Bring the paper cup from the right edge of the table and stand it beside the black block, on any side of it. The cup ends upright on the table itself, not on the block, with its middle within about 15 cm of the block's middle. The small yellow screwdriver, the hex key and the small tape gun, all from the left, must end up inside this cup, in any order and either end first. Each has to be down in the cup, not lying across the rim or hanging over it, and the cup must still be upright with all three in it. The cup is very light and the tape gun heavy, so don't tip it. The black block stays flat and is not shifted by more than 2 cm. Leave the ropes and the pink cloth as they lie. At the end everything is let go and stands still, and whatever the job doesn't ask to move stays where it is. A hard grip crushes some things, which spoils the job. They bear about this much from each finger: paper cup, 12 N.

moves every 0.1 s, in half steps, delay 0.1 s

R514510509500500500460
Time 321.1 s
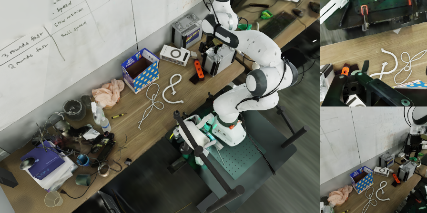C563 R563825499493597475412483456088e607739405

R529518517502500499460
R549534529504500498460
R568546539506500499466
R573548541506500499475
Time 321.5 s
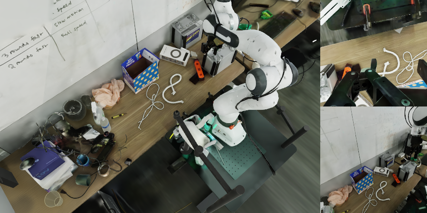C563 R567828502494597476411483457058e607739406

R577550541506498499484
R578550543505498497493
R579552545505498497500
R564542537
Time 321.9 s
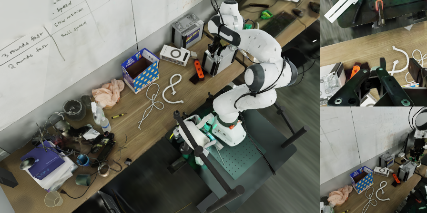C563 R578836508494597478411485458041e606738409

R564542537505498497500
R568544539505498497500
R577548544507498496500
R565540534505498497500
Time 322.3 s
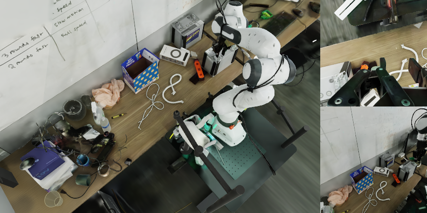C563 R587842514494598480410486458041e604737414

R568542535
R569544539505496497500
R577548546505496497500
R567538538505496497500
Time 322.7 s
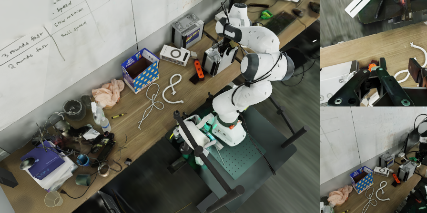C563 R595848519494598483410487458041e603736419

R569538539504498495500
R572538544504498495500
R580540551504498495500
R569532543504498495500
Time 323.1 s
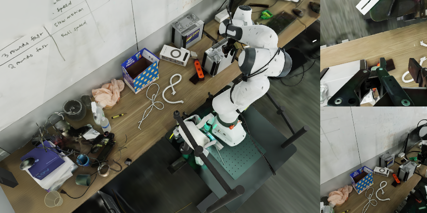C563 R604855523495599485410489458041e601736425

R570536545
R570538549504498498500
R577542553504498500500
R564536546
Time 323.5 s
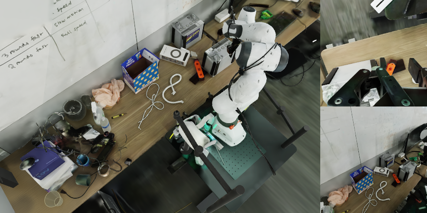C563 R613861528496599487410491457041e599736433

R567538547504498498500
R569540550505498497500
R578544555
R567536547
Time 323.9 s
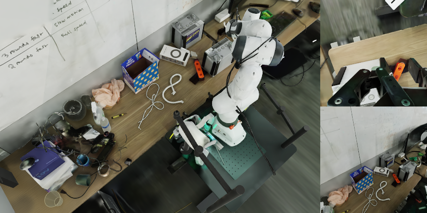C563 R622867533497599489410492457041e596738443

R569538547504500498500
R571540551
R579544556505500497500
R569538547
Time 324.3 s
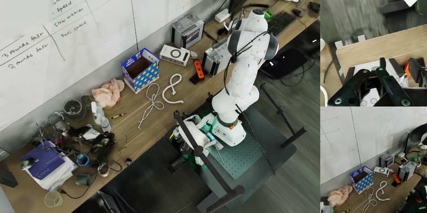C563 R631873539497600491410493458041e594741453

R570540549505498497500
R571544551
R576548555506498499500
R563540548
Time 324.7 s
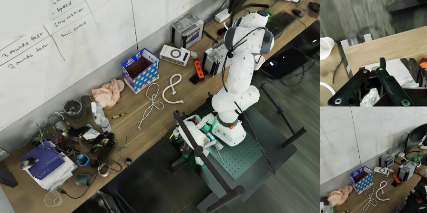C563 R641879544498600493409495458041e593745463

R564544550
R566546554504498498500
R571550560506498499500
R562542551506498499500
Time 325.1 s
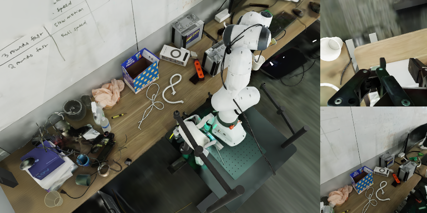C563 R649885549499600495409497458041e594751472

R563548553506498499500
R564550555506498499500
R570556561507498501500
R559546553505498502500
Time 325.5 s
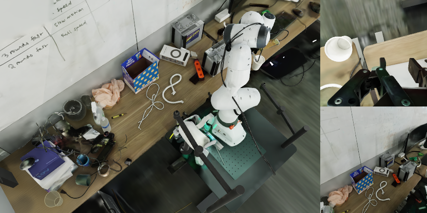C563 R658891554500600496409498459041e597758480

R561550554504498500500
R561554557506498499500
R566560563507498501500
R554550553505498502500
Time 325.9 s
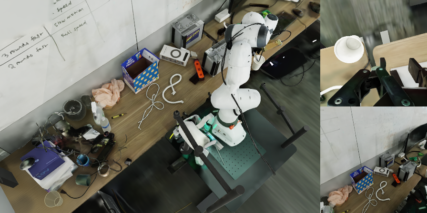C563 R666899559501600498409500459041e601766486

R558554556
R559558557
R562562563
R550554553505496504500
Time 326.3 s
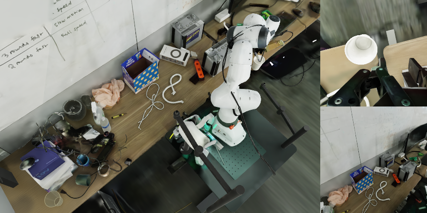C563 R674906565502600499409501459041e606775492

R547556552503496505500
R544552550503498505500
R539548550503498505500
R535544545503498505500
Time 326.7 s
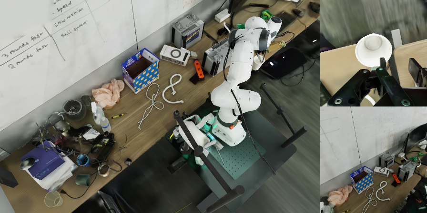C563 R681914570502600499409502459041e611785496

R529538539503498505500
R523532535503498505500
R518526531503500505500
R515520528501500506500
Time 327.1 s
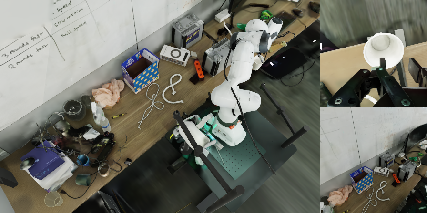C563 R685919573503600499409502458041e615792497

R514518527501500506500
R513516525503500505500
R512516523503502505500
R511516521503502505500
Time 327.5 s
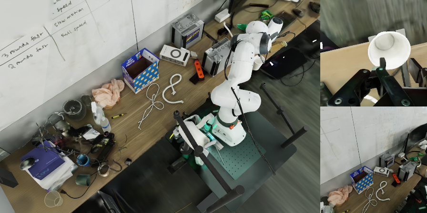C563 R686921575503600499410502457041e616796498

R507512519503502505500
R504508516503502505500
R502504512501502506500
R499502512501502506500
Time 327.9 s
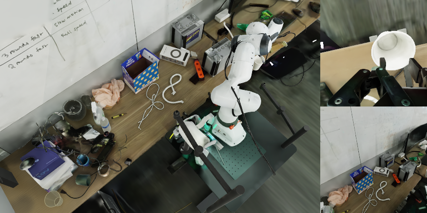C563 R688922576503600499410502457041e617798498

R498500510501502506500
R500500509503502505500
R499502507503502505500
R500502504
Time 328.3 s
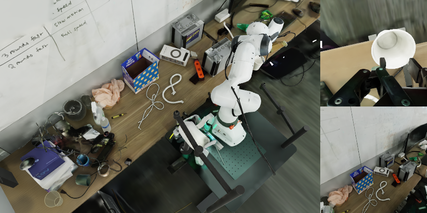C563 R687922577501600500410500457041e618799498

hold
hold
hold
hold
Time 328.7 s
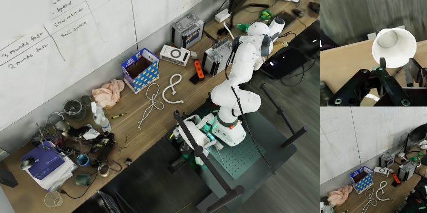C563 R688922577500600500409500458041e619800498

hold
hold
hold
R501512497499500498513
R500526496499500498513
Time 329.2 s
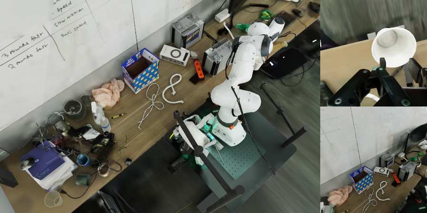C563 R687923577499600500409499458043e619800498

R500540496499500498511
R501546497
R504544503
R507536505
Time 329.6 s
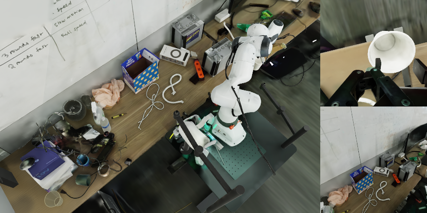C563 R686928575499600498409498458055e619803498

R508524507
R511520508
R509518509
R508518507
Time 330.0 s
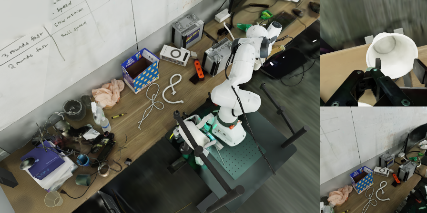C563 R686932575499600498410498457055e620805499

R508520507
R508520507
R510514506
R510510506
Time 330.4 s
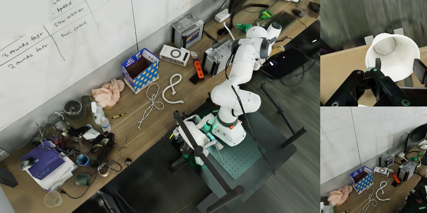C563 R686934575499600498410498457055e620807499

R508504507
R508502507
R508502507
R508502507
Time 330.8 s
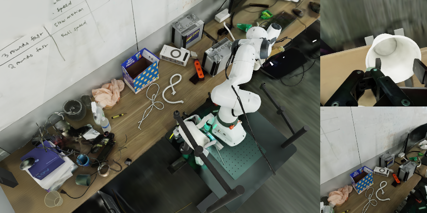C563 R686935575499600498410499457055e620808499

R505502506
R504502503
hold
hold
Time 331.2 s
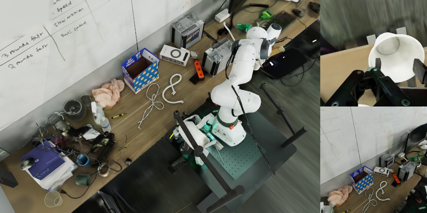C563 R687935576500600500409500458055e621808499

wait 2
R500506500
R500512500
R500514500
R503516501
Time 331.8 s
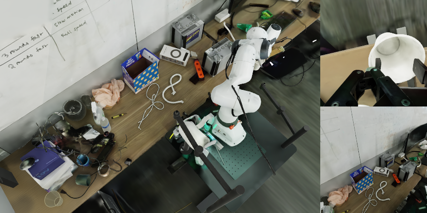C563 R687936576500600500409500458055e621809499

R503518501
R503516501
R501516502
R502518504
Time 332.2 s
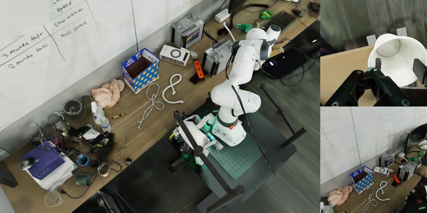C563 R687938576500600500410500457055e621811499

R502516504
R502516504
R503518501
R501516502
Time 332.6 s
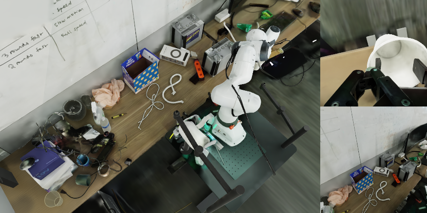C563 R687941576500600500410500457054e622812499

R503518501
R502524499
R502526499
R501530497
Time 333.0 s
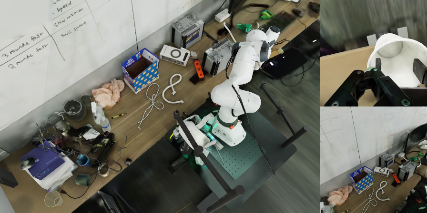C563 R687941577500600500410500457054e622813499

R500536496
R500500500500500500500
R500500500
hold
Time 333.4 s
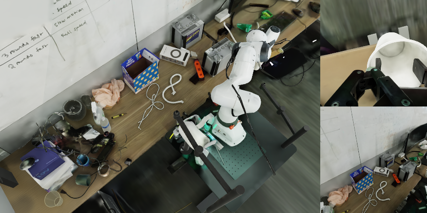C563 R688941577500600501410500457054e622813499

hold
R496478497
R496454497
R471442483
R447434467
R428438452
R407450438
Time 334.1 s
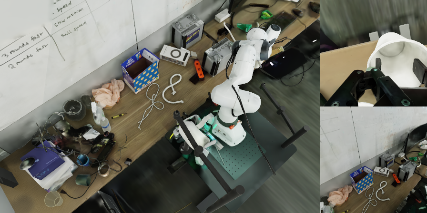C563 R686935578501600503409502458054e620807499

R395462428
R391472419
R411476427
R411476424
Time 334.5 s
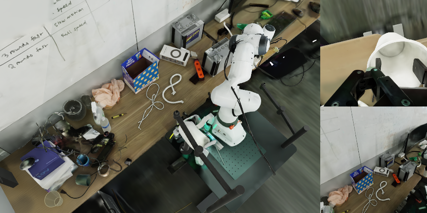C563 R673934573501600502409501458054e613797499

R411474424
R404472423
R420472431
R417472430
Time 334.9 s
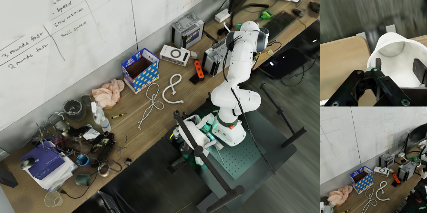C563 R662933566501600501409501458054e608789498

R414472429
R407472424
R422472432
R421472430
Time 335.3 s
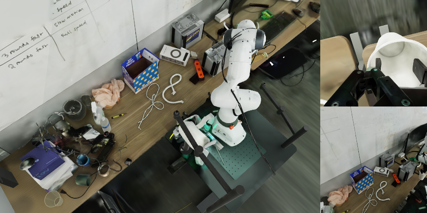C563 R651933561500600501410501457054e603783497

R419472429
R411472424
R425474433
R424472431
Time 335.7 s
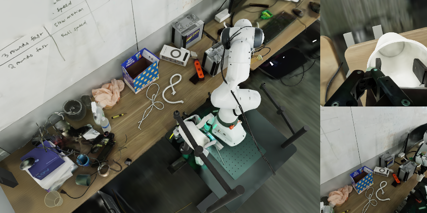C563 R640933555500600501410501456054e599778495

R421472430
R415472427
R428474434
R425472433
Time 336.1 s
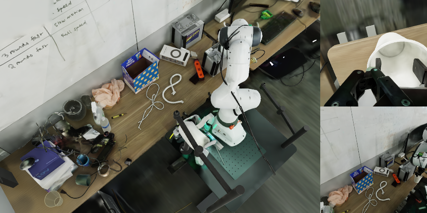C563 R629932549500600501410500456054e595774493

R424472431
R418474428497504499500
R431474436
R428474438
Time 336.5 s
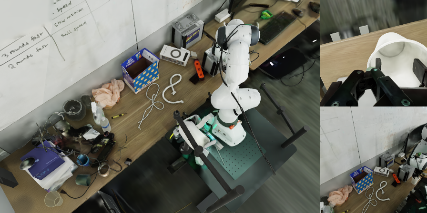C563 R618932543500600501410500456054e590771491

R424476440
R416476438
R431478445
R429478449
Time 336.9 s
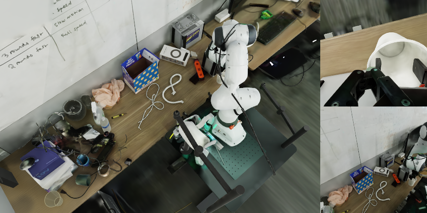C563 R606932538500600500410500457054e585769489

R426480453
R417480453
R433480458
R431482461
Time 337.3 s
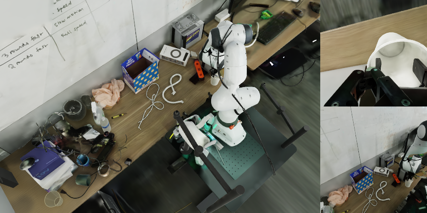C563 R594932536499600500410500457054e580768488

R428484465
R418486468
R435484470
R433486471
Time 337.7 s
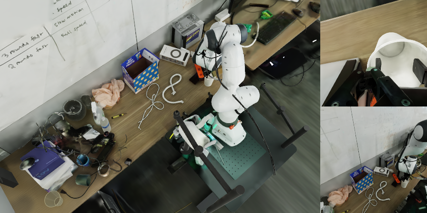C563 R581932534499600500410499457054e573768486

R433488474
R425492476
R442492478
R441498481
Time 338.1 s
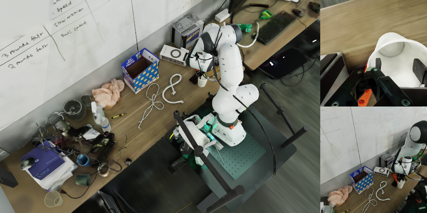C563 R569932533499600500410499457054e566768484

R448504486
R453510488
R461512489
R472514490
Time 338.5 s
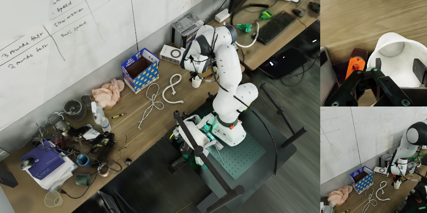C563 R559933532499600501410499457054e561769482

R482516491
R491516491
R495516491
R497514490
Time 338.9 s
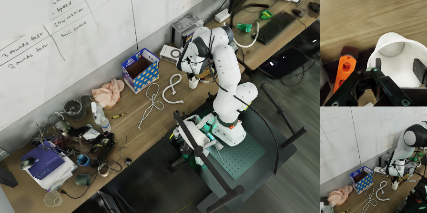C563 R555935531499600500410499457054e558771482

R495514491
R493512490
R493512490
R497508490
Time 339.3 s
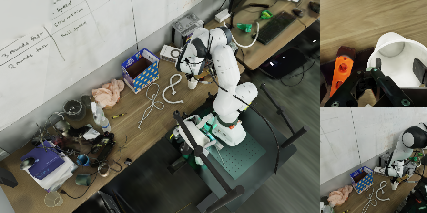C563 R553937531499600500410499457054e557772483

R503506492
R505502493
R507500492
R507498492
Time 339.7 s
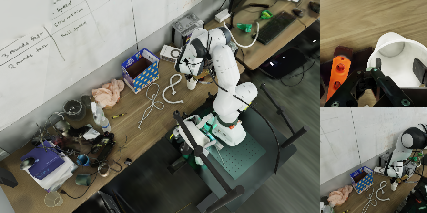C563 R552938531499600500410499457054e556773483

R509498491
R509498491
R509498491
R510498493
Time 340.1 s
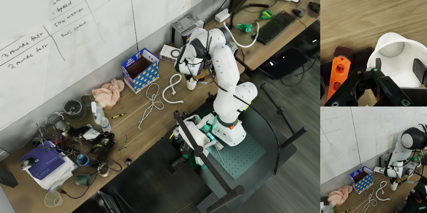C563 R552938531500600500409500458054e555773483

R508498494
R506498495
R503496496
R501496497
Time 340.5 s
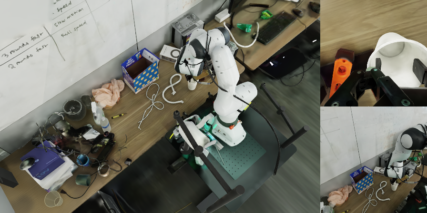C563 R553938530501600500409501458054e555773483

R498496501
R498496501
R498496501
R498496501
R498496501
R498496501
R497496499
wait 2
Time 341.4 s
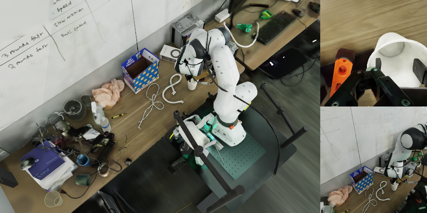C563 R553938530500600500409501458054e555773483

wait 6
R500506500
R500512500
R500516500
R500522500
R500528500
R501532502
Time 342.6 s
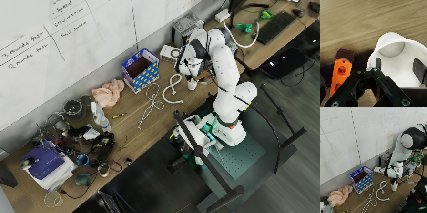C563 R553938529501600500409500458054e555773483

R503536505
R503538510
R500536513
R499538516
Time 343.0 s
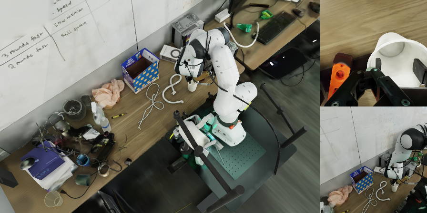C563 R553940528501600499409500458054e555775484

R498540519
R498540519
R498542519
R498542519
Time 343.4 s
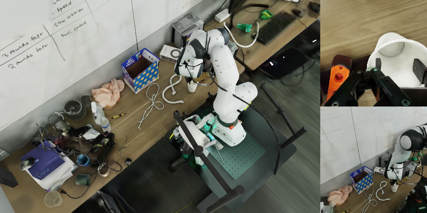C563 R553942528501600499409501458054e555776485

R500500500500500500500
R500500500
hold
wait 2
R502500499500500500486
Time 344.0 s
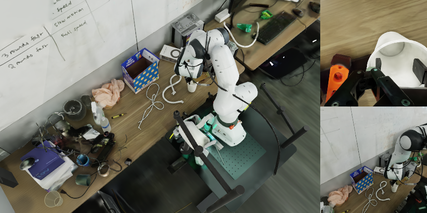C563 R553942528501600499409501458054e555777485

R503500501500500500486
R502500499500500500488
hold
hold
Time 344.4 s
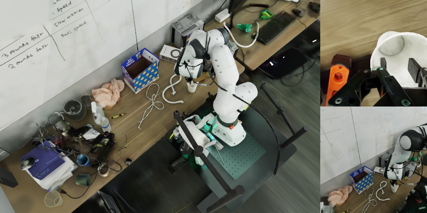C563 R553942528501600499409501458040e555776484

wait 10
R500478500
R500456500
R494416496
R487384489
R463396467496486502500
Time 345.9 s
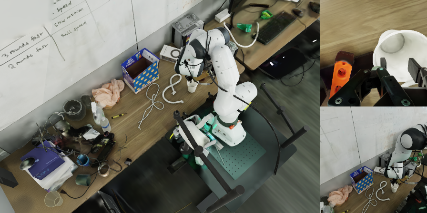C563 R553935529501600500410501457040e554771480

R441420447496472502500
R450456447498474501500
R451482444497470499500
R447498444499466498500
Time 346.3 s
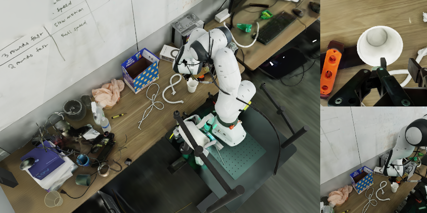C563 R544924522499600499415499447040e553762471

R446504451499466498500
R438504453502462499500
R433502453504458498500
R438500458504460500500
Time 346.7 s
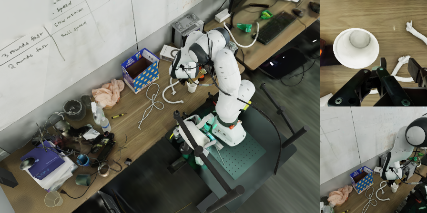C563 R535925514500600498426498433040e550761467

R434500455504458500500
R431500454503458501500
R436500459503460501500
R432500456504458500518
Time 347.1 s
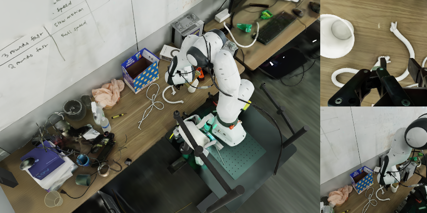C563 R525926506500600498440498420040e546761463

R431500454504456500518
R436502459504460500515
R434502455503460501507
R431504454503456501500
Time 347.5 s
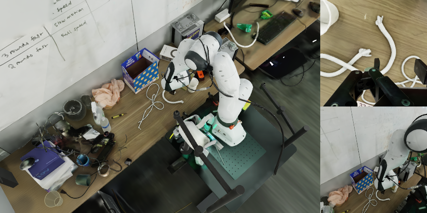C563 R515925497500600498456499410058e543761459

R439504460503460501500
R435506457503460501500
R430506455503458501500
R432508461503460501500
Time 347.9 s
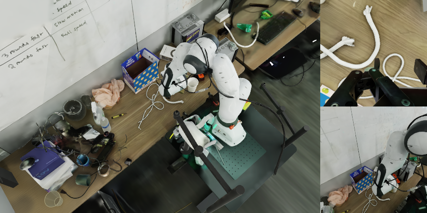C563 R507925489501600498474499404058e540761454

R428510456503460501500
R426512453503458501500
R433514458503460501500
R432518452501460502500
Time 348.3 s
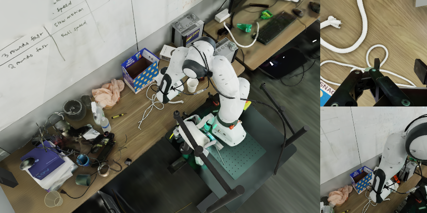C563 R498925480500600499492499400058e537761449

R430522448500458500500
R436522454500460500500
R433524449502462499500
R430526444502464499500
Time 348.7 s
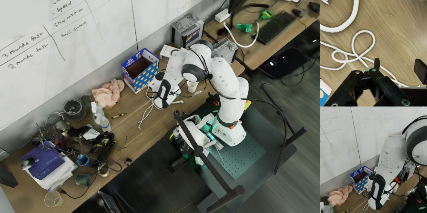C563 R490925471499600500511500401058e534761444

R427526436499464498500
R444524457499472498500
R445526454499474498500
R444526452501472497500
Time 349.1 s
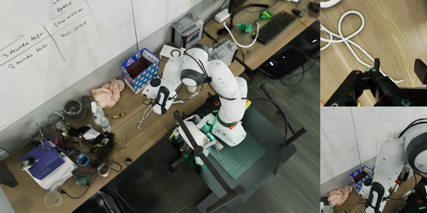C563 R482926462499600500524500403058e531763439

R438528440501470497500
R445526450501474497500
R445526445501474497500
R443528442501474497500
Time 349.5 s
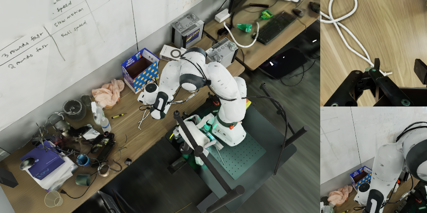C563 R475927453499600500537500407058e529765435

R439528435501472497500
R448526448501478497500
R448528443501476497500
R447530437501476497500
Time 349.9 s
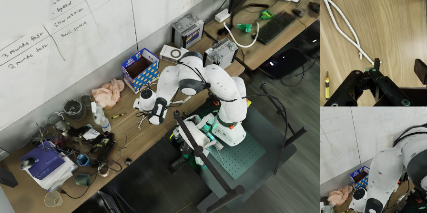C563 R469928443500600500548500412058e527766430

R441530429501472497500
R450530442502478499500
R451530440502478499500
R451532435501476497500
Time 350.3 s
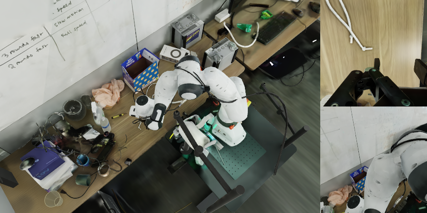C563 R463929433499600500558500418058e525769426

R446532426501474497500
R454530441501478497500
R452530437502478499500
R450532434502476499500
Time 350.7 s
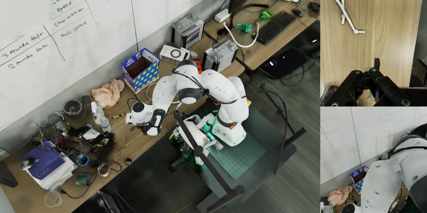C563 R458930423500600499567500425058e523771421

R445532425502472499500
R453530439501478497500
R452532437501476497500
R450534434501474497500
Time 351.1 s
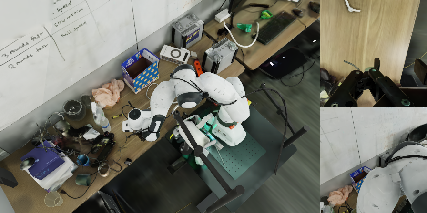C563 R453931412500600499574500433058e521774417

R445534425502470499500
R454534441502476499500
R452534437502474499500
R450536434502472499500
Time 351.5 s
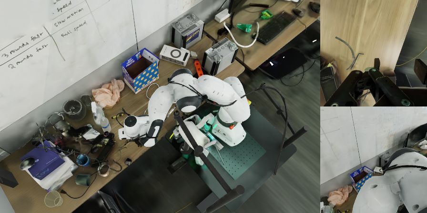C563 R448932402500600499582500442058e519778414

R445536425502468499500
R454534441502474499500
R455534442504476498500
R456534449504478498500
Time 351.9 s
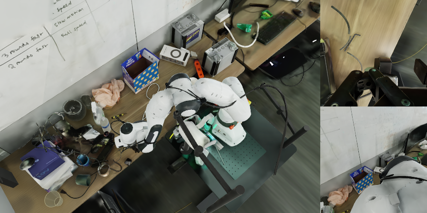C563 R443933391500600499588500452058e518782410

R456532450502478499500
R461532455502480499500
R465532462502482499500
R472530476502488499500
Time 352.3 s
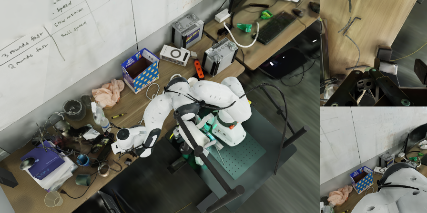C563 R439934384500600499592500460058e517785408

R475530482502490499500
R478528484502490499500
R480528483504488498500
R479526481504488498500
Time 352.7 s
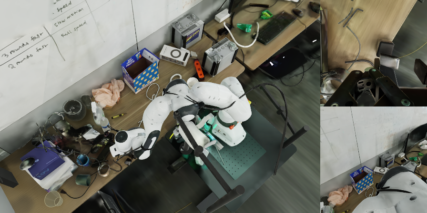C563 R437935381500600499593500463058e516788407

R479526481502490499500
R479526481502490499500
R482526487502492499500
R485526492502492499500
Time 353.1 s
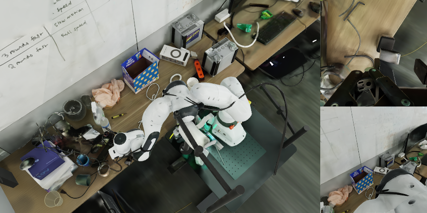C563 R436935379500600499594499466058e516789406

R487526496502494499500
R490526498
R491524500
R491524500
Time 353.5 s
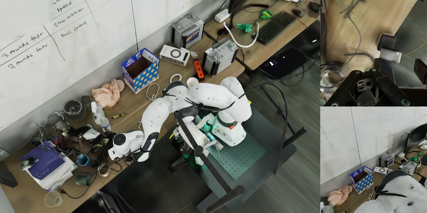C563 R435936378500600499594499467058e515790406

R491520500
R493516499
R495508498
hold
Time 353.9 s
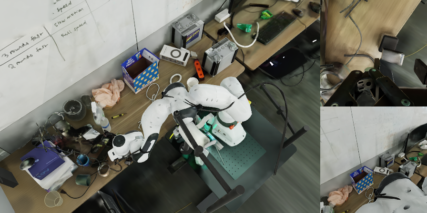C563 R434939378500600500595500468058e514793406

hold
R501494502
R504496503
R504496503
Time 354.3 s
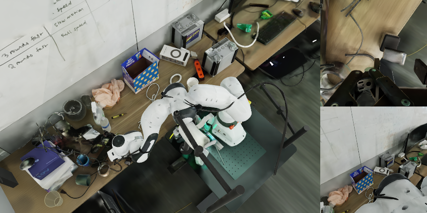C563 R434939378500600499595499468058e514793406

R504496500
R504496500
R504496500
R505496502
R504496503
R504496503
R504496503
R504498503
R504498503
R505498502
R504498503
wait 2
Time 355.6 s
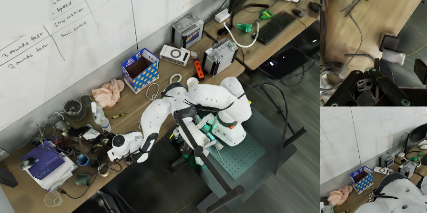C563 R434938378501600499595499468058e514793406

hold
hold
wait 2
R501512502501516502500
R502526504501532502500
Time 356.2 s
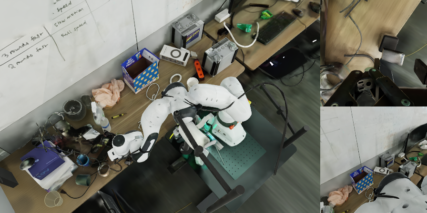C563 R434938378501600500594499467058e514793406

R503538505501544502500
R499548503501550502500
R495566496499538503500
R491576491500524504500
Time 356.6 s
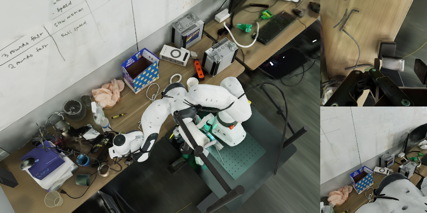C563 R437942381503600500586498449058e514795406

R486578489500512504500
R478574489500508504500
R475560486498506505500
R472552485499506507500
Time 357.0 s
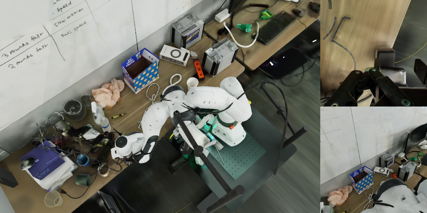C563 R438950381503600501584498446058e513800405

R473546487499506507500
R475542486498504505500
R476540488500504504500
R476540488500504504500
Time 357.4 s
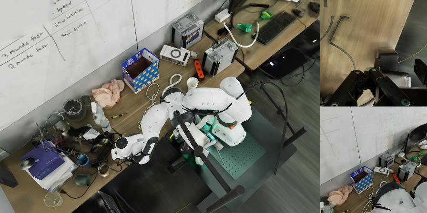C563 R438954381503600500584498446058e512804405

R477540487500504504500
R480538488500504504500
R480532488500504504500
R480526488500504504500
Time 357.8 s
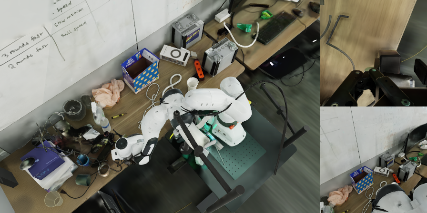C563 R437957381503600500584498446058e512806404

R480522488500504504500
R481518489500504504500
R481518489500504504500
R484518490
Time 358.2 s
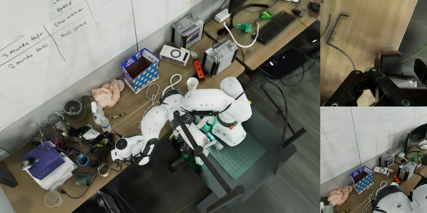C563 R436958381502600500584498445058e512808404

R487514493
R491508496
R496502500
hold
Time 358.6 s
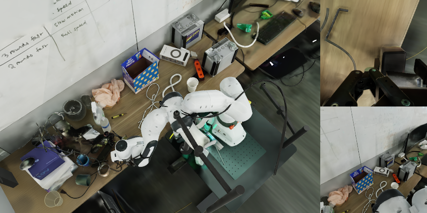C563 R435960379501600500583500444058e512811403

R501496502
R503496501
R503496501
R504496500
R504496500
R504496500
R504496500
R504496500
R504496500
R504496500
R504496500
R504496500
R504496500
R504498500
R503498501
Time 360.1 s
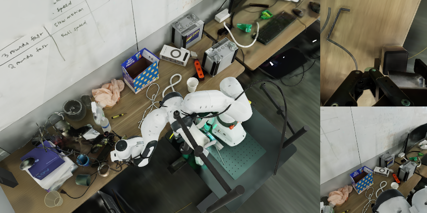C563 R435960380500600501583500444058e512811402

hold
hold
hold
hold
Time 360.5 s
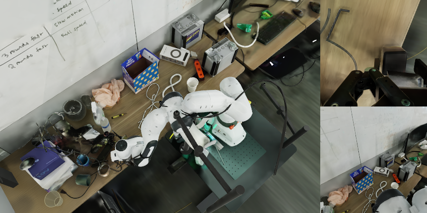C563 R435959380501600501583500444058e512810403

hold
R500500500498500501460
R500500500500500500460
R500500500500500500460
R500500500500498500460
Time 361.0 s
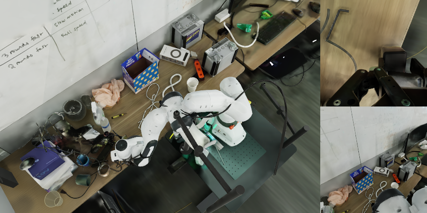C563 R435959380501600500583500444037e512810403

R500500500500498500462
R500500500500498500471
R498500501500500500475
R498500501500500500475
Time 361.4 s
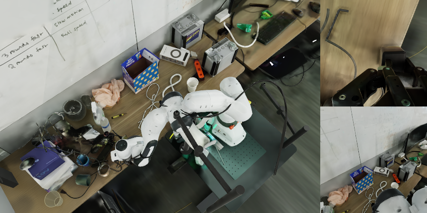C563 R435959380501600500583499444025e512809403

R498500501500500500475
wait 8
R498478501
R501454502
R511420521
R526390543
R542396564
R554412578
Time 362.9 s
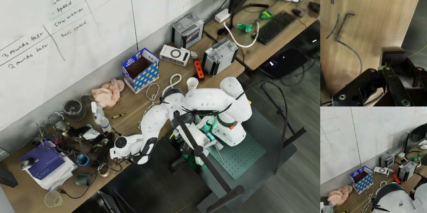C563 R435949384500600500582500443025e513801406

R563432582
R555454564
R555460559500498500490
R554460560501500502490
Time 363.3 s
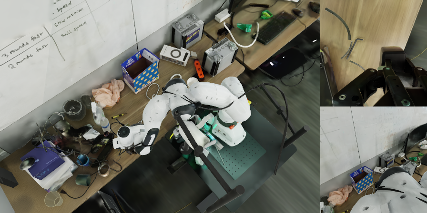C563 R442943396501600500582499442025e515789411

R554458566499502503490
R542462555
R543460561501510502490
R542460564501520502490
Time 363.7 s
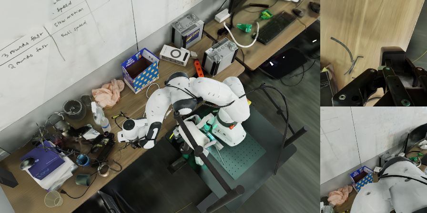C563 R448939405501600500580499440025e517783416

R547460570501526502490
R538464557501524502490
R540464560501528502490
R540464565499532503490
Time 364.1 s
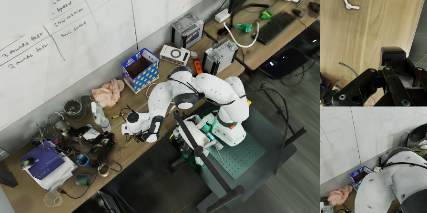C563 R455936415502600500573499432025e519778421

R544464572499536503490
R535468559501530502490
R537466562502532504490
R539466563502534504490
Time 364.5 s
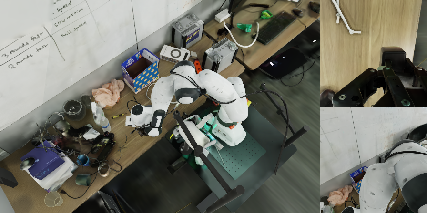C563 R461934425502600500563499422025e521773425

R543464570502538504490
R532468553501530502490
R532466558500532504490
R534464561500534504490
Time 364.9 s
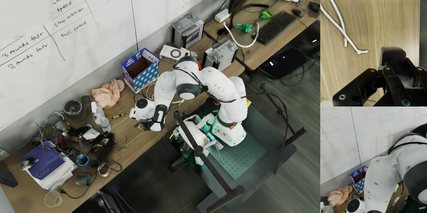C563 R467932435502600500551499414025e524770429

R539464572502538504490
R531468556501530502490
R530468559502532504490
R532466562502534504490
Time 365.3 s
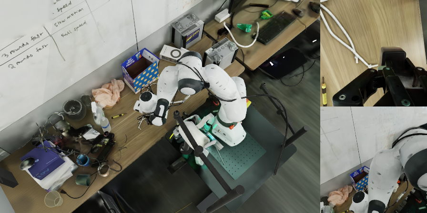C563 R473929444502600500538499408025e527766433

R538464573502538504490
R528468558502530504490
R529468561500532504490
R532468562500534504490
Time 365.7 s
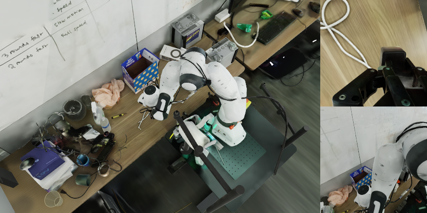C563 R479927454502600500525499403025e530764437

R538466570502538504490
R528470555502530504490
R529470557502532504490
R534470561502534504490
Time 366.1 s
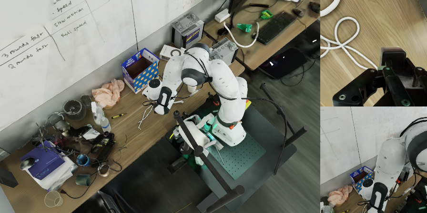C563 R486925463502600499510499401025e534761442

R539468572502538504490
R529472557502530504490
R533472560502532504490
R536472560502536504490
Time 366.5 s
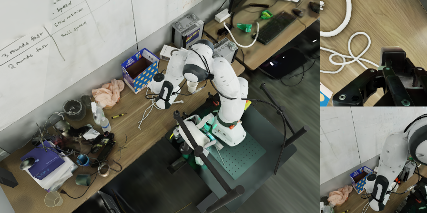C563 R492923472502600499496499400025e537759446

R542472568502540504490
R550472575502542504490
R554472578502542504490
R554472578502542504490
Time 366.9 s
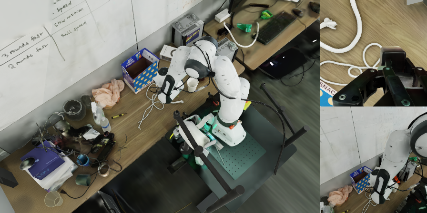C563 R501921482502600499478499402025e541758450

R556474577502542504490
R556474574504542503490
R557476572504542503490
R538478552502532504490
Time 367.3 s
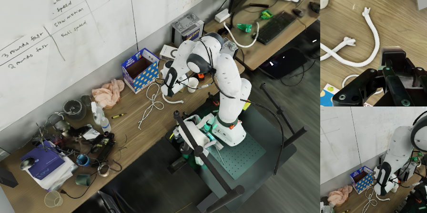C563 R511920493502600499460500408025e545756454

R537480551502532504490
R542480555502534504490
R551480564502538504490
R541482553504530503490
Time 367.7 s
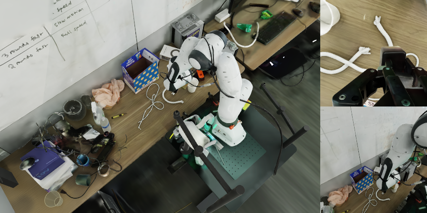C563 R519919501501600499447500415025e549756458

R545482556504530503490
R549484556502534504490
R556484561502538504490
R543484552502530504490
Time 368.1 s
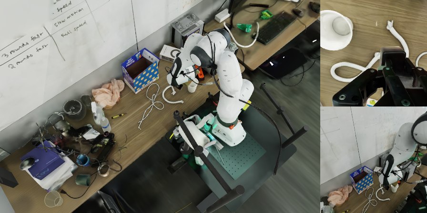C563 R528919508501600499435500424025e552756461

R546486555504532503490
R549486556504534503490
R557488563502538504490
R544488554502530504490
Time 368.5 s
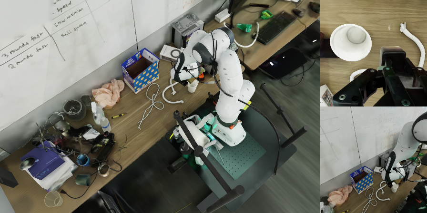C563 R537919514501600499425500434025e556756465

R543490557502530504490
R537492555501528502490
R535492554501528502490
R531494551501526502490
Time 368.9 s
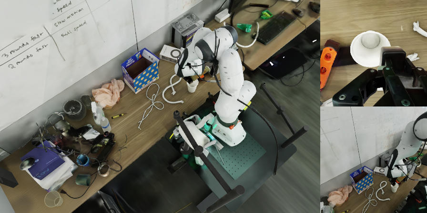C563 R546919520501600500417500444025e559756467

R524496546501522502490
R517498541501520502490
R510500537501518502490
R507502535501516502490
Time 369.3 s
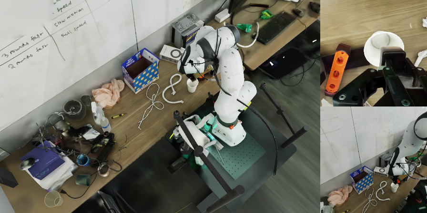C563 R551918523501600500413501450025e561756469

R506502533499514503490
R506502533498514501490
R507502535498514501490
R504502534500512500490
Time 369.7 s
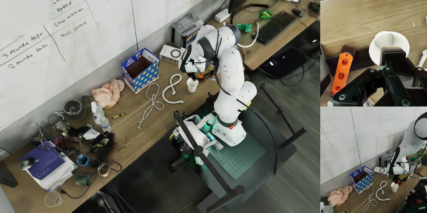C563 R553918525501600500411500454025e562756470

R499502530501510502490
R495502525501508502490
R494502523501508502490
R491500522501506502490
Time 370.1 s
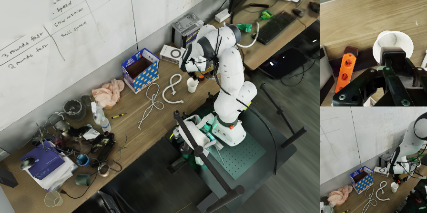C563 R554918526501600500410501455025e562756470

R490500523501506502490
R492500520
R496502513
R499502507
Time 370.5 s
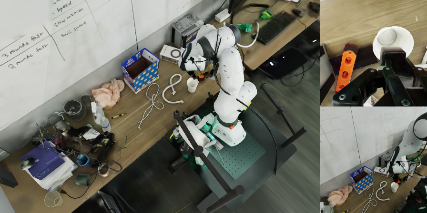C563 R553918528500600500410500457025e562757471

hold
hold
hold
hold
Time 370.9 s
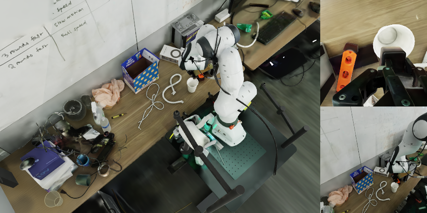C563 R553919529500600500409500458025e561758472

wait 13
R500516491
R500532487
R500558482
R502582481
R505596488
R506600499
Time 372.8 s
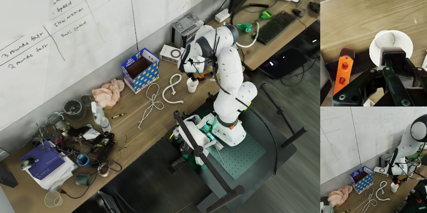C563 R553926525500600499409500459025e560762476

R505580509
R499572516
R496564518
R495558516
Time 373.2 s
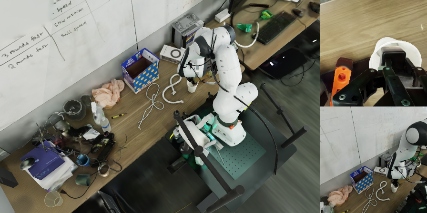C563 R554935524501600498409500459025e560769482

R496554513
R497548513
R497542511
R497538511
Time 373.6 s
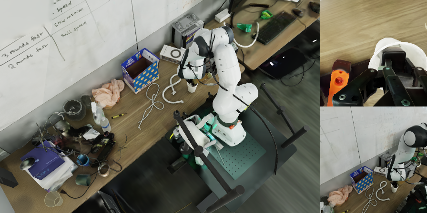C563 R554941524501600499409500459025e560774486

R498536510
R497536508
R497536508
R497530508
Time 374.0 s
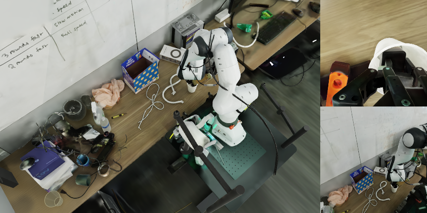C563 R554944525501600499409500459025e559776487

R497524508
R497518508
R499516507
R500514504
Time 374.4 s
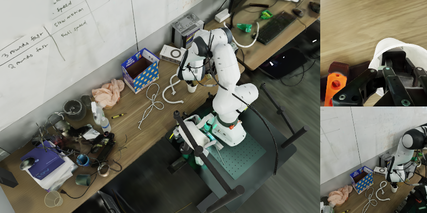C563 R553945525501600499409500458025e560778489

R501510502
R501506502
hold
hold
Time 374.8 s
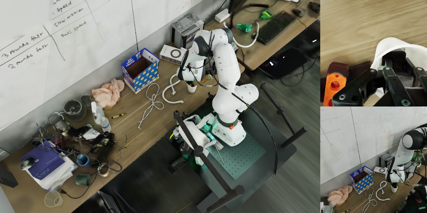C563 R554947526500600500409500458025e561780490

R497496499
hold
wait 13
R504498498
R505500497
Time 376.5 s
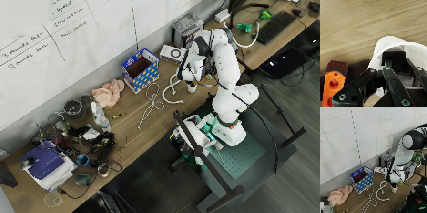C563 R553947526500600500409500458025e561780490

R504500495
R503500496
hold
hold
hold
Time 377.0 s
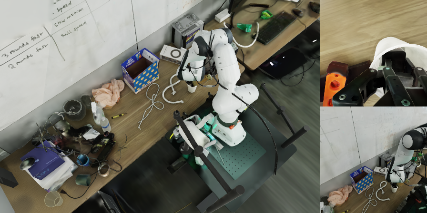C563 R553947526500600500409500458025e561780490

hold
R500500500500500500514
hold
hold
R499500498500500500496
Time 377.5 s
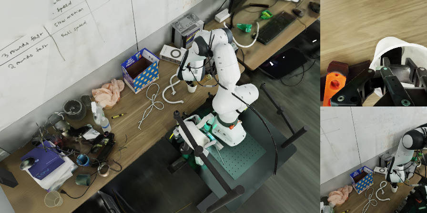C563 R553946526500600500409500458039e561779490

R501504497500500500489
R500506496497500499489
R501506497
R499506498
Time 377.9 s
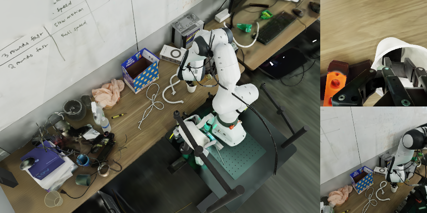C563 R553946526500600500409500458027e560779489

R499506498
R500506500
R500504500
R499504503
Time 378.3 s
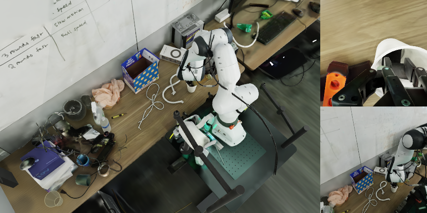C563 R553946525500600500409500457027e560779489

R497504504
R497504504
R497504504
R498504505
R497504504
R499504503
R499504503
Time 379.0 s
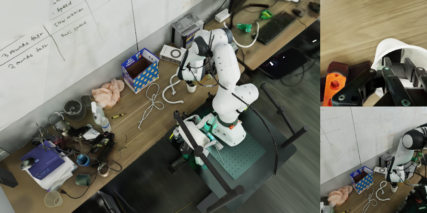C563 R553946526500600499409500458027e560779489

hold
hold
hold
hold
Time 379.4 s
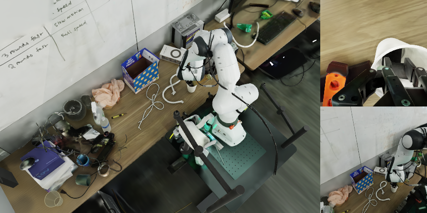C563 R553947526500600499409500458027e560779489

hold
R502476499
R502456499
R499414498
R499374494
R473362469501490502500
R450364442501482502500
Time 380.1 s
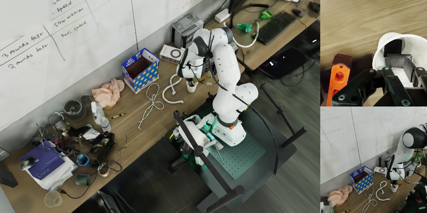C563 R552937529501600500410501457027e558772483

R432402420499476503500
R429440411498474501500
R433470413499472498500
R458484436499480498500
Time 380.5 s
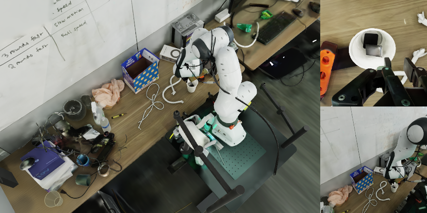C563 R540926519500600500416500445027e555762473

R457488443500480500500
R455488447503478501500
R444486443503476501500
R453486452503480501500
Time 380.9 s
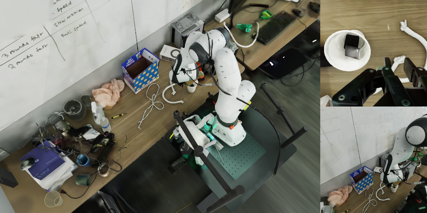C563 R532927511501600499423500436027e550762469

R448486451504480503500
R444486448504478503500
R438488444504474503500
R449488454504480503500
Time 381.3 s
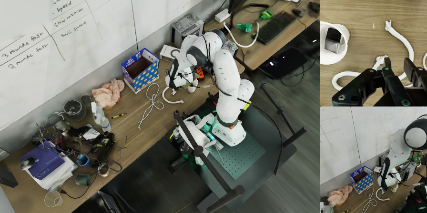C563 R522927504501600498431500428027e546762464

R446488451504480503500
R443490451504478503500
R434490446504476503500
R448490459504482503500
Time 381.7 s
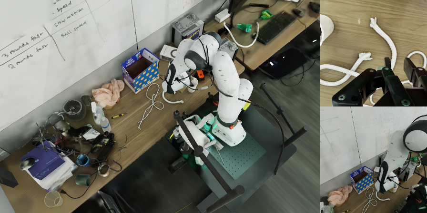C563 R513927496501600499440500420027e542762460

R443492460504482503500
R440496459502478504500
R431498454502476504500
R446500465501482502500
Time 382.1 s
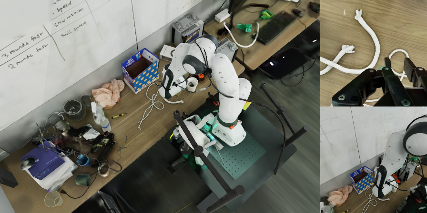C563 R504926489501600500449500414027e539762455

R442504458501480502500
R439508452500478500500
R432508447500476500500
R447508458500482500500
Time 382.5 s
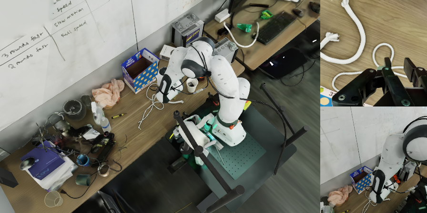C563 R495927481500600500459500409027e535763450

R447508458500480500500
R443510455500478500500
R436512450500474500500
R449510461500480500500
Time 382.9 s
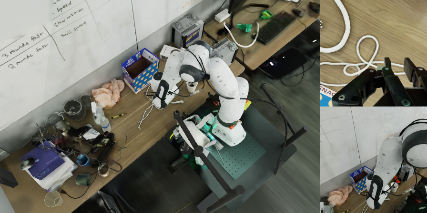C563 R486928474500600500469500405027e532764446

R446512456500480500500
R442512453500480500500
R434514446500478500500
R447512458500482500500
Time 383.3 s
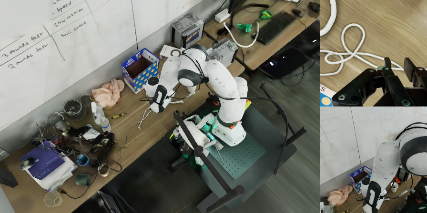C563 R478929466500600500480500402027e529767442

R448514455500482500500
R444516452500480500500
R436516445500478500500
R448514457500482500500
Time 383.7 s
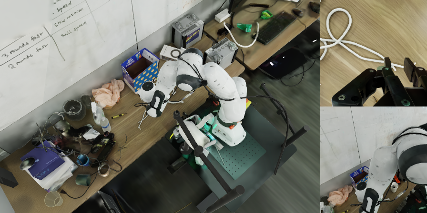C563 R470930458500600500490500400027e526769437

R446516451500482500500
R444518448500480500500
R436520441500476500500
R448518452500482500500
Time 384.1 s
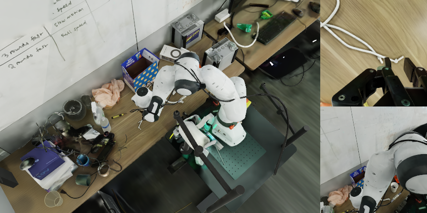C563 R462932450500600500501500400027e523772433

R447520449500482500500
R445520445500480500500
R437522438499478498500
R449518450499482498500
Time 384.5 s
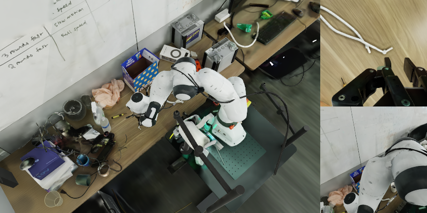C563 R455934442500600501511501401027e520776429

R445520445498482501500
R443522442498480501500
R437524434498478501500
R447520444498482501500
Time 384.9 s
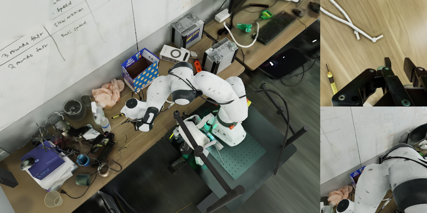C563 R447936434500600501521501402027e517781425

R443522442497482499500
R441524438497480499500
R433526431497476499500
R445522445496480502500
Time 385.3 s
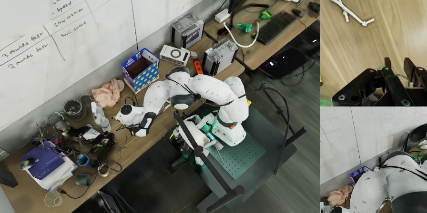C563 R440939425501600502530501405027e515786422

R442528444496480502500
R439532443496478500500
R431536436496476500500
R442532449496480500500
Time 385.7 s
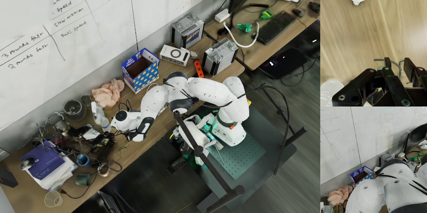C563 R432942417500600502538501407027e513792419

R443536451496486502500
R445538454496490502500
R448538455496492500500
R450536460496494500500
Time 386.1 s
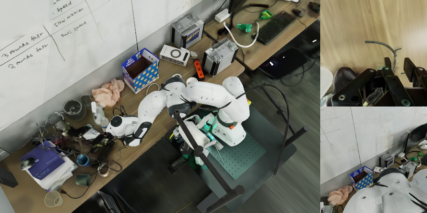C563 R426946410500600502542501409027e511800416

R458530466
R463526472
R468522476
R472520476
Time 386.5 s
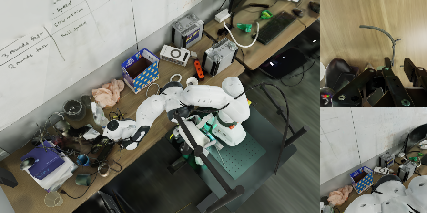C563 R422949407500600502544501410027e510807415

R475518477
R477518478
R477516478
R480516479
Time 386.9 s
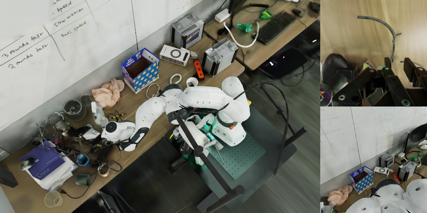C563 R419951405500600502544501410027e510811414

R485512483
R488508486
R492506488
R493504490
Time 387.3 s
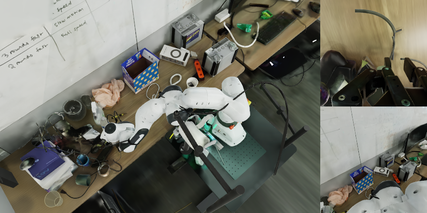C563 R418952404500600502544501410027e509814414

R495502489
R495502491
R497502495
hold
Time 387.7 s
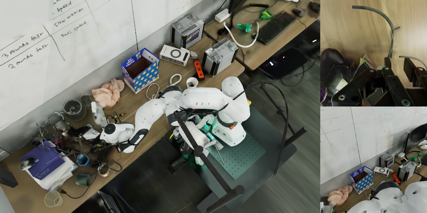C563 R417953403500600501544501410027e509814414

hold
hold
hold
hold
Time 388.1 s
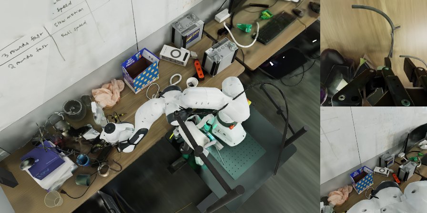C563 R417953403500600500543500410027e509815414

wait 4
R504504503
R506510504
R507512505
R507516505
R508518507
R506516508
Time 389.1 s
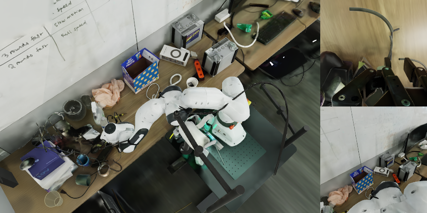C563 R418955403501600500543499410027e509816414

R505518509
R504518507
R502516508
R501518506
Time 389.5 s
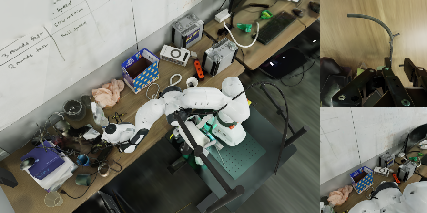C563 R420957404502600500543499410027e509817415

R499518507
R499518507
R499518507
R499518507
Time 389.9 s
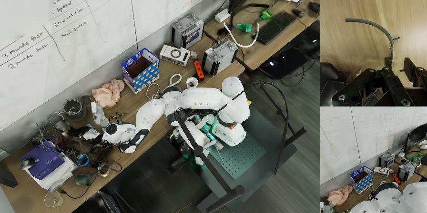C563 R421959404502600500543499410027e509818415

R497518508
R496518506
R496520506
R494516505
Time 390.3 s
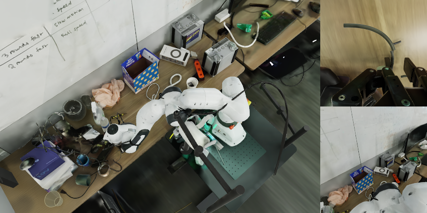C563 R422961405503600500543499409027e509819415

R491516505
R491518505
R491520505
R491522505
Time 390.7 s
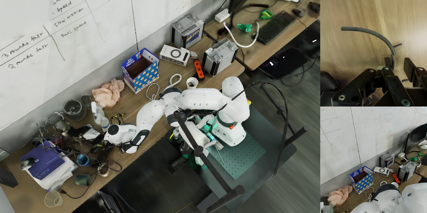C563 R423963405503600500542499409027e509821415

R489522505
R488522504
R488522504501498506500
R488524504
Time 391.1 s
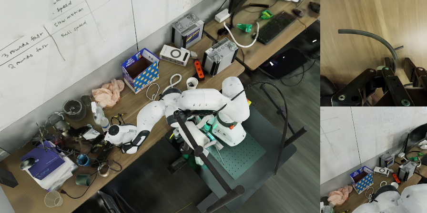C563 R422965405502600500542499409027e509823415

R500500500500500500500
R500500500
hold
hold
R500500500500500500473
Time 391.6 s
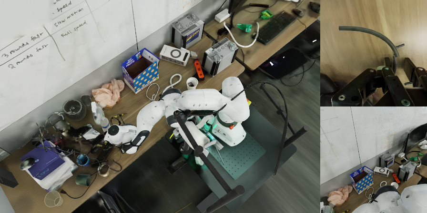C563 R422965405502600500542499409027e509823415

R500500500500500500473
R500500500500500500475
R502500499500500500484
R500500500500500500493
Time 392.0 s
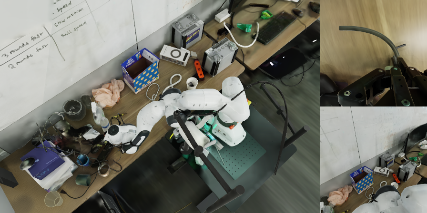C563 R422965405502600500542499409003e509823415

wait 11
R500478500
R501456502
R511418517
R525386535
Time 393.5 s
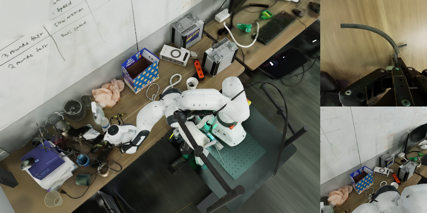C563 R421963405501600500542499409003e509819416

R549376569
R570376597
R583396604
R591416597
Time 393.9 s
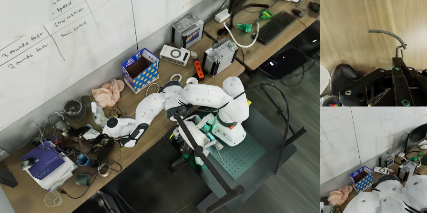C563 R423948416502600500541499409003e510806420

R590430584
R575448554
R573452550501504502497
R574452552501512502497
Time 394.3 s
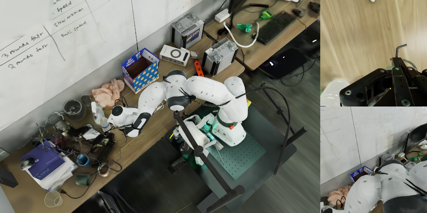C563 R432942427503600500540498408003e512793426

R579450561501518502497
R567456551501518502497
R569456555502522504497
R573458555500528504497
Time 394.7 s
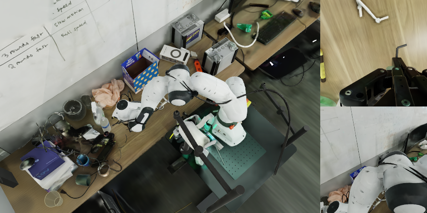C563 R440938436503600500534498406003e515786430

R580458560500530504497
R569462547501526502497
R571462551501526502497
R574462552502530504497
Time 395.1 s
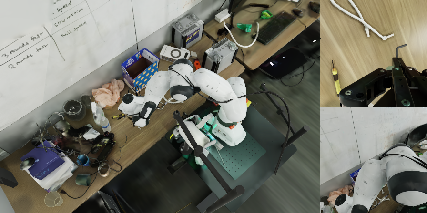C563 R448935444504600499523498403003e518780433

R579460558502532504497
R569464547502526504497
R570462549502528504497
R574462552502530504497
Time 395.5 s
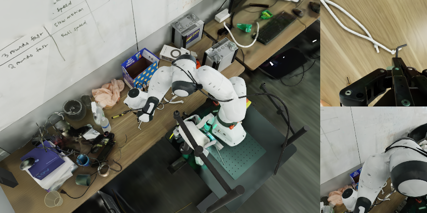C563 R457933452503600499510499401003e521776436

R579460558502534504497
R567464547502528504497
R568464548502528504497
R571462551501530506497
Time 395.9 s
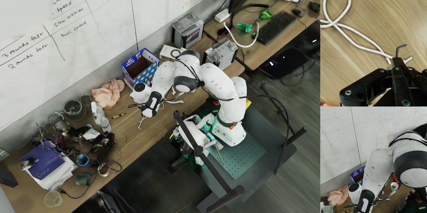C563 R465931460503600499498499400003e524772440

R579462556503532505497
R567466547502526504497
R569464546502528504497
R569464547502530504497
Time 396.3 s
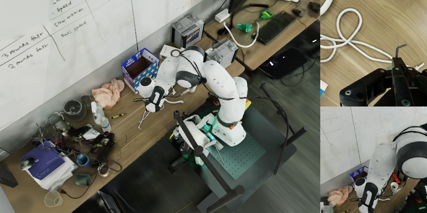C563 R474929468503600499485499401003e528768444

R578464555503534505497
R566468545502528504497
R570468545502528504497
R572468548502530504497
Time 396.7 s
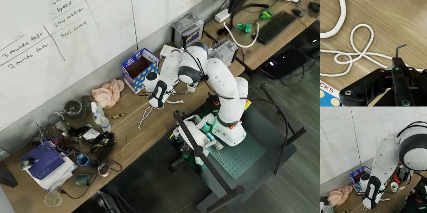C563 R483927476503600498473499404003e532765447

R579468554503534505497
R567470542505528504497
R569470543505528504497
R572470544504530503497
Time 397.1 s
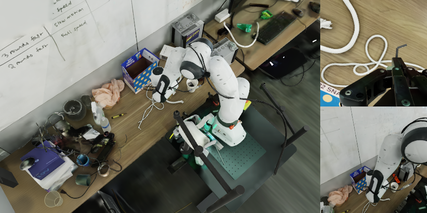C563 R492926484502600498460499408003e536763452

R579470549502532504497
R566472540502526504497
R569472543505526504497
R572474544505526504497
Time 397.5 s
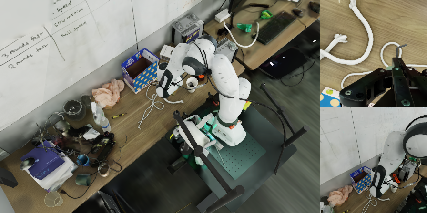C563 R501925492502600498449499414003e540761455

R581474548504528503497
R567476538504524503497
R570476540504524503497
R572476544505524504497
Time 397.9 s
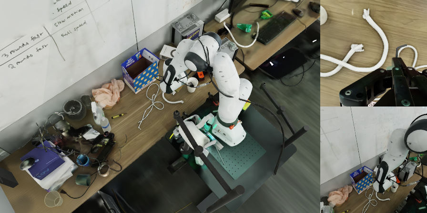C563 R510924498502600498439499421003e544760459

R581476548505526504497
R569478539504520503497
R572478539504520503497
R573480541504520503497
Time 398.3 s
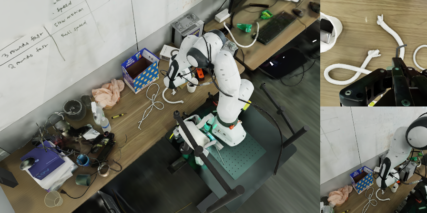C563 R520924506502600498430500429003e548760463

R582480546504522503497
R568480537504518503497
R574482538504518503497
R577482539505520502497
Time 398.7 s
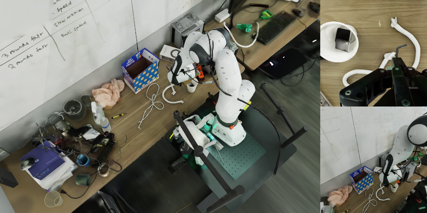C563 R529924512501600498422499437003e552759467

R584484545505522502497
R570484536505518502497
R569486534504516503497
R564486532505516502497
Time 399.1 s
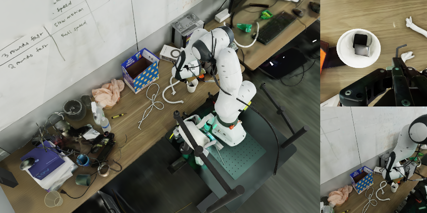C563 R539924519501600498416500446003e557759471

R560488530505516502497
R553488529505514502497
R545490526505510502497
R539490523505508502497
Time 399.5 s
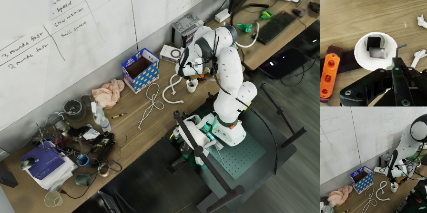C563 R547923522501600498412500452003e560760473

R531490520505508502497
R525490518503506501497
R523492519503506501497
R524492517503504501497
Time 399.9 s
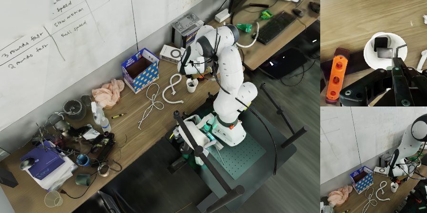C563 R550923525500600499410500456003e562760474

R526494516503506501497
R525494514
R519494511
R514496509
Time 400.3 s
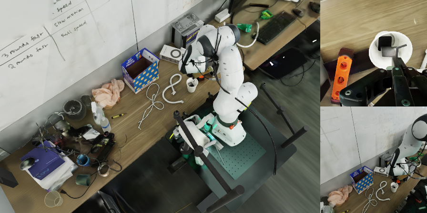C563 R552923526500600499409500458003e563760475

R510496506
R510496506
R510496506
R510496506
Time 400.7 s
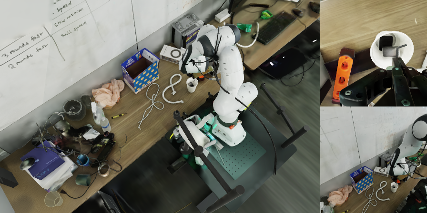C563 R553923526500600499409500458003e563760475

R507496505
R504496503
R501496502
hold
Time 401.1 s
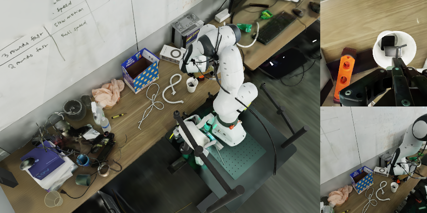C563 R554923527500600499409500458003e563759475

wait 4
R501498497
R500498496
R500498496
R500498496
R500498496
R500498496
R500498496
hold
hold
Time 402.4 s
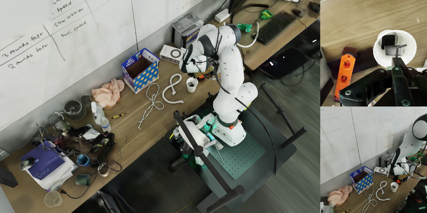C563 R554922527500600500409500458003e563759475

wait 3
R496524502
R496546500
R496574502
R498596505
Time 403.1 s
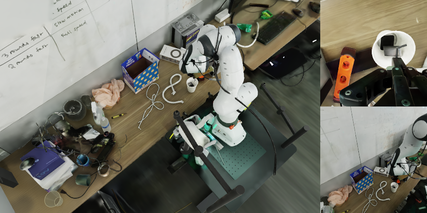C563 R553924526500600500409500458003e563761476

R501586511
R499586516
R498578519
R497574520
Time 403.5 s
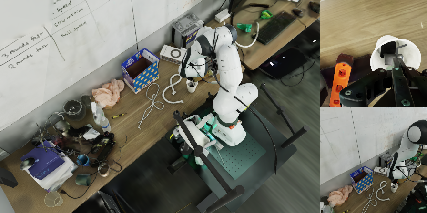C563 R553934525501600500409501458003e562768482

R496566518
R495560516
R495552516
R497548515
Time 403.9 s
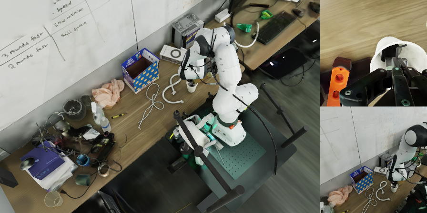C563 R553940525501600500409501458003e561773486

R496544513
R497544513
R497544513
R497542513
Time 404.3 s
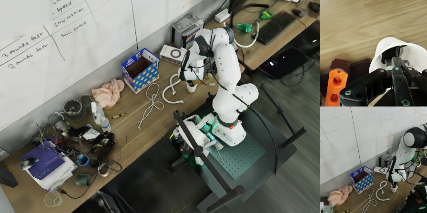C563 R553943525501600500409501458003e561776488

R497536513
R497530513
R497524511
R497522511
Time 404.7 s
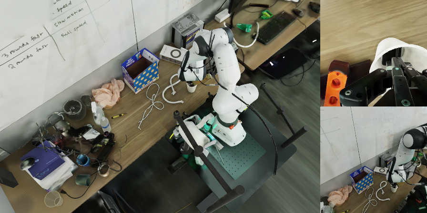C563 R553945526501600500409501458003e561778489

R498520510
R499516507
R499510503
hold
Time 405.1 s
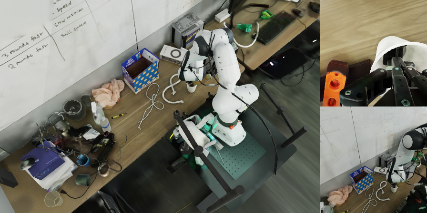C563 R553948527500600500409500458003e561781491

hold
R499494498
R500494500
R500494500
R500494500
R500494500
R500494500
R500494500
R500494500
R502494499
R502494499
R502496499
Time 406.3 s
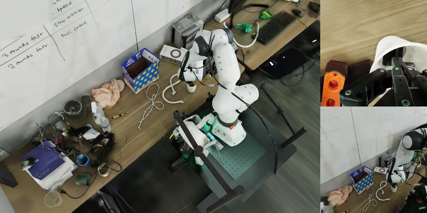C563 R553948527500600500409500458003e562781491

R503496496
R503498496
R503498496
R503498496
hold
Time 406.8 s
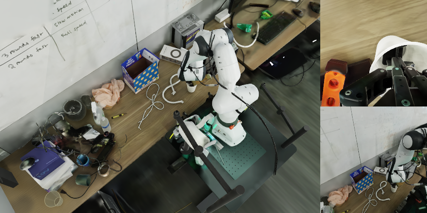C563 R553948527500600500409500458003e562781491

hold
R503502496
R503502496
R501502497
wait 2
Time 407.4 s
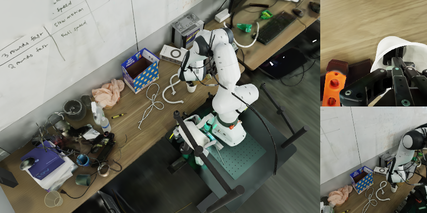C563 R553947527500600500409500458003e562780491

hold
R499502498500500500514
hold
hold
hold
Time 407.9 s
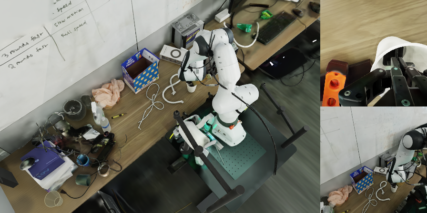C563 R553948527500600500409500458014e562780491

R498502501500500500492
R498502501500500500490
R498502501500500500492
hold
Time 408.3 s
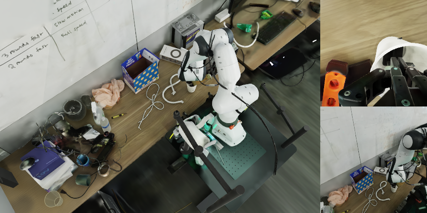C563 R553948527500600500410500457006e562780490

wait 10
R501478502
R501456502
R500412500
R500372496
R475360470498492501500
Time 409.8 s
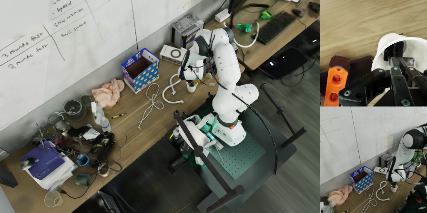C563 R553942529500600501409501458006e561775487

R449360445498484501500
R432400425498480501500
R426438414497476499500
R429470415497476499500
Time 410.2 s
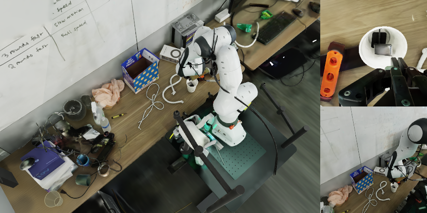C563 R543926523500600501414500449006e558763476

R454486436497482499500
R456492446500482500500
R451492449500480500500
R440490445501476502500
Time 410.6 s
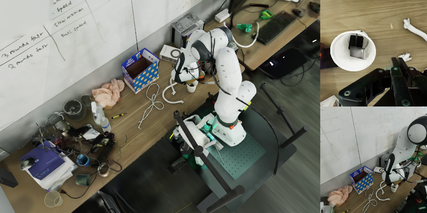C563 R534926514501600499420500441006e553761470

R447490453501480502500
R443490451503480501500
R440490450504480503500
R433490444504478503500
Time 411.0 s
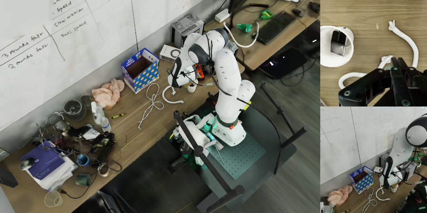C563 R525926506501600499427500432006e549761466

R446490456504482503500
R442492453501482502529
R439494452501480502529
R430494448501480502527
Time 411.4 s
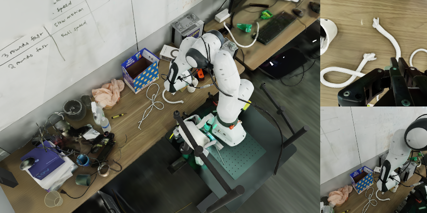C563 R515926498501600499434500425017e545761461

R441496460501484502518
R435498461501484502510
R431500461501482502500
R423504459501478502500
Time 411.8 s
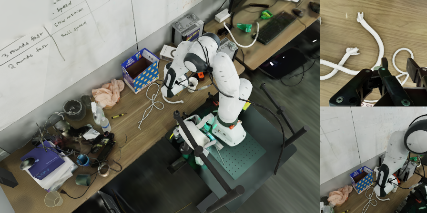C563 R506926491500600500442500419036e541761457

R438506467500482500500
R433510467499482498500
R432512468499480498500
R421514464499478498500
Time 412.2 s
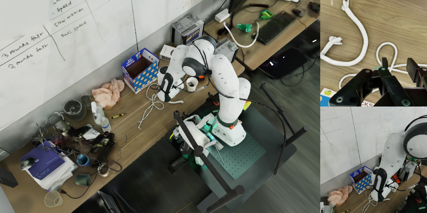C563 R496926484500600500450500413036e537762452

R434512473500482500500
R430514473500482500500
R427516472499480498500
R417518471499476498500
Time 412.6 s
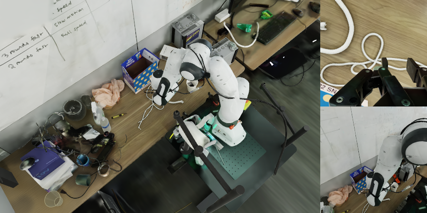C563 R486927478499600500460500409036e533764448

R430516478499482498500
R425520478501478502500
R421522478500474504500
R413524475499468507500
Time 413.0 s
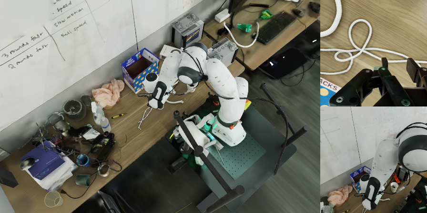C563 R475928474499600501470500405036e529768446

R431520479498474505500
R426522482498470505500
R419524483499466507500
R410526479497462508500
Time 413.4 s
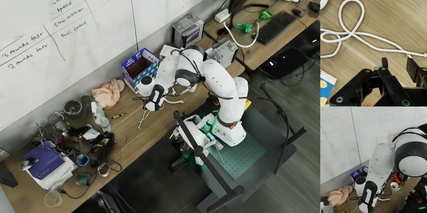C563 R465930470495600501482500402036e526772446

R401530479497462508500
R398532481497462508500
R395534484497460508500
R421528491496470506500
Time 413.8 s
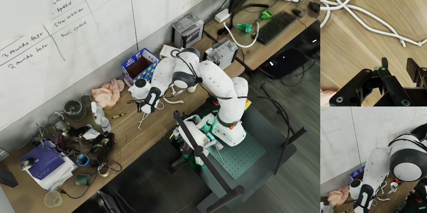C563 R451933467491600500500500400036e522778446

R419530492496470506500
R415530492496470509500
R402530490496466509500
R418528493495472507500
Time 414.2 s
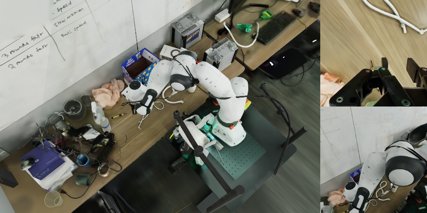C563 R440936464488599499513501401036e519784447

R415532501495472507500
R410536508496472509500
R399540514496470509500
R416536512495476507500
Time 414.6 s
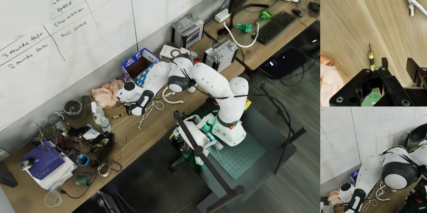C563 R429939464486599497525501403036e517792449

R419540522496482506500
R424540528496488505500
R427538529496492505500
R433536528496494505500
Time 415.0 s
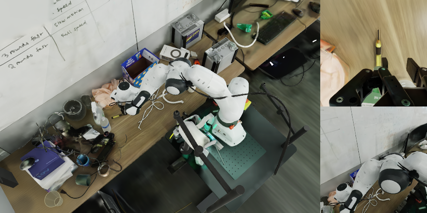C563 R420943467485599497530501405036e515802450

R442530523496494505500
R452526520495494503500
R459522517495494503500
R464520517495494503500
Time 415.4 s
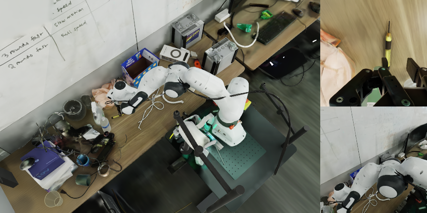C563 R415946470485599497530501405036e514810451

R467518515496496505500
R472516515496496505500
R473516514495494503500
R475514513495494503500
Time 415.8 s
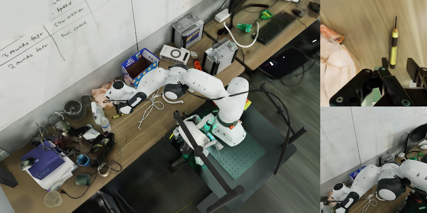C563 R412948472485599497530501405036e513815451

R479512511495494503500
R483508506495496503500
R487508505495496503500
R490506503495496503500
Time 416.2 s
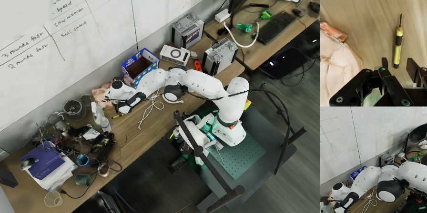C563 R410949473485599497530501405036e513818451

R489504501495494503500
R491504500495494503500
R492502502495496503500
R496502502
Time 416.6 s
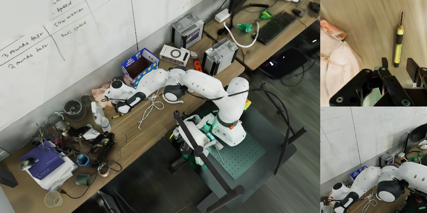C563 R409949473484599495532500405036e514819451

hold
hold
R500500496
R500500496
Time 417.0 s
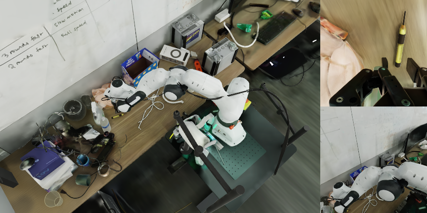C563 R409950473484598494532499405036e514820452

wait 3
R512512496
R523526493502502499500
R533542490
R536550491503504501500
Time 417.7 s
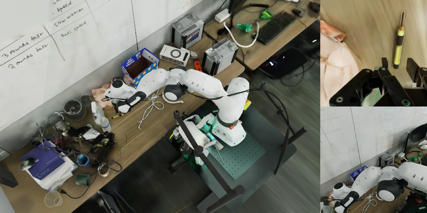C563 R411952472485599493532498405036e514821452

R533546494
R528538497504504503500
R521524501504504503500
R514518502504504503500
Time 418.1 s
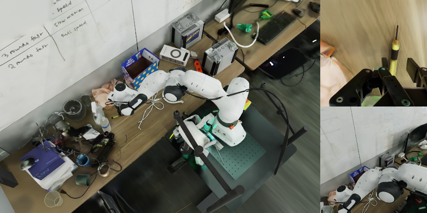C563 R415959471485599493532498405036e514824452

R509516504
R507516505
R505518506
R503520505504504503500
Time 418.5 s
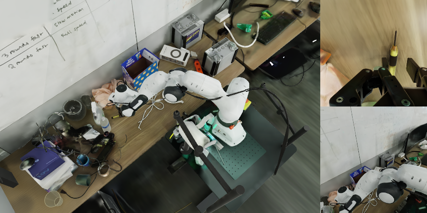C563 R416962470485599493532498405036e514825452

R499520507504504503500
R496514509504504503500
R494508510505504504500
R493504508505504504500
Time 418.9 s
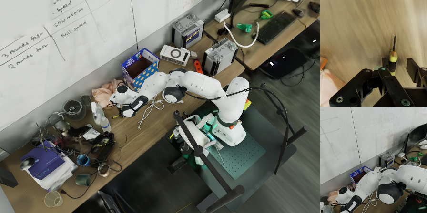C563 R417964470485599493532498405036e515827452

R493502508505504504500
R495502507504504503500
R495502507
R496502506
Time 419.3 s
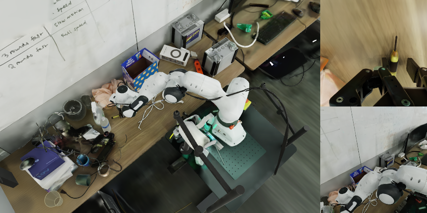C563 R417964471485599494531499405036e515827452

R496502502
hold
hold
hold
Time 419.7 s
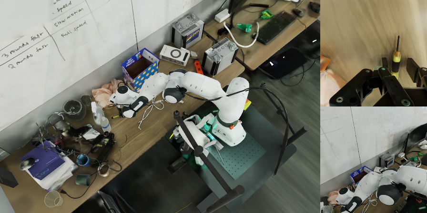C563 R416964471484599495530500405036e514828451

hold
hold
hold
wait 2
R501500502500500500464
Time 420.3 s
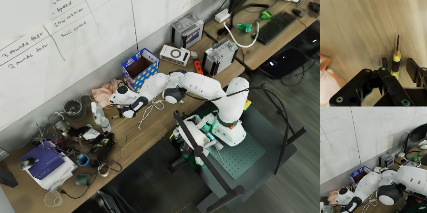C563 R416964471484599495530500405036e514828451

R500500500500500500464
R500500500500500500466
R500500500500500500476
R500500500500500500485
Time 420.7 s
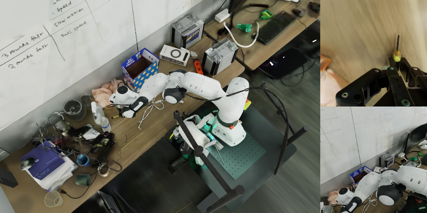C563 R416964471484599495530500405013e514828451

R500500500500500500487
R500500500500500500487
R500500500500500500487
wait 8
R502476499
R502454499
R520416492
R544384480
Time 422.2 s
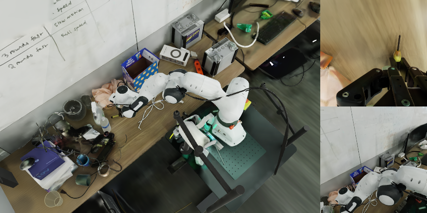C563 R414962472482598496530501404013e514823451

R586374462
R625374447497498495490
R620406454496498493490
R640412462497500490490
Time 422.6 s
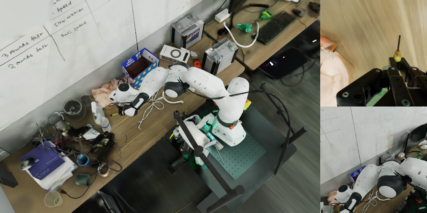C563 R420948468481598496530502404013e515807452

R650412468496504488490
R623428477497504490490
R624424488494514480490
R623422499494522471490
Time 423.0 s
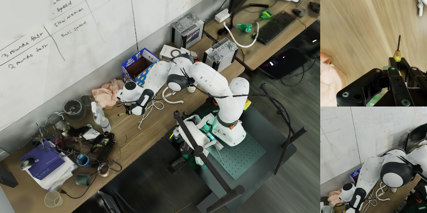C563 R434940465485599496526500404013e518792452

R624422510494528467490
R623420515493528465490
R610426513493526470490
R607432515492526468490
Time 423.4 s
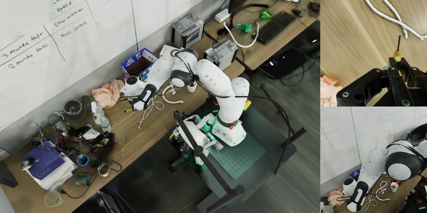C563 R448932470499600494512494401013e522781451

R608434517492526468490
R597442513494524471490
R596442516494524471490
R599440517493526470490
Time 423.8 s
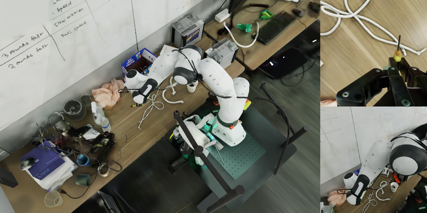C563 R459926475512599491497492400013e526775451

R590446512493524472490
R591442516492526471490
R594442517491528469490
R584446515493524472490
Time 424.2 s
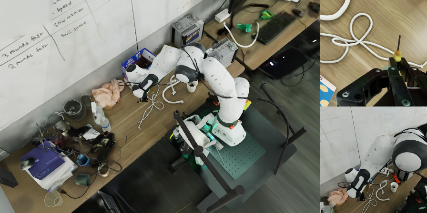C563 R470920479525596487483491402013e528772452

R582446519493526472490
R583446520492528471490
R572452517492524475490
R574454521491526473490
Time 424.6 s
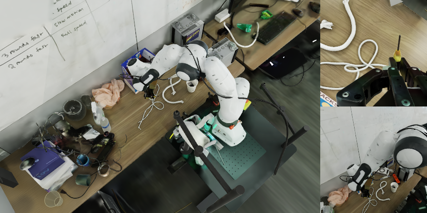C563 R481915484536591481469492405013e531770453

R579454522490528472490
R570458518492526475490
R571460524491526473490
R575462524492528471490
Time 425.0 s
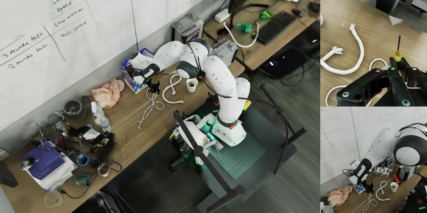C563 R491910489544586473456495410013e532770456

R565468521492526475490
R566472524490526476490
R573476528487528475490
R569478525485526476490
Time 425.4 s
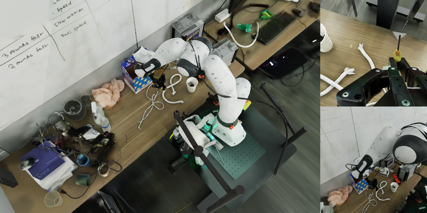C563 R502906494551579465444499417013e534771460

R572480530482528478490
R576482533479528481490
R576482533477528482490
R577484537476528483490
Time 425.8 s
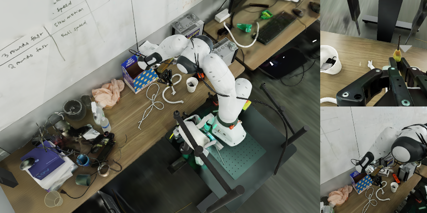C563 R514903500553571453433500425013e535774466

R577484537474528484490
R574486538474526484490
R575490540473526487490
R575494540471526488490
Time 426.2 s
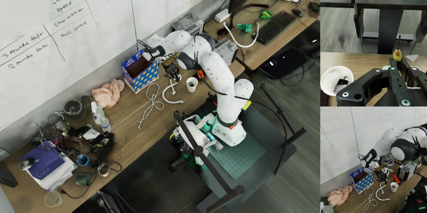C563 R526902507551561439423501436013e538780474

R574496543471526488490
R571498542472524490490
R563498539475522490490
R550498532478518493490
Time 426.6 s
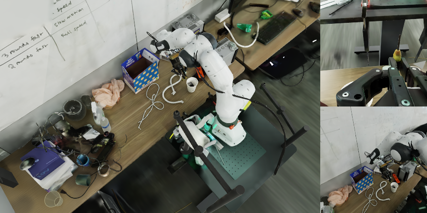C563 R538902514546550427415501447013e542789483

R539498527479514495490
R526496520483510498490
R520494517484508499490
R518494513487508500490
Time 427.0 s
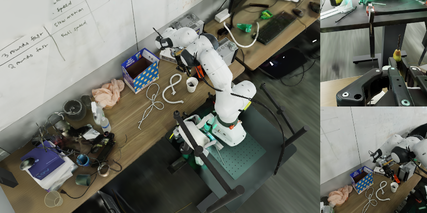C563 R544903518543544421412502453013e545796488

R517492511488508502490
R516492510488508502490
R516490510488508502490
R516490510489508501490
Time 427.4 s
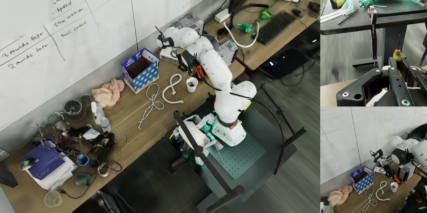C563 R547903520542541419411503455013e547800491

R515492508489506501490
R509492504490506503490
R504490500491504505490
R501490497493502504490
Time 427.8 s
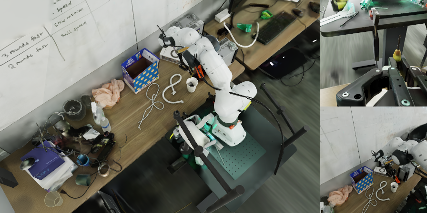C563 R548903521540539417410503457013e548803492

R501488497493502504490
R500488496493502504490
R500488496493502504490
R501490497494502505490
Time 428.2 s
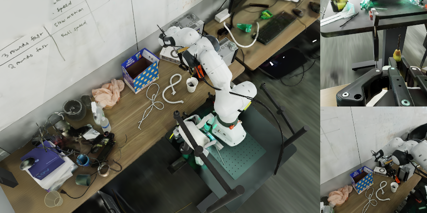C563 R548903521540538417410502457013e548803492

R502494499496502505490
hold
hold
hold
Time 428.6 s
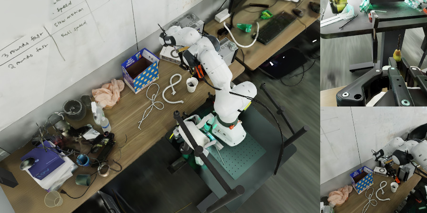C563 R549902521539537416409500458013e549803493

hold
hold
hold
hold
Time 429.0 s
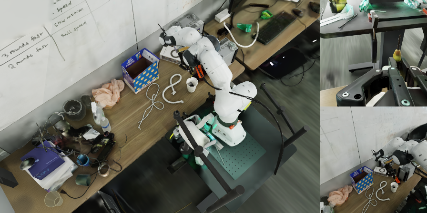C563 R548902521539537416409499458013e549804493

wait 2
R503524501
R503546501
R501574502
R501596502
R499582503
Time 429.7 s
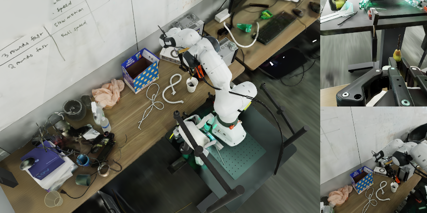C563 R549908520539536415409499458013e549809493

R496586506
R496586509
R492568511506502499490
R494568510505502497490
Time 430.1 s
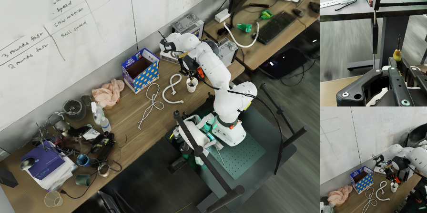C563 R549919519539535415410498457013e550818495

R492564511505502497490
R492562511505502497490
R493554508505502497490
R494544505504502495490
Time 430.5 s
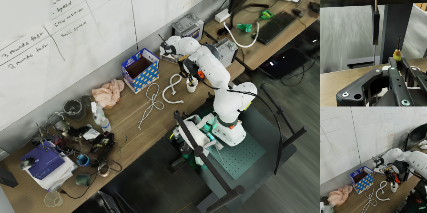C563 R549928520540537416410498457013e552827495

R493534504504504495490
R493528504504504495490
R493524504503504496490
R493522504
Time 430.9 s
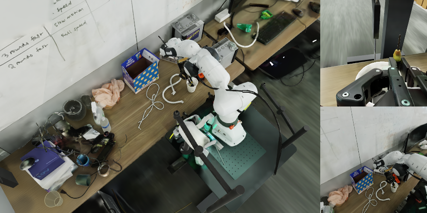C563 R549932520539537416410498457013e553832494

R495524503
R494524501
R494518501503502496490
R494512501504502495490
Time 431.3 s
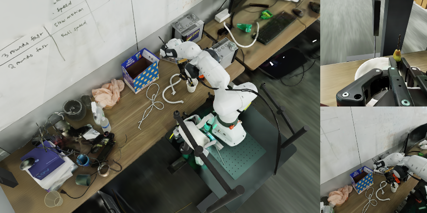C563 R549935520539537416410498457013e554836494

R494506501504502495490
R494502501504502495490
R494502501504502495490
R494502501503502496490e505504502
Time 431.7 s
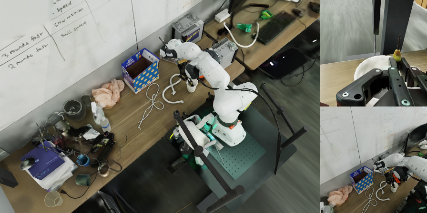C563 R549935520539537416410498457013e555838494

R494502501e505504502
hold
R505502504
R505502502
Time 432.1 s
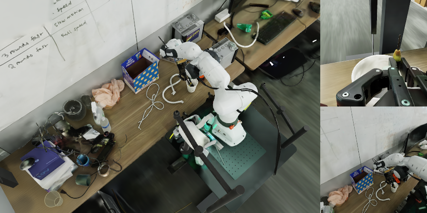C563 R548935520538538416409499459013e555838494

R505502502
R504502500
hold
hold
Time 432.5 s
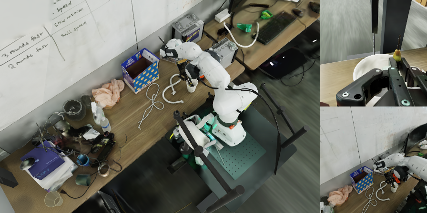C563 R548936521539538416409500458013e556838494

hold
hold
hold
hold
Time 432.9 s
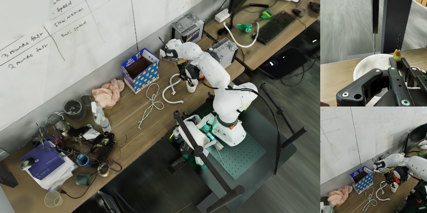C563 R549936521539537416409500458013e556839494

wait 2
R499498498500500500514
R499498498500500500507
R499498498500500500507
R500498500
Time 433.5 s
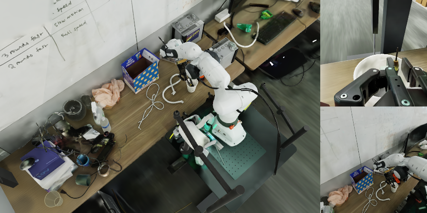C563 R549936521539537416409500458019e556839494

R500498500
hold
hold
hold
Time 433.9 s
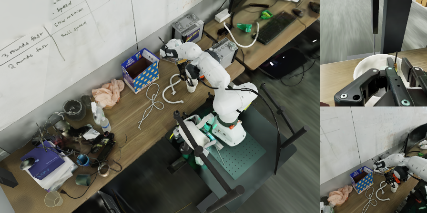C563 R549936521539537416409500458019e556838494

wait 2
R493490513508500503500
R489480526513500504500
R477462548525502510500
R469446563532500515500
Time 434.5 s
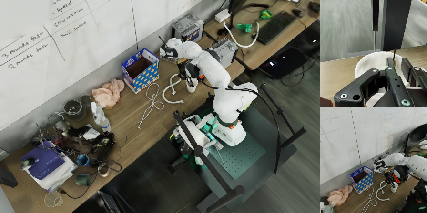C563 R547935524538543418409500458019e555833495

R464436570538500517500
R464430570539500518500
R467434567540500517500
R471438562539500518500
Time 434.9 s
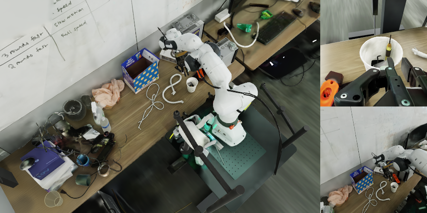C563 R540927538533562429409500458019e553818496

R478450549533500517500
R483458538528500515500
R493474517519500511500
R499488503510500506500
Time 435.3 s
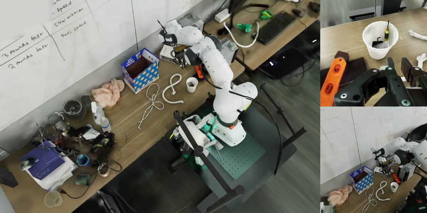C563 R536920547528575440409501458019e552805495

R504498494505500504500
R505504493
R504504494
R503502496
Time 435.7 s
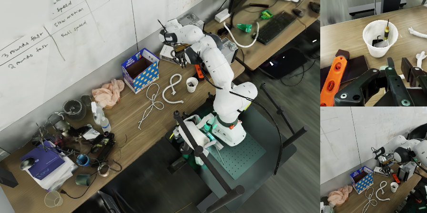C563 R537920546528575441409501459019e552801494

hold
R500496500
hold
hold
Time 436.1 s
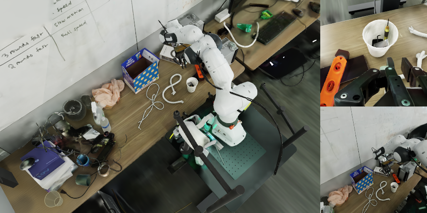C563 R537919546527576441409501459019e551800493

hold
hold
hold
hold
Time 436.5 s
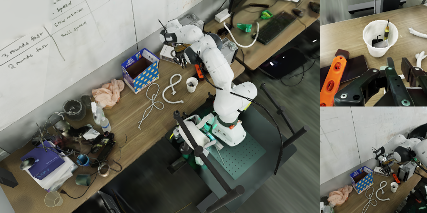C563 R537919546527576441409500458019e551799493

hold
hold
hold
hold
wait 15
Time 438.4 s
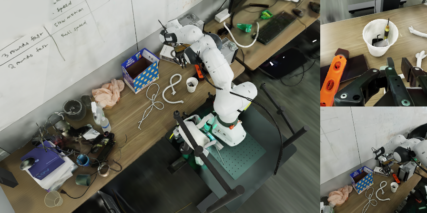C563 R537919546527577442409500458019e551800493

hold
hold
hold
hold
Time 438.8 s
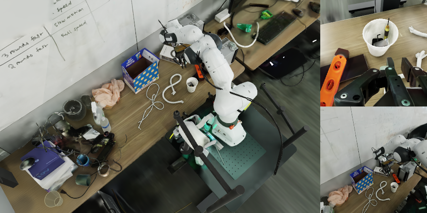C563 R537919546527577442409500458019e551800493

done
